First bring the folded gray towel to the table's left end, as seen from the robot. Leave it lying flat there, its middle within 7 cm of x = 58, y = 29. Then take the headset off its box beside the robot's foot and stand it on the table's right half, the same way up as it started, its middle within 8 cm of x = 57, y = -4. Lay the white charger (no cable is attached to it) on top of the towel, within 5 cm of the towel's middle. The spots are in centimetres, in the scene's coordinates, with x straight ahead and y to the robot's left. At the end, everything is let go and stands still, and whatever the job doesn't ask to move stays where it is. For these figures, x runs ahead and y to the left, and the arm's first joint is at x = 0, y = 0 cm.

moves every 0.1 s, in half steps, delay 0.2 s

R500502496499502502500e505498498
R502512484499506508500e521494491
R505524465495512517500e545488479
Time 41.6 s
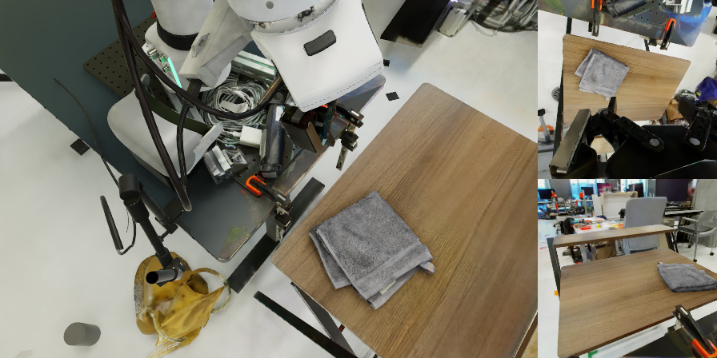C563 R520585317536592516541469586088e435483399

R509540444491520529500e575482463
R517558425489526539500e603480446
R528576414487530544500e630484427
R541594407486532546500e650492409
R557614406484534545500e664504395
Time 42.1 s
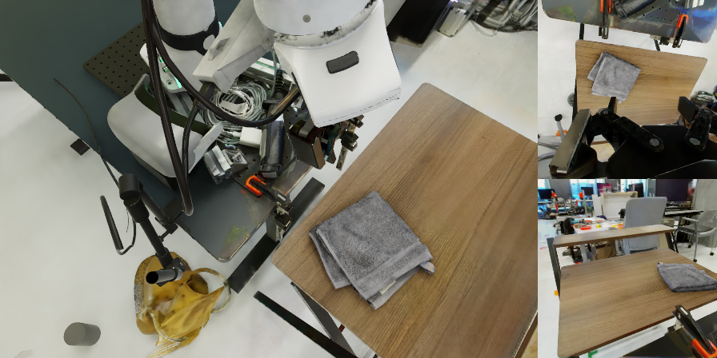C563 R522590311526596509552478582088e443482395

R573634413484534541500e669522382
R589654428486532535500e667542371
R602670448490530526500e659560365
R613680470493528517500e646578364
R618684489496526509500e631592369
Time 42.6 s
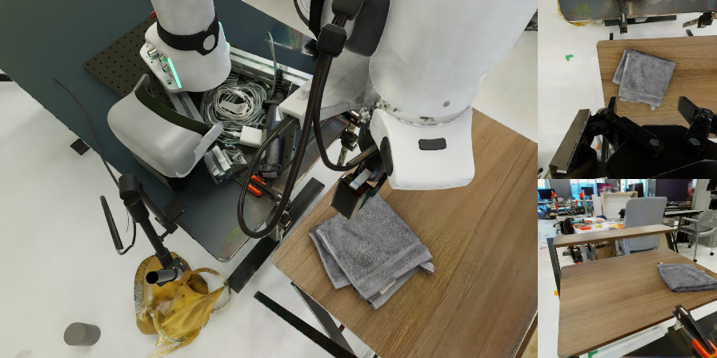C563 R534611299502600496570501571088e469483379

R617682510500526504500e613600377
R613670525504524500500e594604387
R604652535507524494500e575600403
R591626536507522492500e556590419
R572596531507518492500e540574436
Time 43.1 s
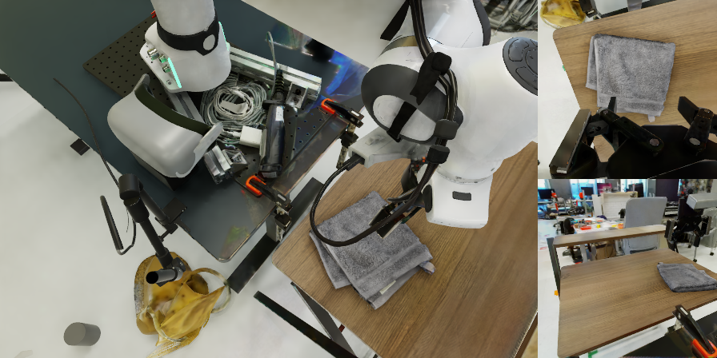C563 R554644302496600496580506560088e491497358

R551562518505514493500e522552455
R531532504501510496500e508530473
R515512495499506497500
R506500491
R502498494
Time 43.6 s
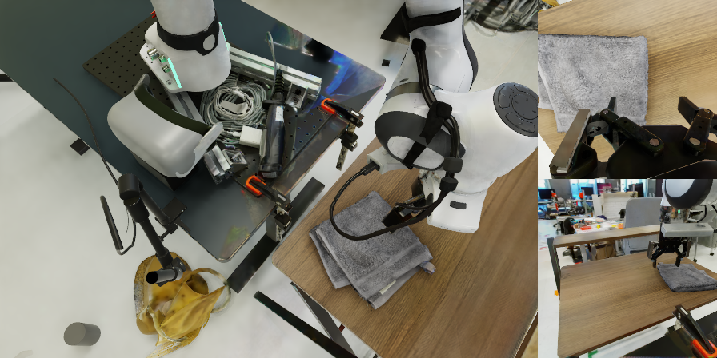C563 R565660309499600500585501553088e498509349

R501498496
hold
hold
hold
hold
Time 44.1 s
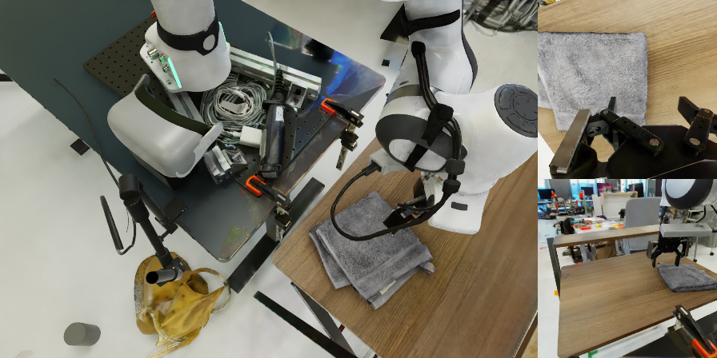C563 R566660308500600500585500552088e498509348

hold
hold
hold
R499506502502500501460
R499512502502498501460
R499516502500498500460
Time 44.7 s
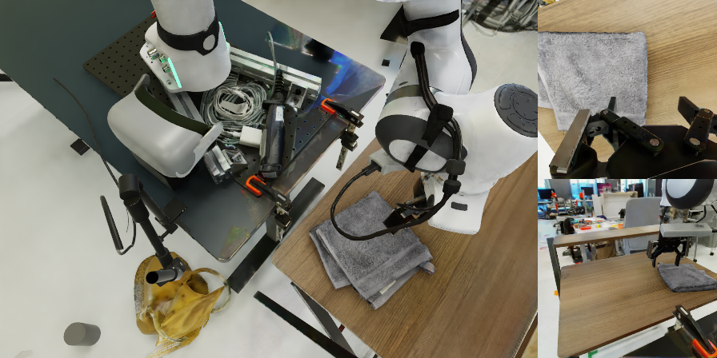C563 R566660308500600499586500552086e498510348

R500520500500498500471
R500520500500498500481
R499518497500500500491
R499518497
R500520496
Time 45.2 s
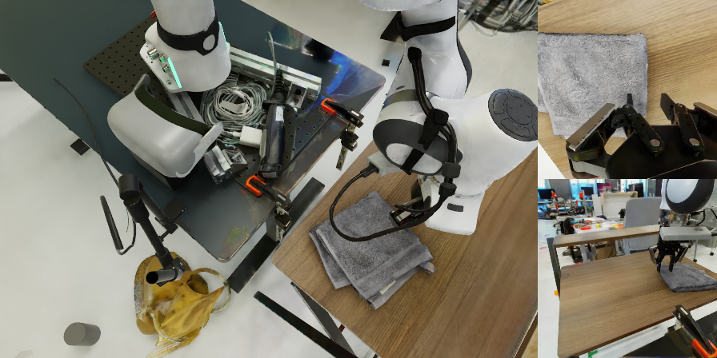C563 R566662309500600500585500552045e499511347

R498518495
R498520495
R497520492
R497520492
R497520492
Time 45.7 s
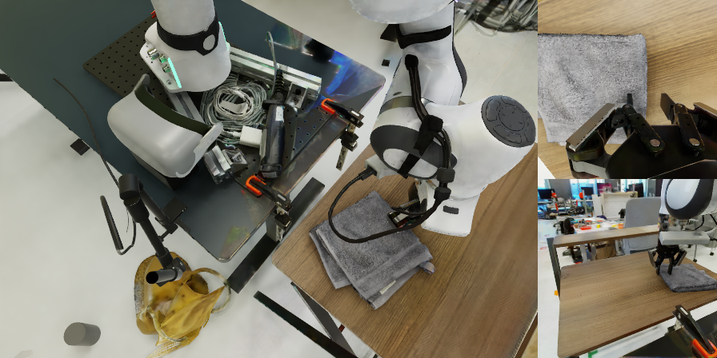C563 R566666309501600501585499552045e499513346

R497522492
R497522492
R500500500500500500500
R500500500
hold
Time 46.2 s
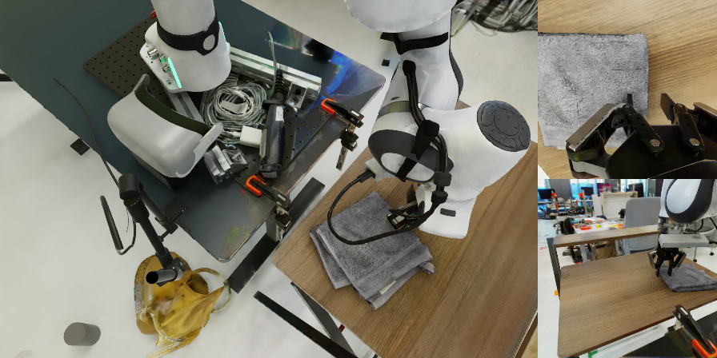C563 R566667309501600501585499552045e500514345

hold
R500498500500500500460
R500498500500500500460
R499498502500500500460
R497498503500500500469
R497500503500500500479
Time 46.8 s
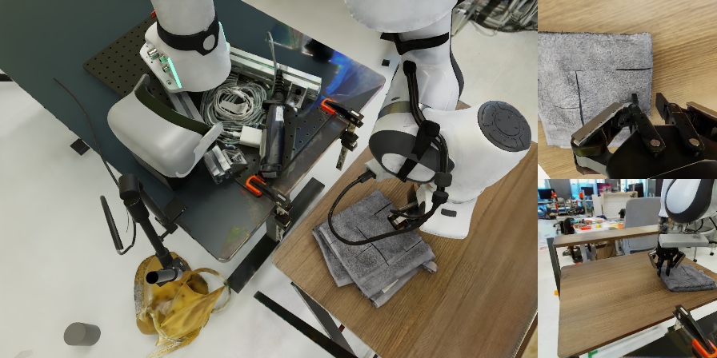C563 R566667309501600501586499552026e500514345

R495500502501500503489
R493500502501500503491
R493500502501500503491
R493500502499498502491
R495500502
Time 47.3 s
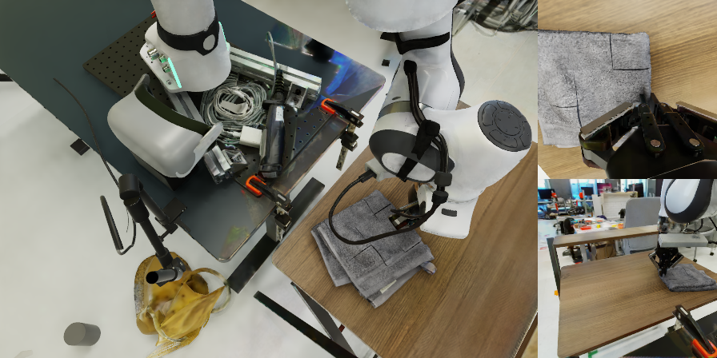C563 R567667309502600501586498551009e500514345

R495498502
R496498500
R496498500
R496498500
R497498501
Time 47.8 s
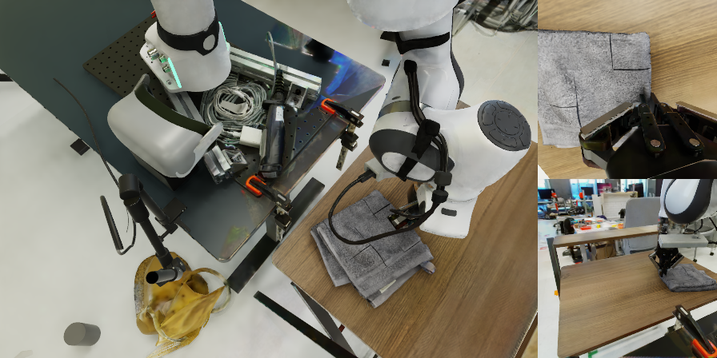C563 R566667309501600500585499552009e501514345

R497498501
R497498501
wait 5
R513484511
R523470522500496500491
R542460540500494500491
R558452555500492500491
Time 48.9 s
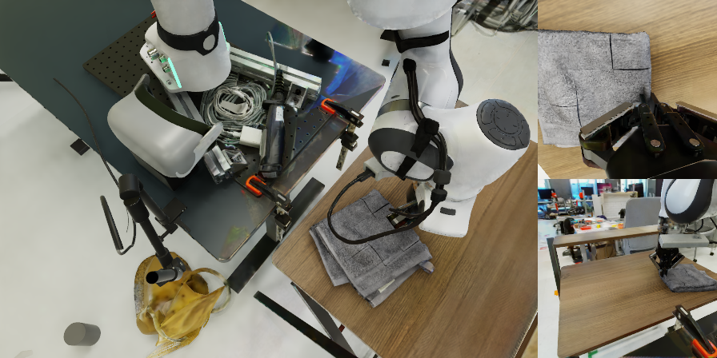C563 R566667310501600500585499553009e501514346

R553458551
R558468555502496501491
R561478558502496501491
R568484561502496501491
R577490565501496498491
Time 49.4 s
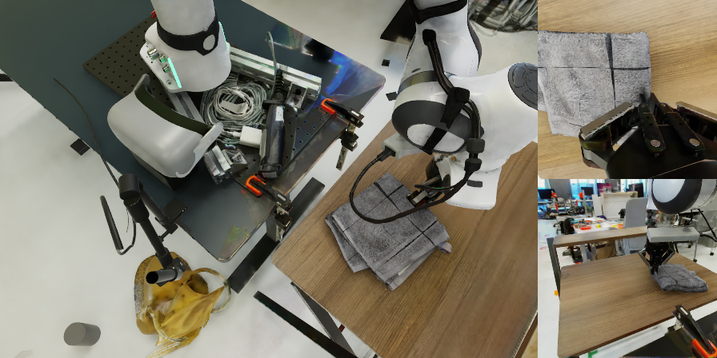C563 R574661319500600500581500558009e503511351

R582492565501496498491
R585496564500496500491
R565500541
R568506540500498500491
R573510544501498498491
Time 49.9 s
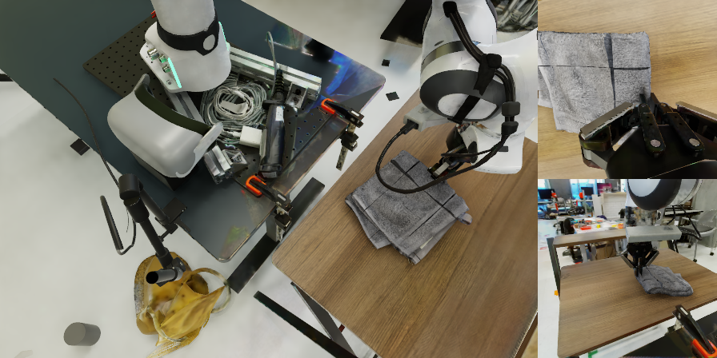C563 R585658332500600500578500563009e507511357

R583512552503496499491
R568514540
R572512541501498498491
R575512545500498500491
R584512553500496500491
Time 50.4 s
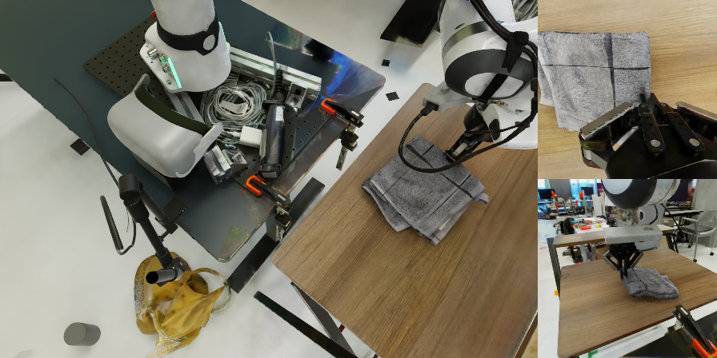C563 R595658342500600500575500566009e512513360

R570512541
R574516542500498500491
R576518543500498500491
R585520551501496498491
R571518539
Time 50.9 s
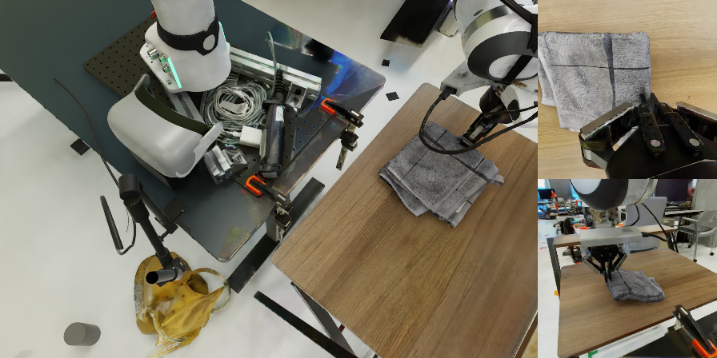C563 R604658352499600500572500570009e517516364

R571524539500498500491
R570528536498498499491
R570530534
R561528526498500499491
R554530521
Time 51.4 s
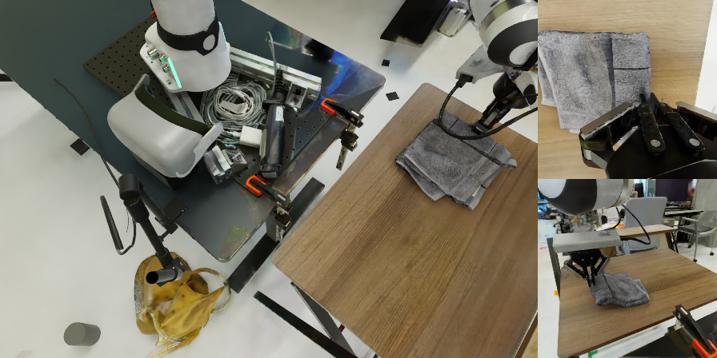C563 R614659362499600501569500573009e522521367

R548528515500500500491
R546526510
R542526508
R538524507
R533520504499502497491
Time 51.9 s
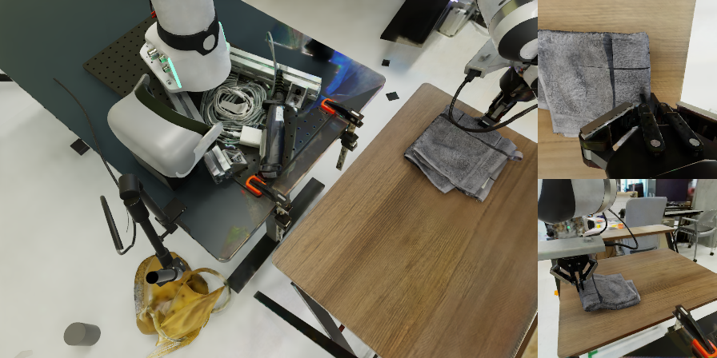C563 R620662367499600501567500574009e525526370

R531520504
R531518504
R531520504498502499491
R529518503
R526518500
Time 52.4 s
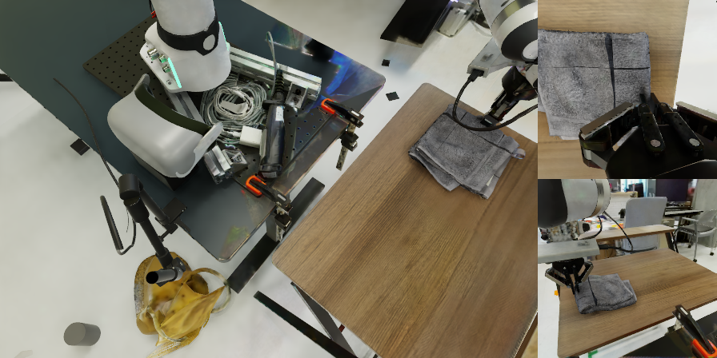C563 R622663369499600501566500575009e527529371

R523516496
R520514493
R518514492
R516512491
R515512495
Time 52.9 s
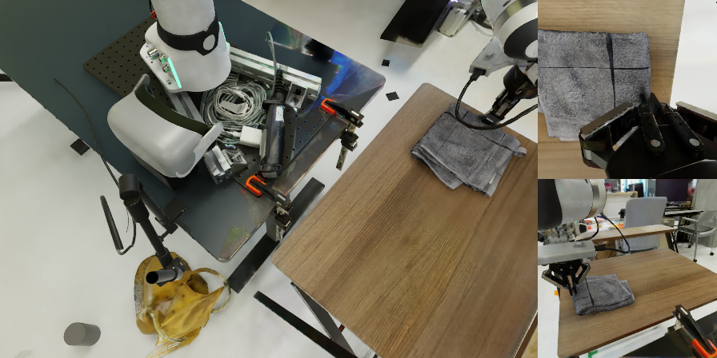C563 R624664370499600500565500576009e528530371

R510508497
R505504498
hold
hold
hold
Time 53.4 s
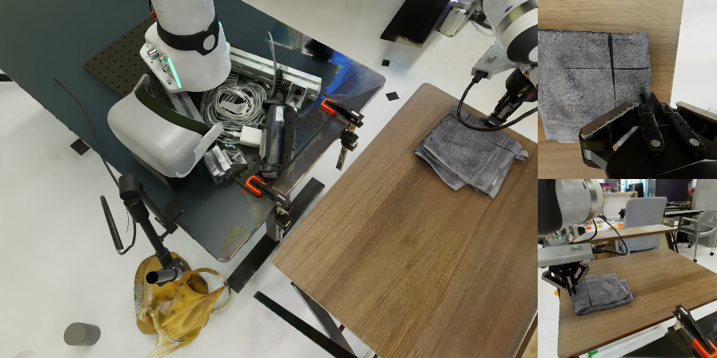C563 R626666370499600500567501574009e529533371

hold
hold
hold
hold
hold
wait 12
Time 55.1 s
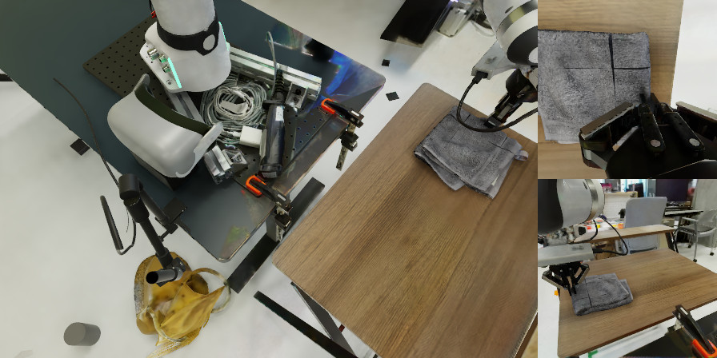C563 R626666370499600500567500574009e529533370

hold
hold
hold
R503502499500500500521
R503502499500500500521
R503502499500500500520
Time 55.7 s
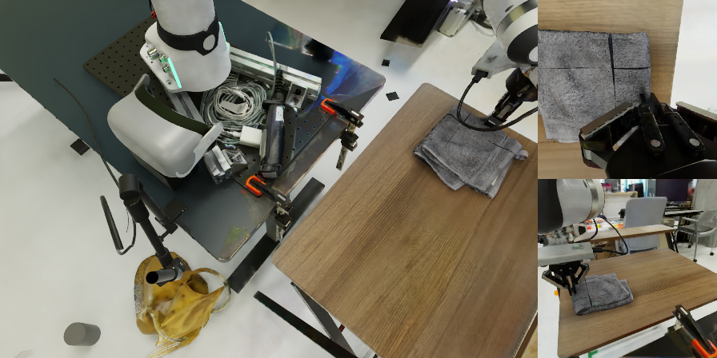C563 R626665370499600500567501574009e529533370

R503502499500500500511
hold
hold
hold
hold
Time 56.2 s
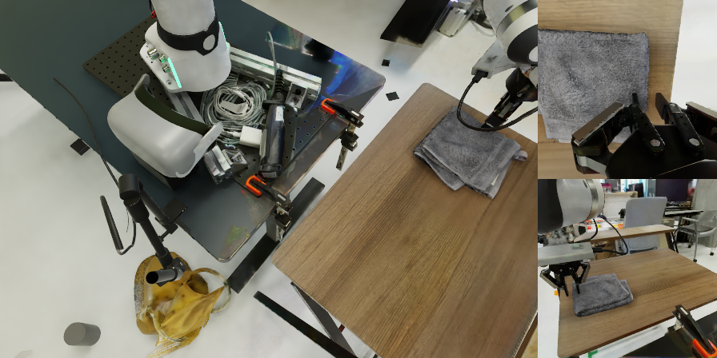C563 R626665370499600500567501574030e529533370

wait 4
R498480499502500501510
R493460497501500503510
R473430492504500506540
R453406488505500509540
R429408485507500509540
R407420485507500509535
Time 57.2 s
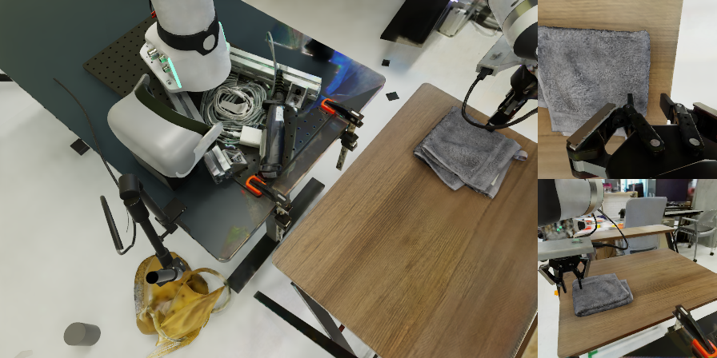C563 R626661368498600499566502575048e527530370

R392436485510500508525
R410458494508500507516
R407462495508500507506
R406460497508500507500
R399456494508500507500
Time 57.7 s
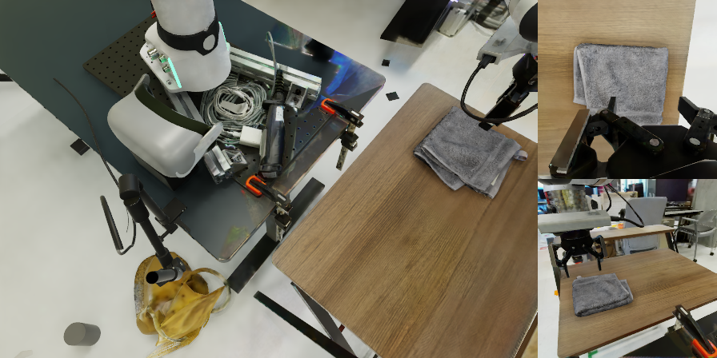C563 R614649362494600501566503575088e519518368

R415460497507500505500
R412458495507500505500
R410456494507500505500
R402454493507500505500
R418460495505500504500
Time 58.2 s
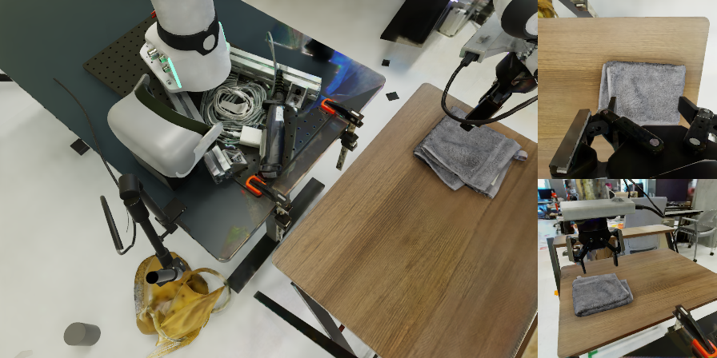C563 R601644359490599503566504575088e512509366

R414458494505500504500
R412456495505500504500
R402454493506500507500
R420460496505500504500
R418460495505500504500
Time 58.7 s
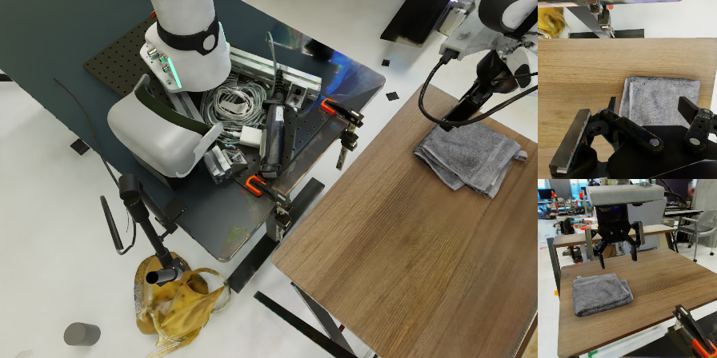C563 R587639355486599505566505575088e503501367

R414460494505500504500
R404458492504500506500
R422464495
R421462494503500503500
R416462495505500504500
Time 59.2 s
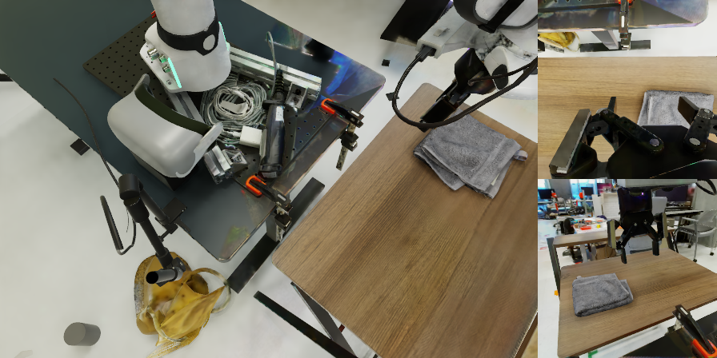C563 R573634351482598508566506575088e495494369

R406462493505500504500
R423466493
R421466494503500503500
R416466495
R407464491503498503500
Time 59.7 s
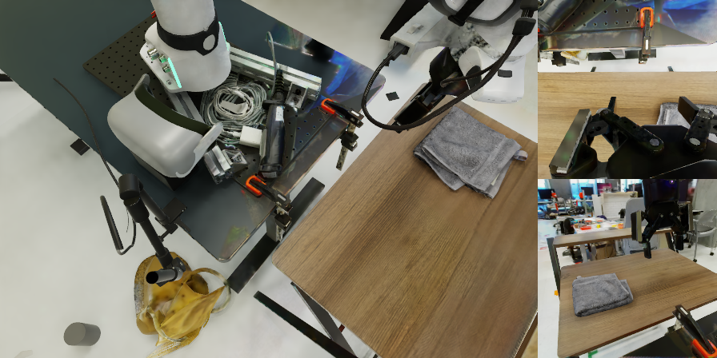C563 R559629348479597510566507575088e487489373

R423470493
R420470490501500503500
R416470490502500505500
R405468486
R425472489
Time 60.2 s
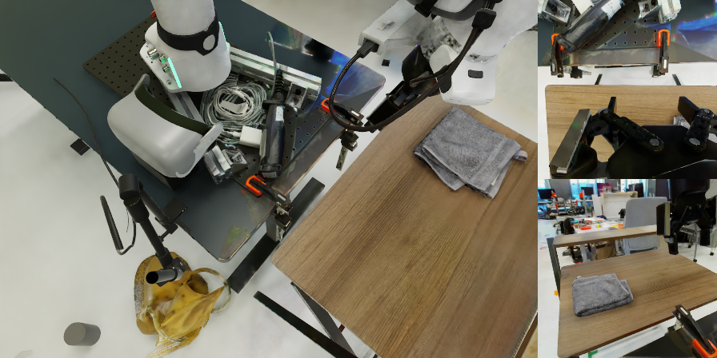C563 R545625345475596512565507576088e479485379

R421472488501500503500
R416472490501500503500
R406470487502500505500
R425476489
R423474489501500503500
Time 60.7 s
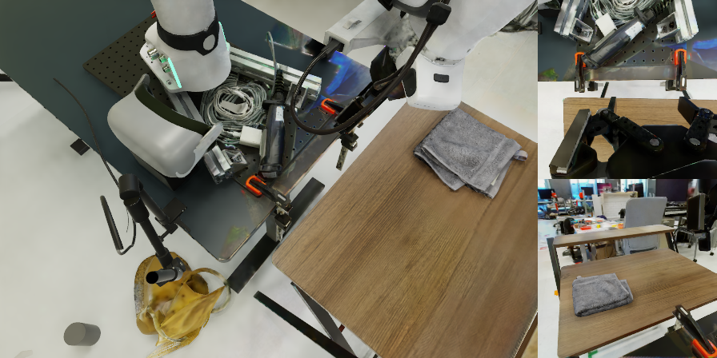C563 R531622342472595514564508576088e473483384

R418474489501500503500
R408472487500500504500
R425476488
R422476486499498504500
R414474483499498504500
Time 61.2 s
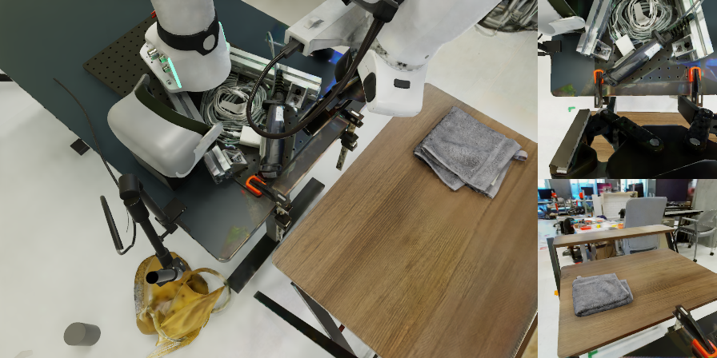C563 R517619340469594516565508576088e467481390

R403472479500498506500
R420476479
R417476480498498506500
R413476481498496506500
R401476478497496507500
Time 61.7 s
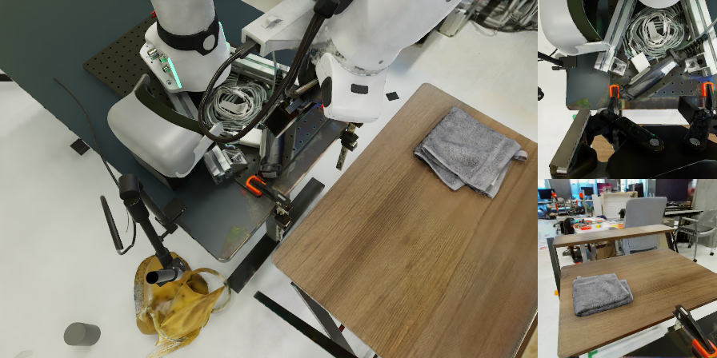C563 R503615337466592519565508576088e462480395

R419478481496496505500
R415480486496498505500
R412482489497498507500
R399482490499498508500
R418486491498498506500
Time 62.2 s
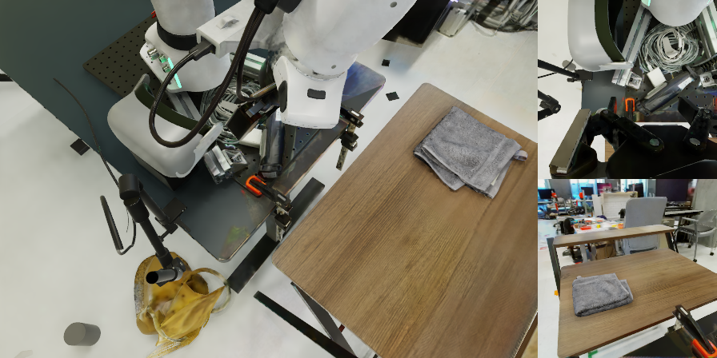C563 R489613335463591520564509576088e457480400

R414488494498496506500
R411490497497496507500
R399492501497496507500
R418492500498498506500
R416496505498498506500
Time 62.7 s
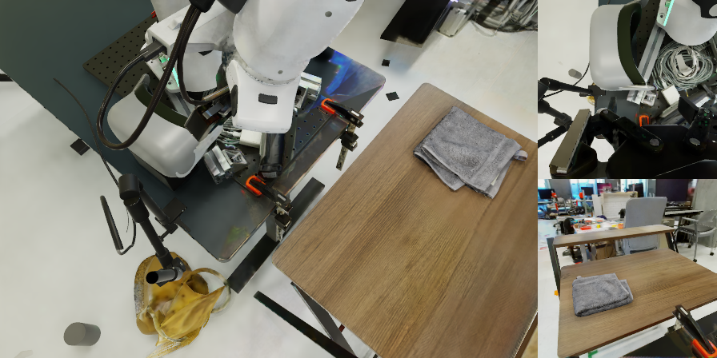C563 R474612334460589522564510577088e454481404

R418496506497498507500
R417498508497498507500
R431498505496498505500
R442498505496496505500
R449498504494496504500
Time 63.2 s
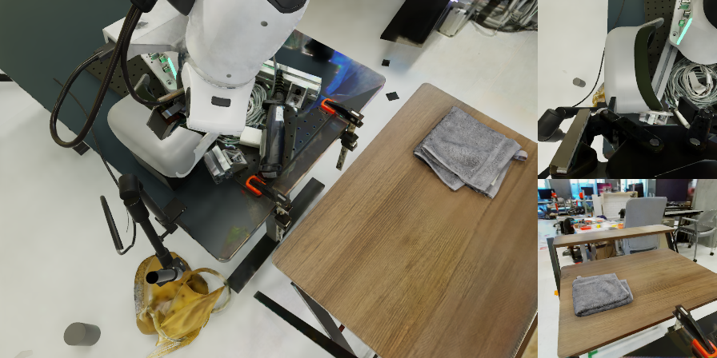C563 R460613336457587523563511577088e452481408

R454498501495496502500
R459498501495498502500
R462498498495498502500
R470498495495498502500
R472498493493498502500
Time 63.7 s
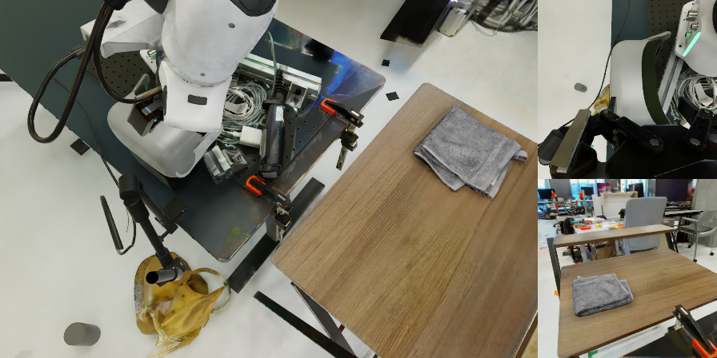C563 R453613338455586524563511577088e451482411

R472498493493496502500
R470500495493496502500
R472500493493496502500
R480500492494498500500
R485498490494498500500e492504516
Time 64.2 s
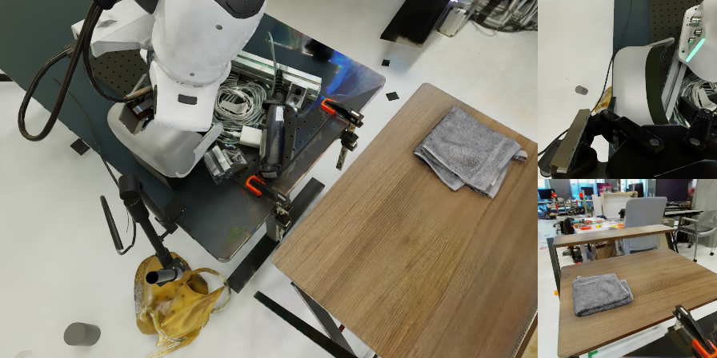C563 R450614339454585525563511577088e451482412

R487498489494498500500
R490498487494496500500
R494498489494496500500
R497498490494496500500
R498498495
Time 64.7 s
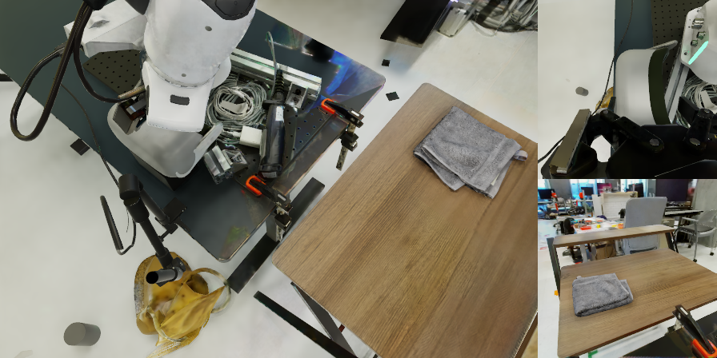C563 R448614339454585525563512577088e451482413

hold
hold
hold
hold
hold
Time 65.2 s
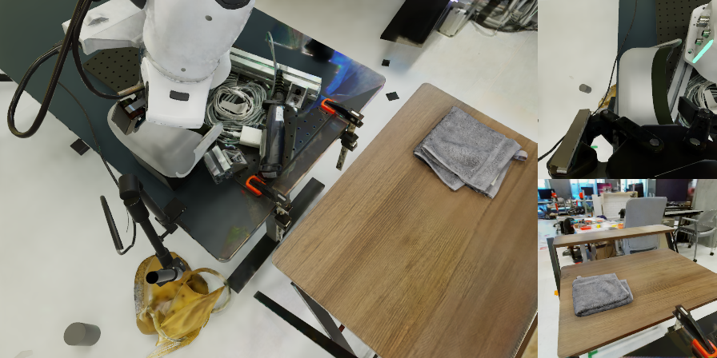C563 R447613338454586522561514578088e450483415

hold
R497506501
R495512502
R494514504
R493518506
R491518505
R492518503
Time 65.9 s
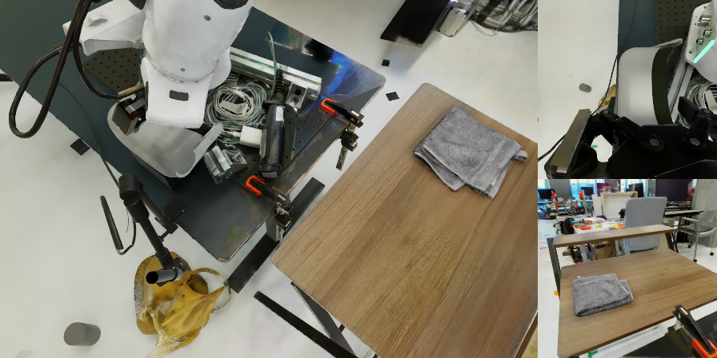C563 R447614339454586521561514578088e450483415

R490520503
R490520503
R490520503
R490522504
R490522504
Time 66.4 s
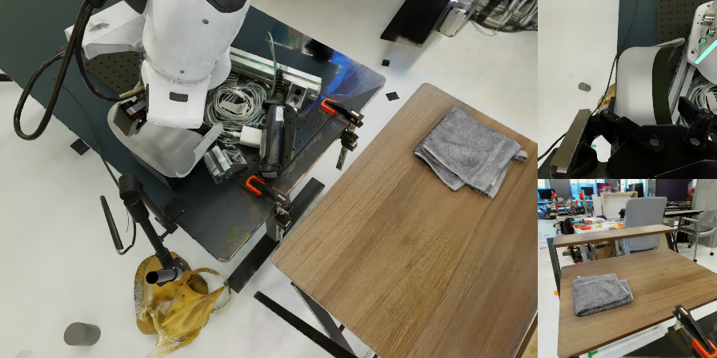C563 R446617340454587520560513579088e450483414

R490522503
R490522503
R490522504e500494468
R490522504e500494468
R491522505
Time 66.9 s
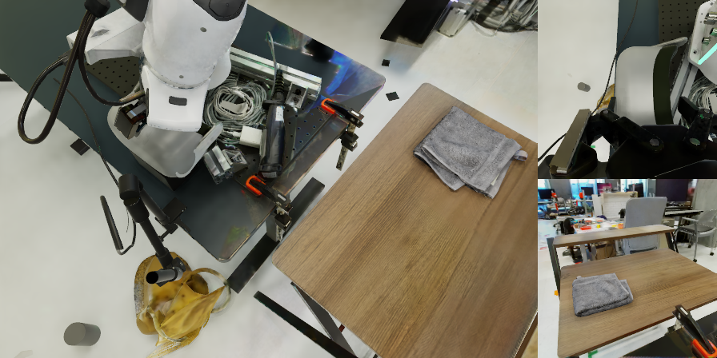C563 R445620340454587520560513579088e451482413

R494522504
R497520503
R494520500
R491520496
R489516496502504501500
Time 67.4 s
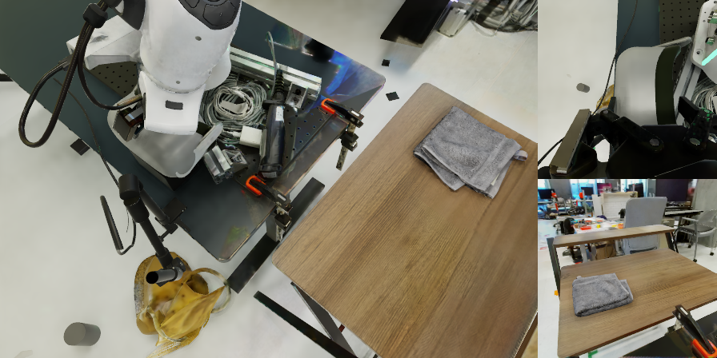C563 R443622341454587520560513579088e450482410

R489516496504504500500
R486514497507504498500
R488512497510504497500
R488510497513504494500
R489508496514502493500
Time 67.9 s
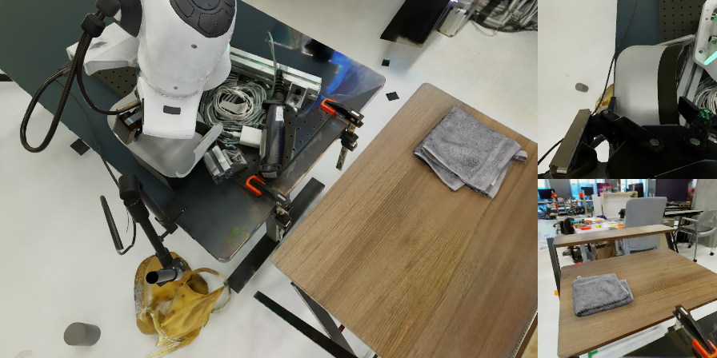C563 R442625341455587521561512579088e450481408

R491508494516502493500
R494508498516504493500
R496508499516504493500
R498506499513506494500
R499504497510506496500
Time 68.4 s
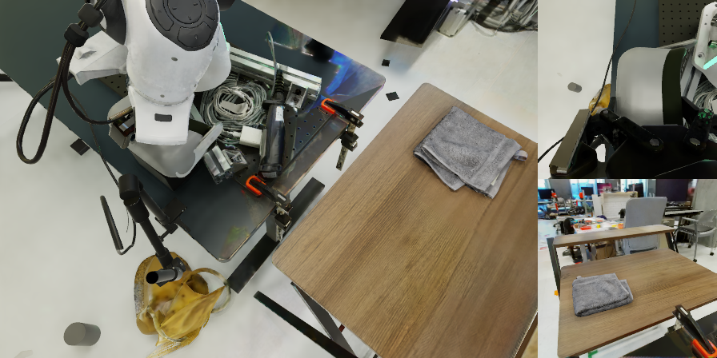C563 R441626342458587526560505580088e450481405

R499502497508506497500
R501502498507504498500
R500502500507504498500
R500502500504504500500
hold
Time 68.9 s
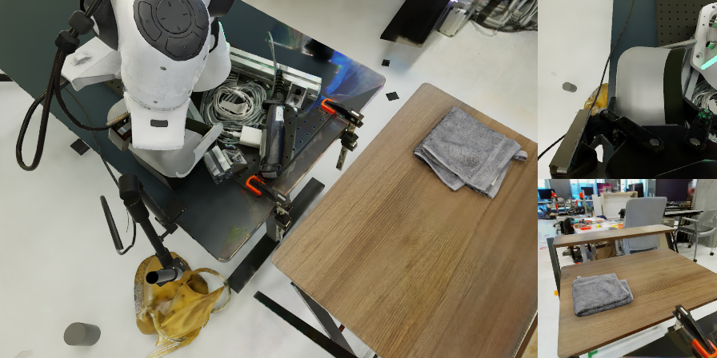C563 R441626341461587528561502579088e451481402

hold
hold
hold
hold
hold
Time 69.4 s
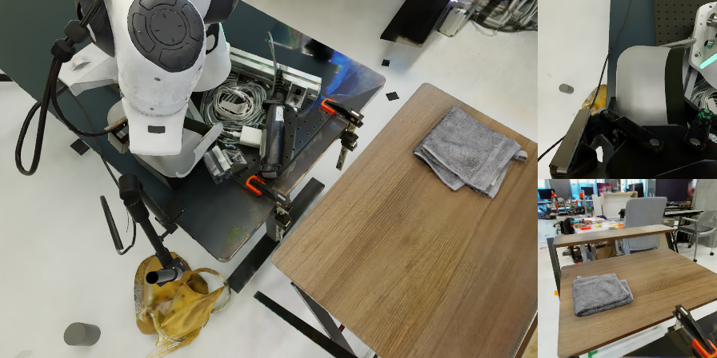C563 R441627341462587531562500578088e451480400

hold
hold
R500498500500500500460
R500498500500500500460
R500498500500500500460
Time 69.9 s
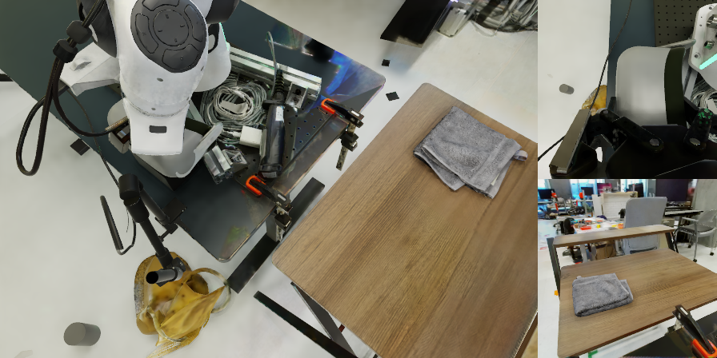C563 R441627341461587531562500579086e451480400

R500498500500500500460
R500498500500500500460
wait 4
R504478500
R511456500
R532428495498492499490
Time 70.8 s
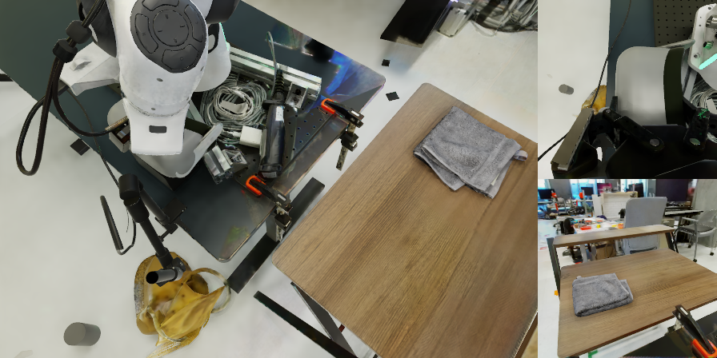C563 R441626342461587531562500578083e451481401

R553406491496484499490
R576418481494478500490
R590438473494476500490
R594460468496476499490
R568478475498482499490
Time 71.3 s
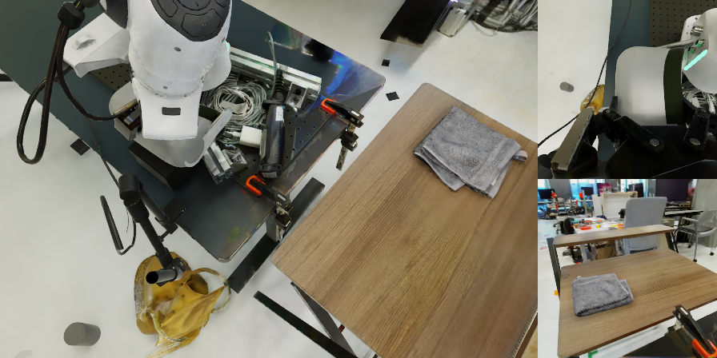C563 R448616341459586530558499582083e449482409

R567488471500484500490
R573492467501484503490
R586496461503482503490
R574498465503484503490
R577502462503488503490
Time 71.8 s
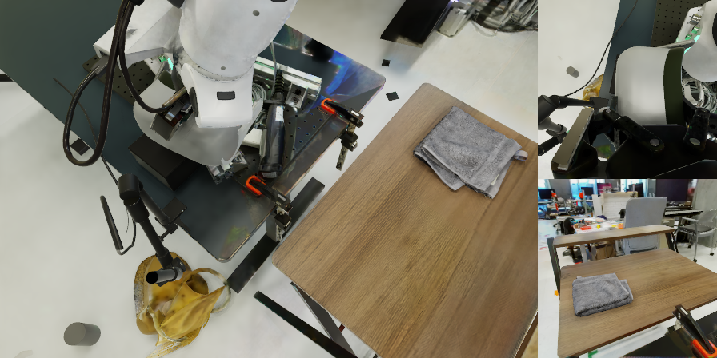C563 R462612337457588522547501588083e449482409

R580504456503490503490
R590504452501492503490
R576506459501494503490
R579510458
R582512455
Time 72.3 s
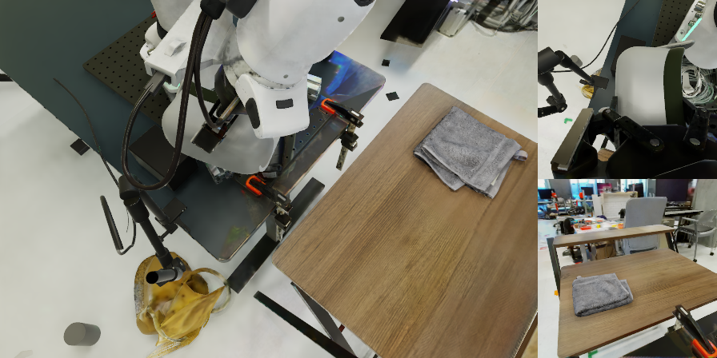C563 R475611331456588519539500592084e454480400

R591514450
R575512457
R577514457500504504490
R580516456500504504490
R588516451500504504490
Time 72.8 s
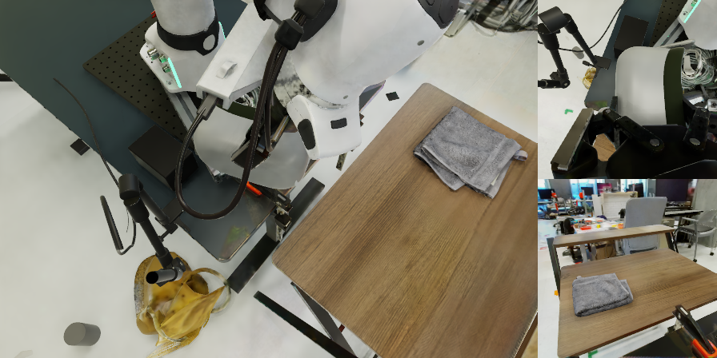C563 R489612324456588518537499593084e462481389

R575514459500504504490
R577516457500504506490
R580516456500504506490
R588516451500504504490
R574516460500504504490
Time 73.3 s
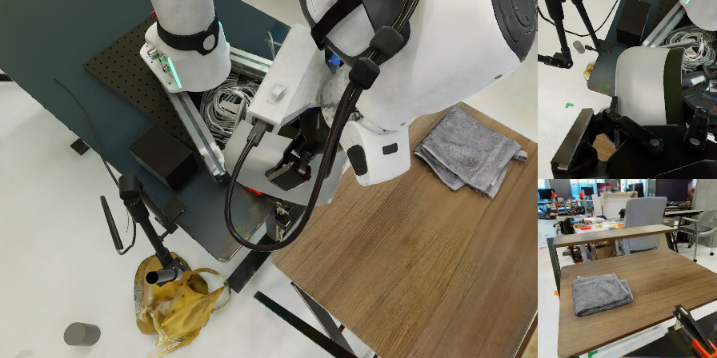C563 R501613317456588518537499593084e469483379

R576518459500504504490
R579520458500504504490
R587520453500504504490
R574518460500506504490
R576520459500506504490
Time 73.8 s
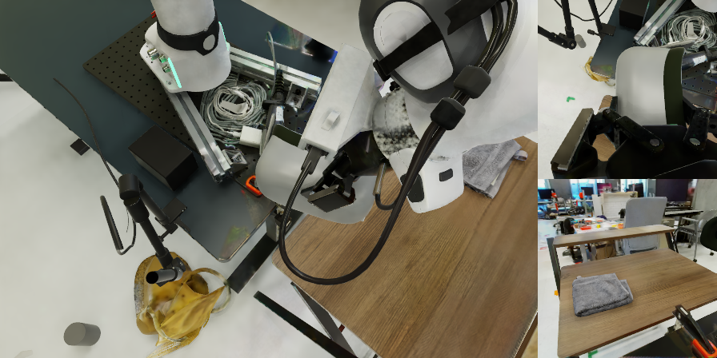C563 R514614310456588518536499593084e477487370

R580522456500506506490
R589522454500504506490
R576522461500504506490
R576532461500504504490
R575540457500504504490
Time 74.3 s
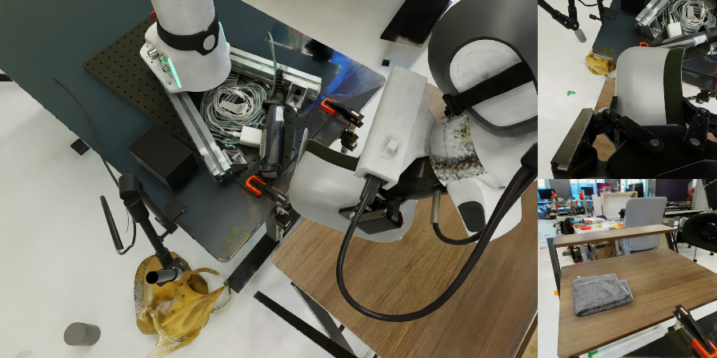C563 R528615303456588519537499593084e484493361

R581548453498504506490
R567544462498504506490
R558560467498504506490
R551576469498504506490
R549590468497504507490
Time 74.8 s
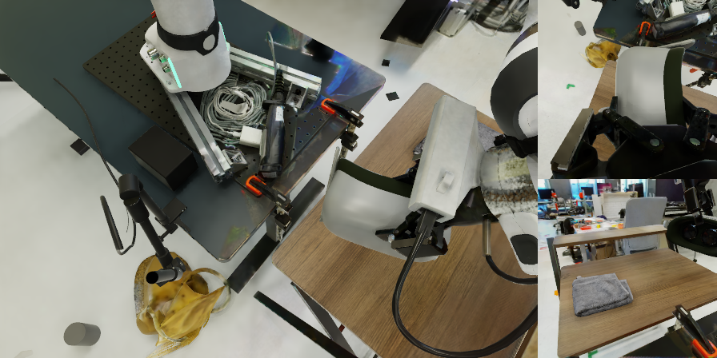C563 R540619296456588519537498593084e492501353

R539578472497504507490
R534586475497504507490
R527588476495502507490
R522588477495502507490
R520586478493502506490
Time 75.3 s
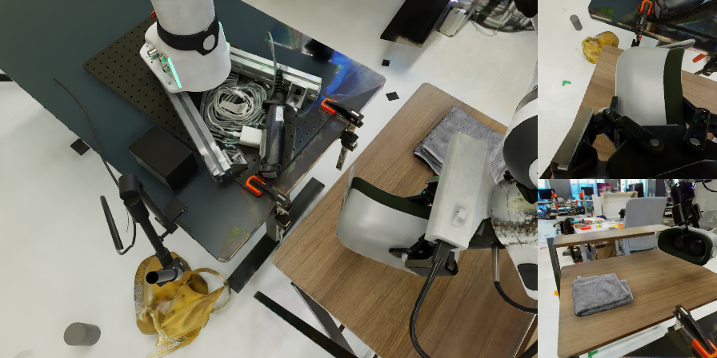C563 R548631293456587521538496592084e499511347

R516578476491500505490
R513570477491500505490
R510556480491500507490
R507548481491500507490
R505544483489500506490
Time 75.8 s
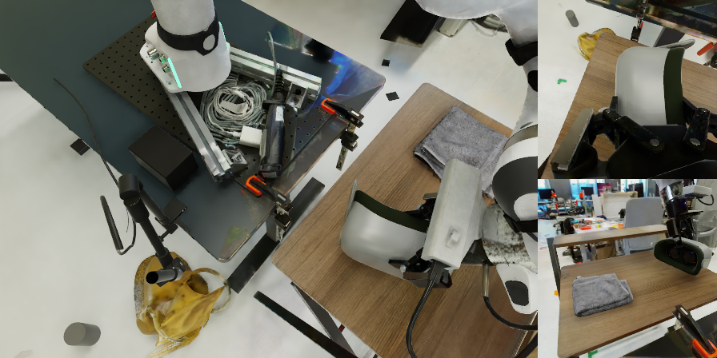C563 R550641292456587523539495592084e502519343

R501542486489500506490
R499538487490500504490
R497538486491498505490
R497540486491498505490
R497540486491498507490
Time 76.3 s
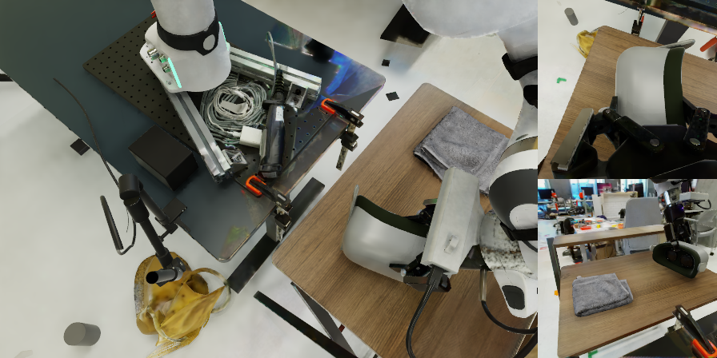C563 R552645291456587523539495592084e504522341

R496538488491500507490
R496534488491500507490
R496528488491500505490
R496526488490498504490
R494524487490498504490
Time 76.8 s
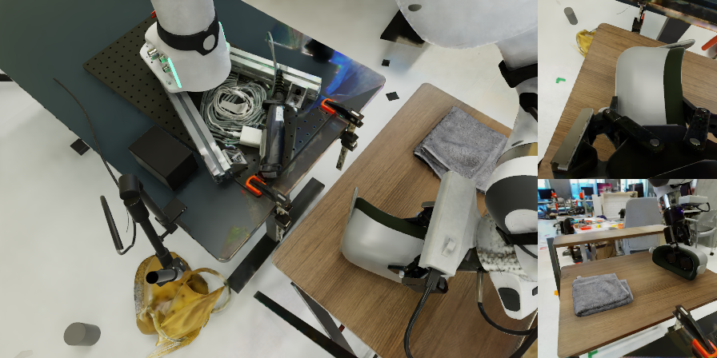C563 R552648291456587523539495592084e504524341

R494524489491498507490
R494522493493500506490
R497516497494500504490
R500508496
hold
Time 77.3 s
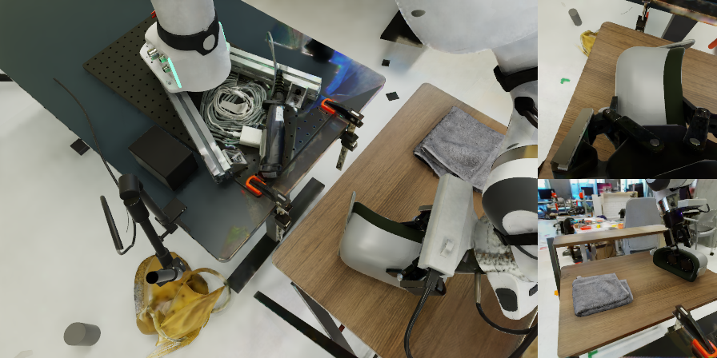C563 R551650290454587520538499592084e505525341

R499496497
R499494497
R499496502
R499496502
R499498504
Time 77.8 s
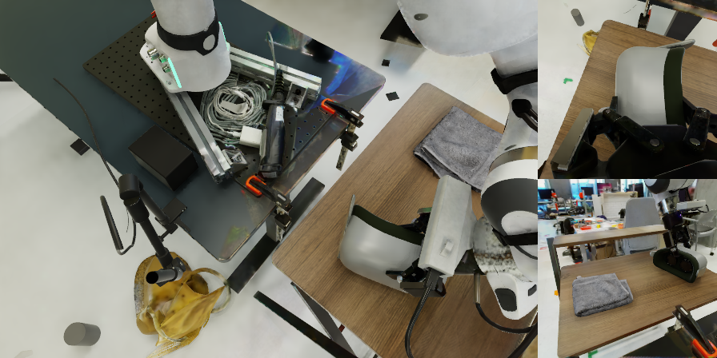C563 R551651289454587518539501592084e506526341

R499498504
R499498504502500501514
R499498504
R499498504
R499498504
R498502506
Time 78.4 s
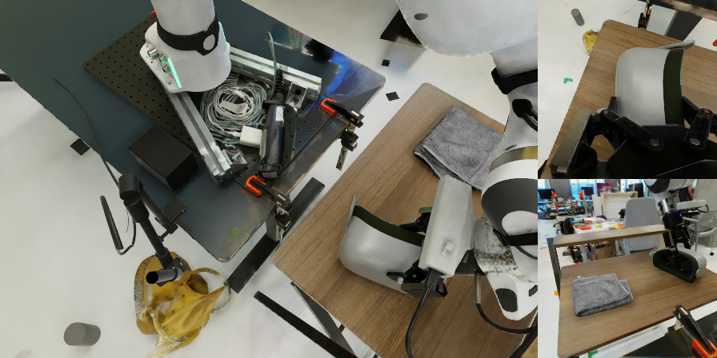C563 R552651289454587518539501592087e506526341

R498504506
R498506506
R499506504
R500506504
R500506504
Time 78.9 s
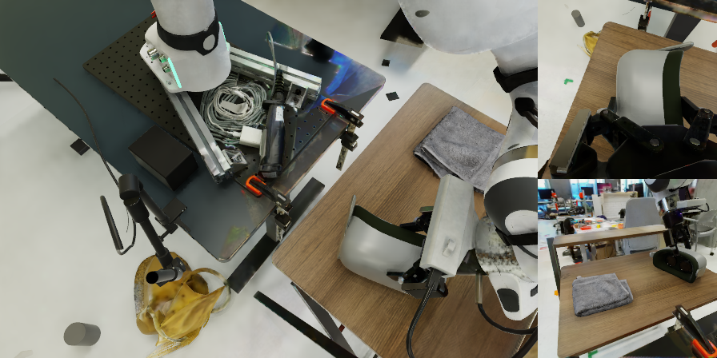C563 R551650289454587519539501592088e506525341

R500484504
R499460502
R500424500501498496500
R500390500501496496500
R481392520502494494468
R460410542505492493468
R445434558506492491471
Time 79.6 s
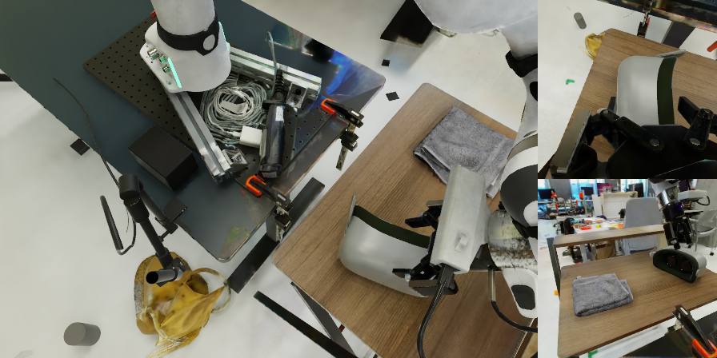C563 R552641289453586518537501593086e504521343

R431462572506492491482
R427482576504494491492
R425494582504494491500
R439498566502496490500
R442496565503496488500
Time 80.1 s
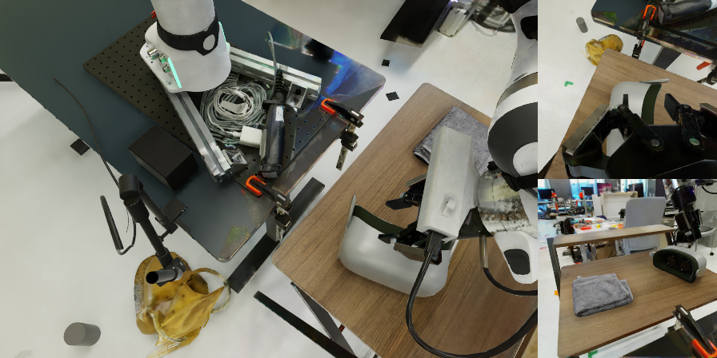C563 R543632298453586518532498595055e497508349

R441494567501494487500
R435494573501494487500
R449492559500496489500
R446490560501496487500
R445490562501496487500
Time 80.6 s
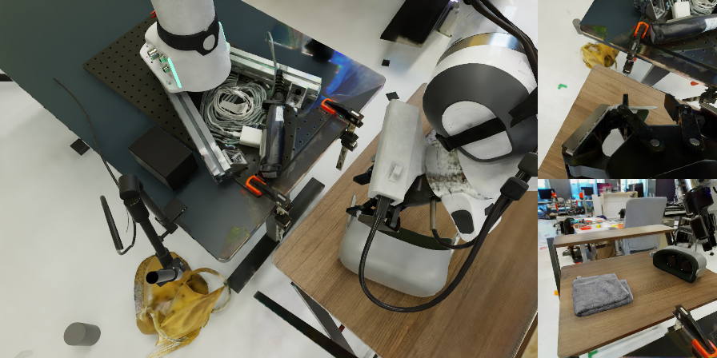C563 R531633310454587518529496596055e490499356

R439492568501496487500
R452490556501496487500
R451490558501496487500
R449490559501496487500
R442492565501494487500
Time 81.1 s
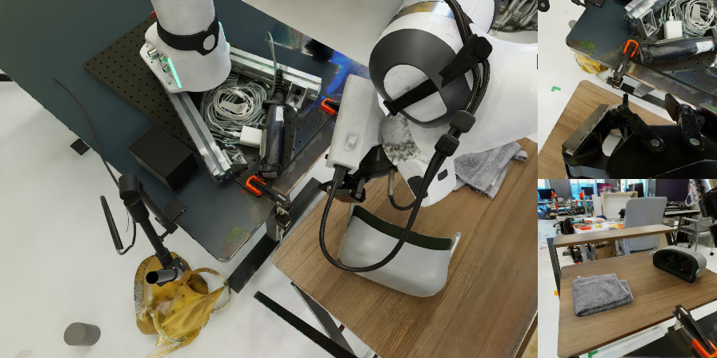C563 R521634321455587517525494597055e484492363

R453492553498496488500
R453494554499496487500
R450498555499496487500
R443502561499494487500
R456498547498496488500
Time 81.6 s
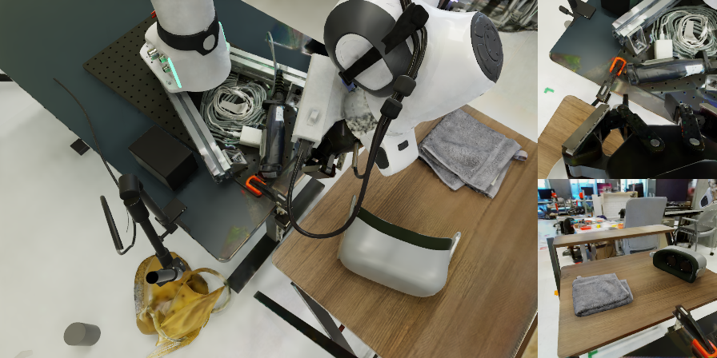C563 R510635332456588517521492597055e478487371

R456502547498496488500
R456506545499496487500
R457510543499496487500
R467506534498498488500
R473504526498498488500
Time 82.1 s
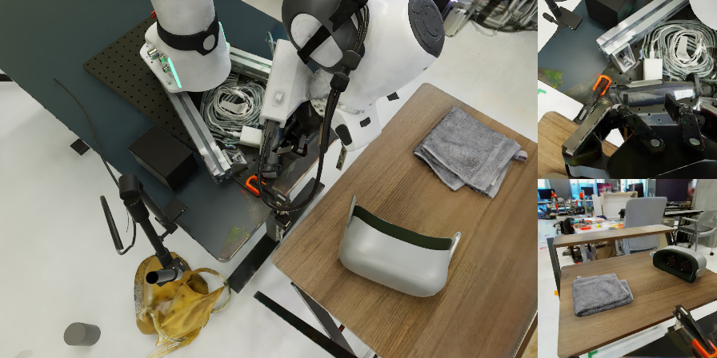C563 R500638343457589517518490598055e473484378

R480502518498498488500
R484502513498498488500
R489502511497500490500
R493500506496500490500
R497498501496500490500
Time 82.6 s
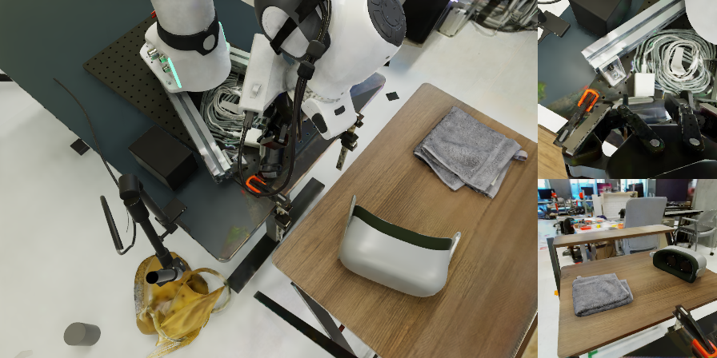C563 R493641349458589517515488598055e471483381

R499498497496500490500
R499496497497500490500
R497498497497498492500
R497498497497498492500
R502496494497500492500
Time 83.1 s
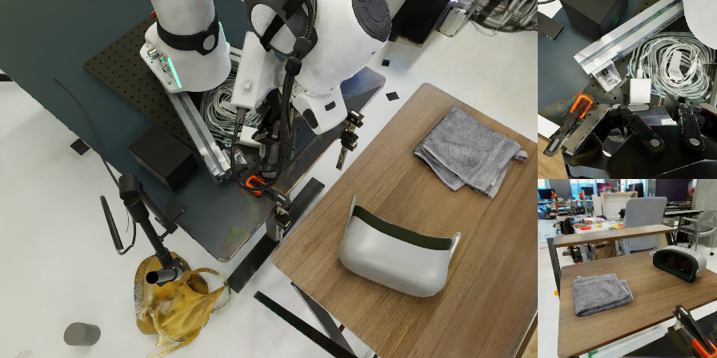C563 R490642352459589517515488598055e470482382

R504494489495500491500
R508492486495500491500
R508492484495500491500
R508492484495500491500
R508492484497500492500
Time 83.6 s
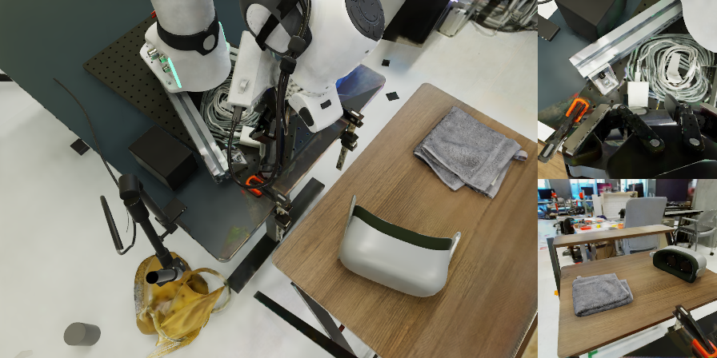C563 R489643354459590517514487598055e470482382

R507492488496500494500
R506494491
R503496497
hold
hold
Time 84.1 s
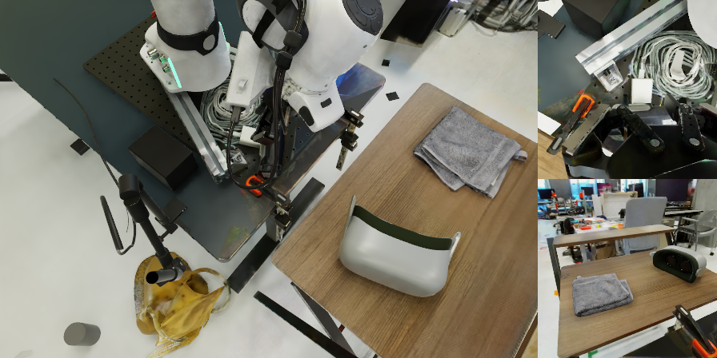C563 R490642351462591515514489598055e469482384

hold
hold
hold
R499506504
R494512504
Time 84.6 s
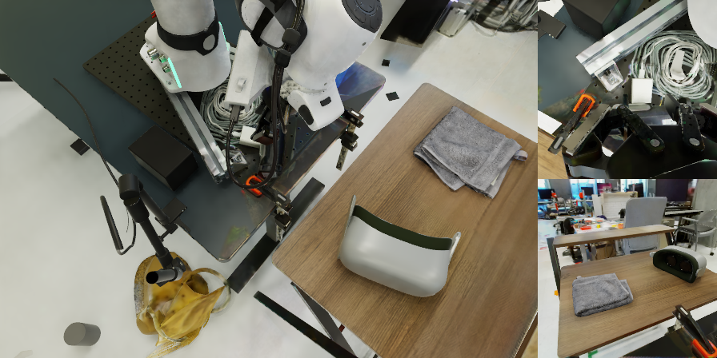C563 R490641351462591515514490598055e468482385

R491514505
R490516504
R488518504502502501500
R488520502
R488522502
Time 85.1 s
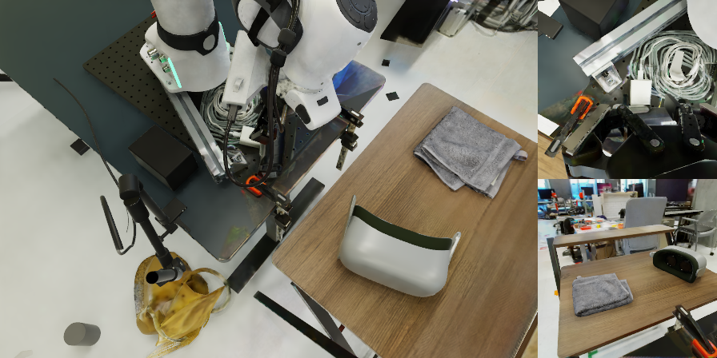C563 R489642352463592515514489598055e468482384

R487524501501502503500
R487524499
R487526499
R487526499
R487526499499504504500
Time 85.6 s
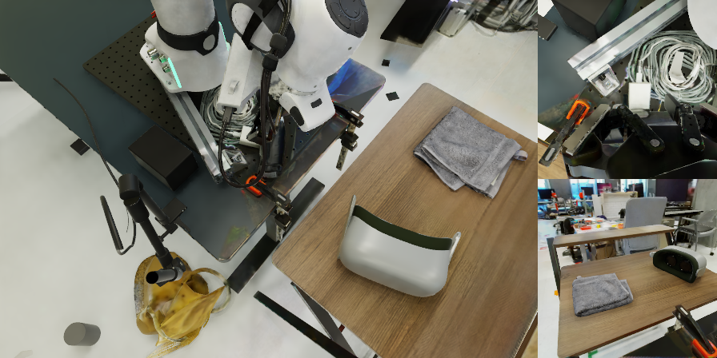C563 R488644353464592516515488598055e469482383

R488528497
R488528497
R490528498
R490528498
R492528499
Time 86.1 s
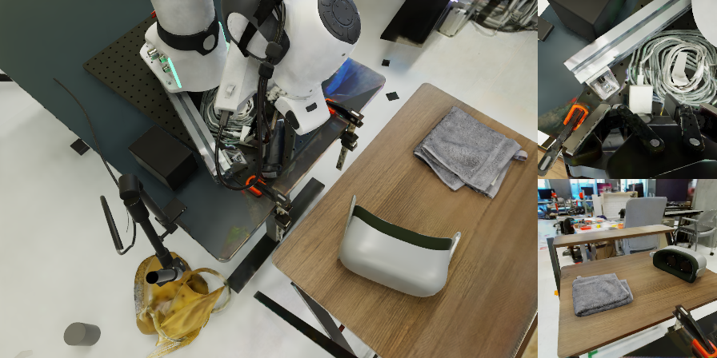C563 R486647354464592517516489598055e470483379

R492528499
R493528497
R493530497
R493530497
R495530496
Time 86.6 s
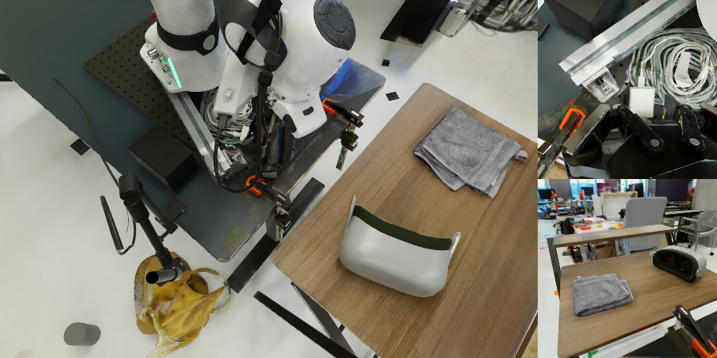C563 R485650354464592516516489598055e472484376

R495530496
R496528494
R497524492
R498518493
R499514491
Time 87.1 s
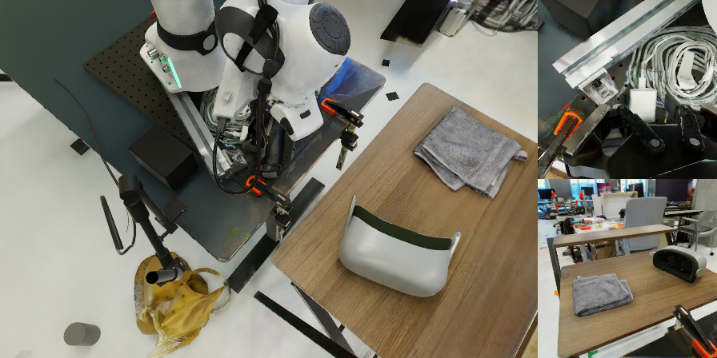C563 R484653355464592517516489598055e474485372

R499512491
R499512491
R498512493
R499510497
R500506500
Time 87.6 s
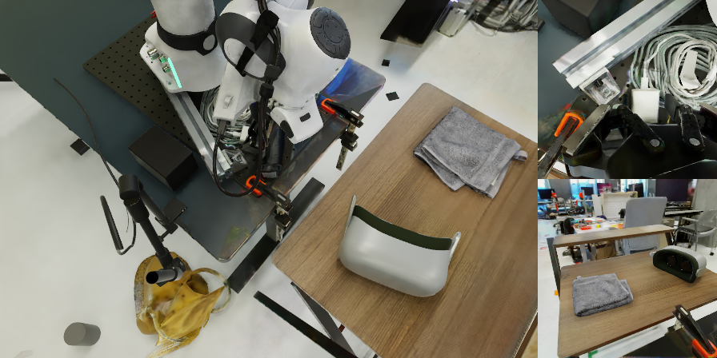C563 R484654354463592516516489598055e475486370

hold
hold
hold
hold
hold
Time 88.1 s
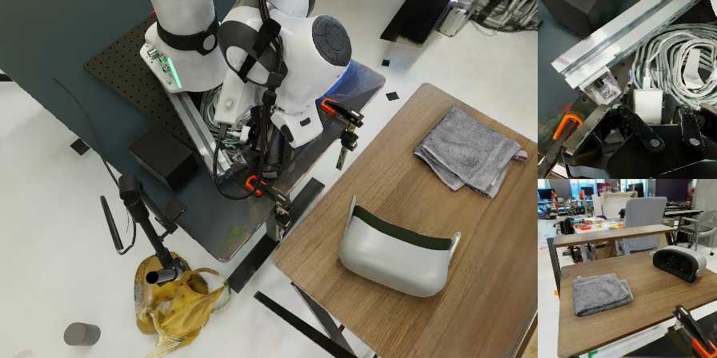C563 R484656354462591517517489598055e476487367

hold
hold
hold
hold
hold
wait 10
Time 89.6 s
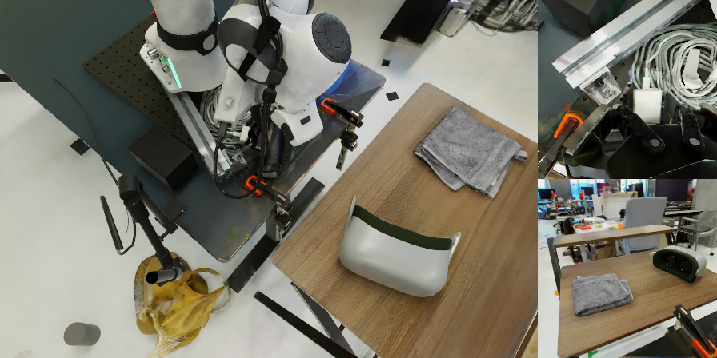C563 R484655354463591516517489598055e476487368

hold
R500500500500500500460
R500500500500500500460
R500500500500500500460
R500500500500500500460
R500500500500500500461
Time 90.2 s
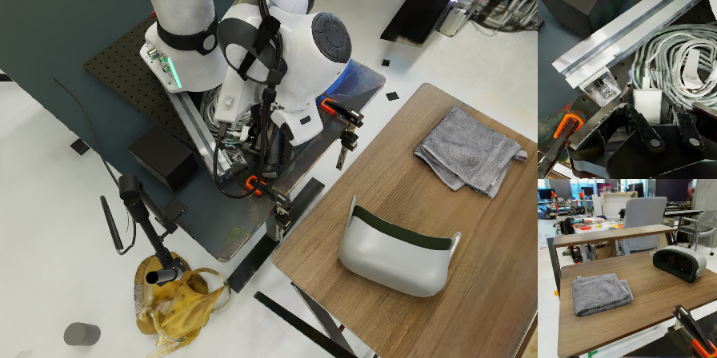C563 R484655354463591516517489598040e476487368

R500500500500500500461
R500500500500500500462
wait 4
R494480500
R488460502
R490424503
R495394502
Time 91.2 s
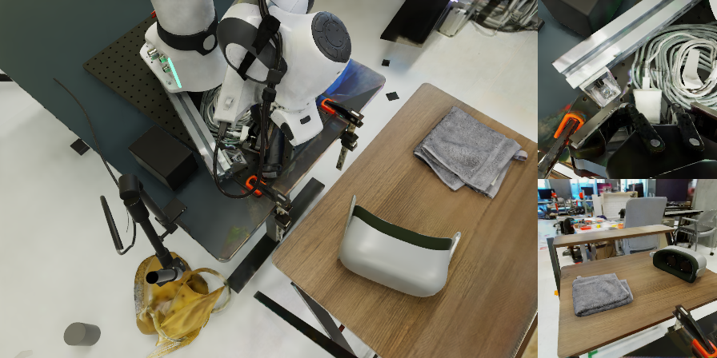C563 R484655354463591516517489598038e474486370

R522372500
R546362499498494499490
R570396502499494497490
R587436502499494497490
R595472503
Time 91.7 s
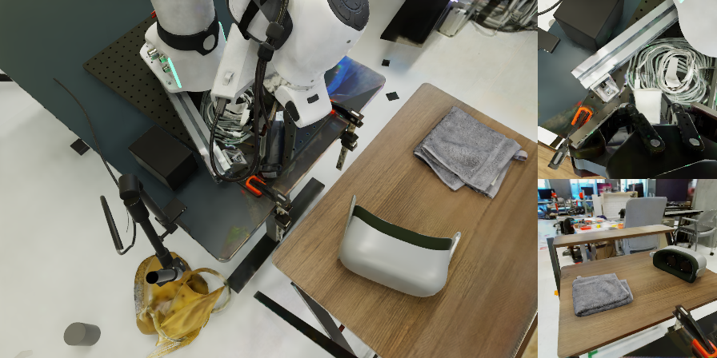C563 R487638353462591517519490598038e465481389

R573494505506498502490
R578506505507500503490
R588514507509502504490
R602518508509502504490
R586518510509502506490
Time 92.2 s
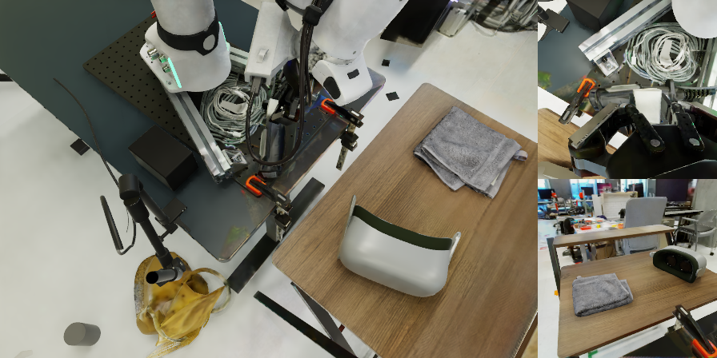C563 R500631352464593512515493599038e463480394

R589520509510502506490
R593522509510504506490
R604522509509504506490
R587520509509502506490
R589522509509502506490
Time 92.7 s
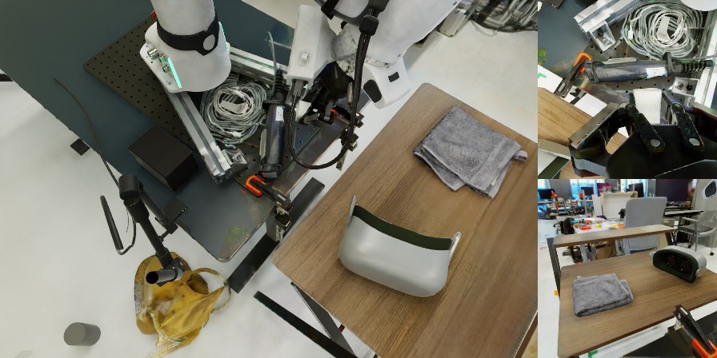C563 R515632352464593512515493599038e471482386

R591524508509502506490
R601524506509502506490
R584522505509500506490
R586524506507500505490
R591526504506500507490
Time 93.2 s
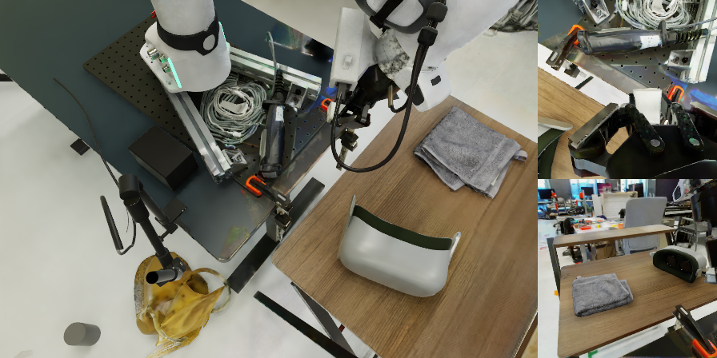C563 R530634353465593514516492598038e480485379

R600526503506500507490
R582524505506500507490
R585528503506500507490
R589528503506500507490
R600530503507500505490
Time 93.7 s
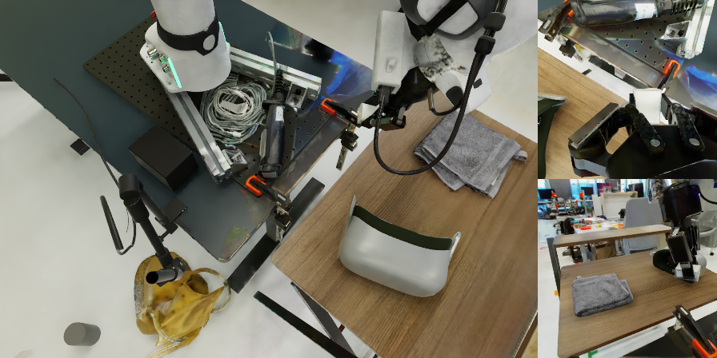C563 R545635353465592514517492598038e488490373

R582528505507500505490
R585530503506500507490
R587530502506500507490
R600530503504500506490
R582530505504500506490
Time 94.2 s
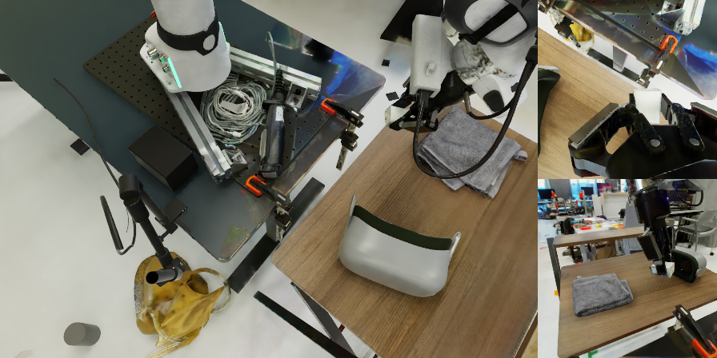C563 R559636352465592514517491598038e496496368

R585532503506500507490
R587534502506500507490
R599536500507500505490
R579534501507500505490
R581538502506500507490
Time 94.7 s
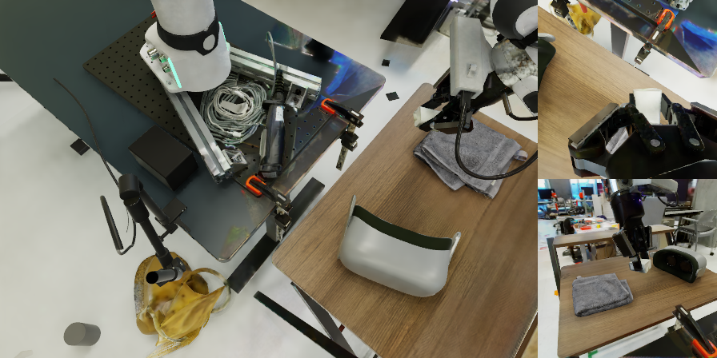C563 R574637352464592514516491598038e505503365

R584542499504502506490
R595544499504502506490
R576542498504502506490
R572560498504502506490
R571576496504502506490
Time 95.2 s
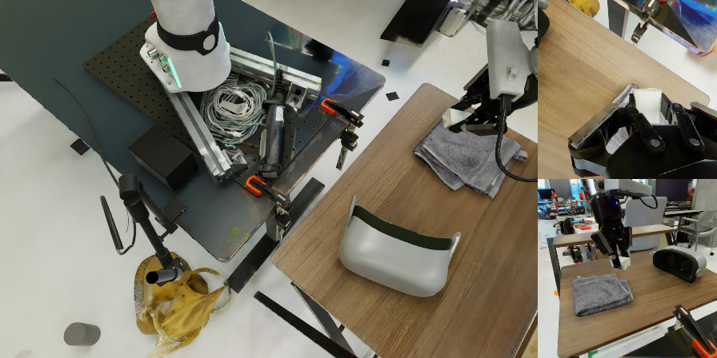C563 R589639353465593514516491598038e513513363

R573588495504502506490
R564596495504502506490
R553596497503502508490
R540588497503502508490
R528574494504502506490
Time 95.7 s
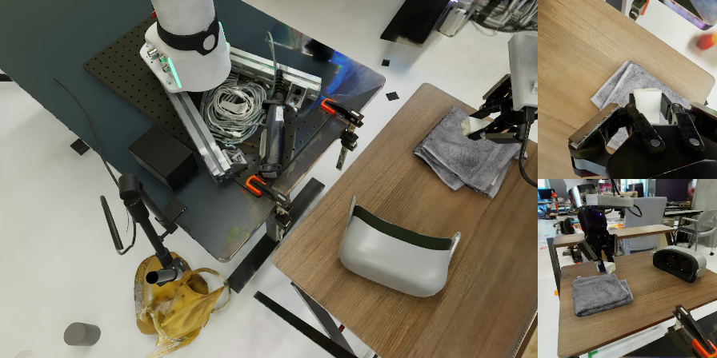C563 R602647353465593514516491598038e522526363

R519564495504502506490
R513556494504502506490
R509552495502500505490
R506552496
R501546496502500505490
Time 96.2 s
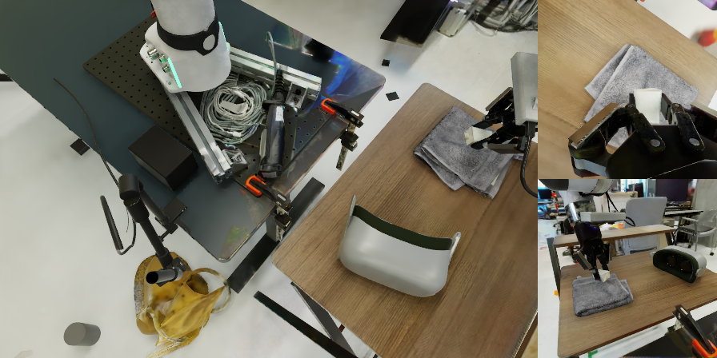C563 R607655353464592515516490598038e527536363

R497546497504500506490
R494548498504500506490
R493550497504500506490
R491546496504500506490
R491540496502500505490
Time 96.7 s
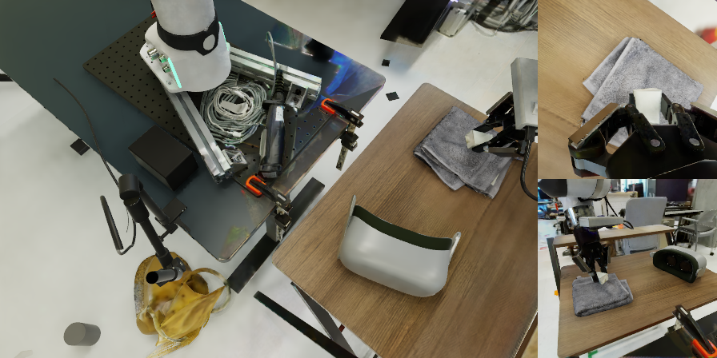C563 R609658353465592515516490598038e528540363

R491534496502500505490
R491532496
R490532498502500505490
R490532498502500505490
R492530499
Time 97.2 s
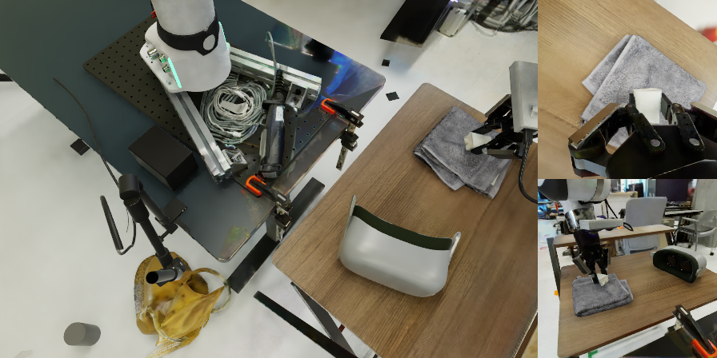C563 R609660352464592515516491598038e529542363

R496522499
R498510499
hold
hold
hold
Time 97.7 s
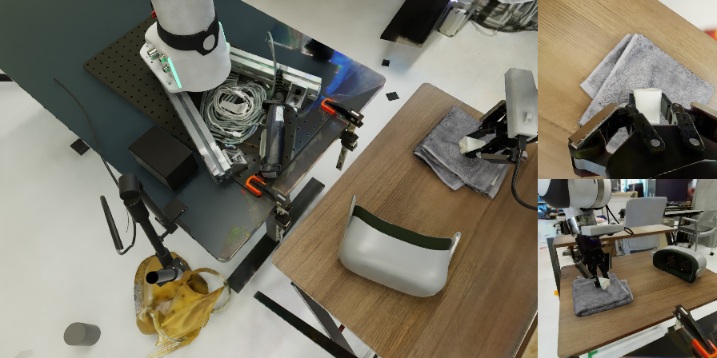C563 R608663352462591516517490598038e530545363

hold
R500500500502500501527
R500500500502500501527
R500500500500500500527
R500500500500500500519
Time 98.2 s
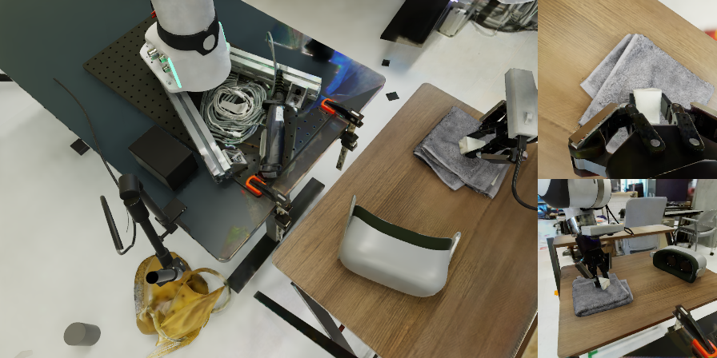C563 R608663352462591516517490598042e530545363

R500496500501500498510
R502494501
R502494501
R502494501
R500496500
R500496500
R500496500
R499496502
R497478501500500500523
R497460503500500500523
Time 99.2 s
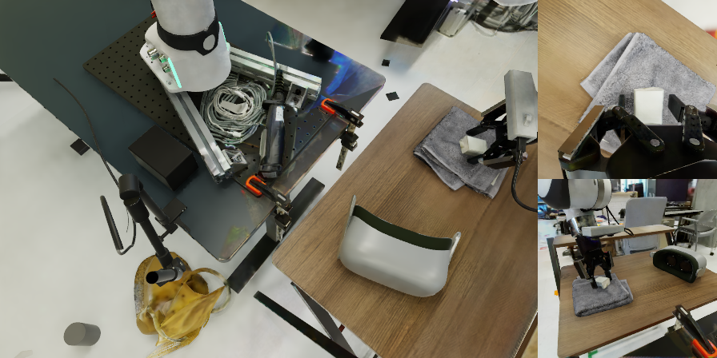C563 R608664352462591516517490598065e530546363

R494434504502500501520
R491412505501500503510
R486396507
R485388511
R481398514505502504500
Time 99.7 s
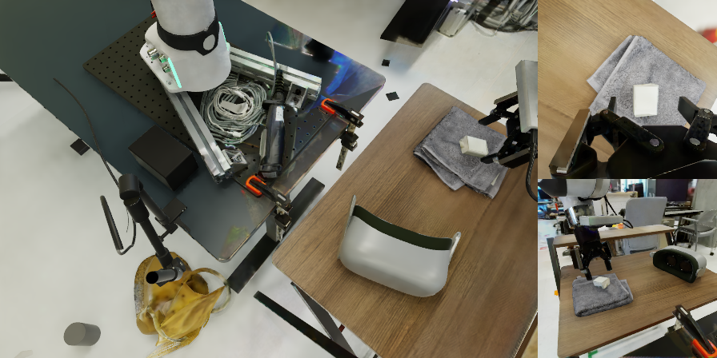C563 R610655351464592514516491598088e529541363

R481412516505502504500
R481436516505502504500
R481454516505502504500
R483474517505502504500
R485486516507502505500
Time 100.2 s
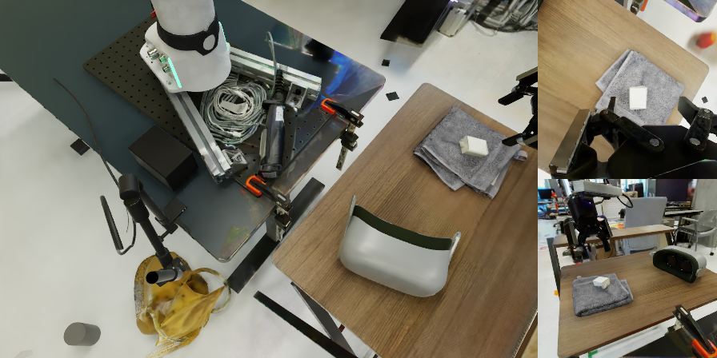C563 R610638350464592513515492598088e526532364

R485494516507504505500
R488496515507504505500
R489496513505502504500
R490496513506502502500
R493496512
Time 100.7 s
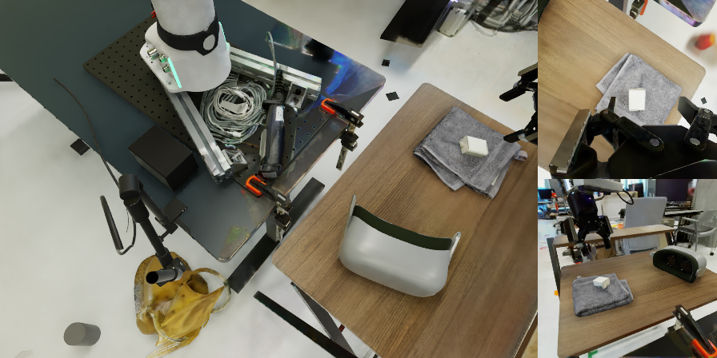C563 R609636351463592514515491598088e525530364

R494496509
R497496503
R497496501
hold
hold
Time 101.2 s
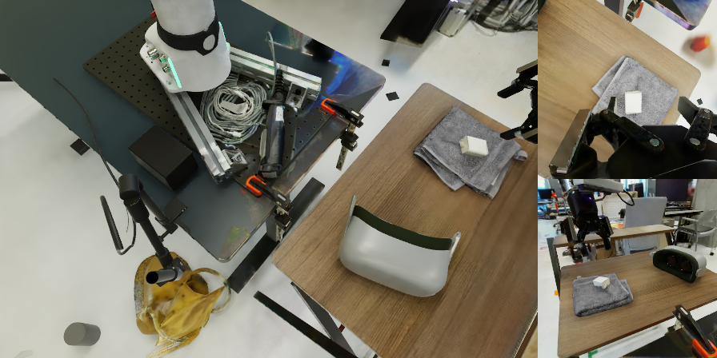C563 R608636352462591516516489598088e525530364

hold
hold
hold
hold
hold
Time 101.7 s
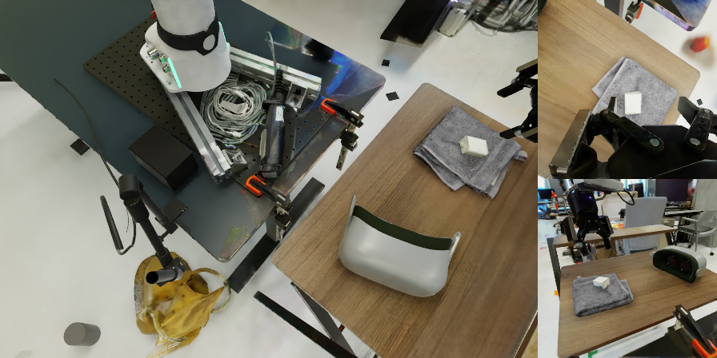C563 R608636352462591516516489598088e524529364

hold
hold
hold
hold
hold
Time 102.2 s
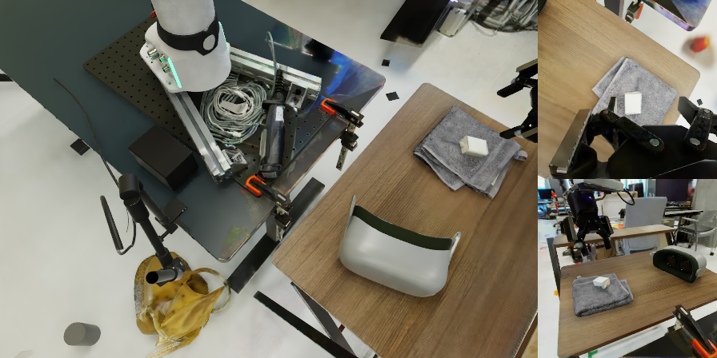C563 R608636352462591516516489598088e524529364

hold
hold
hold
hold
hold
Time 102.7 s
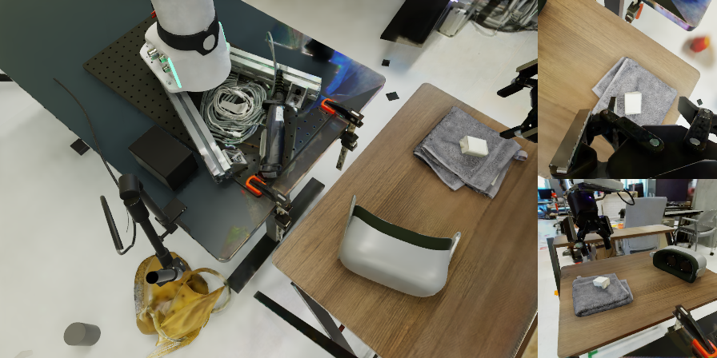C563 R608636352462591516516489598088e524529364

done
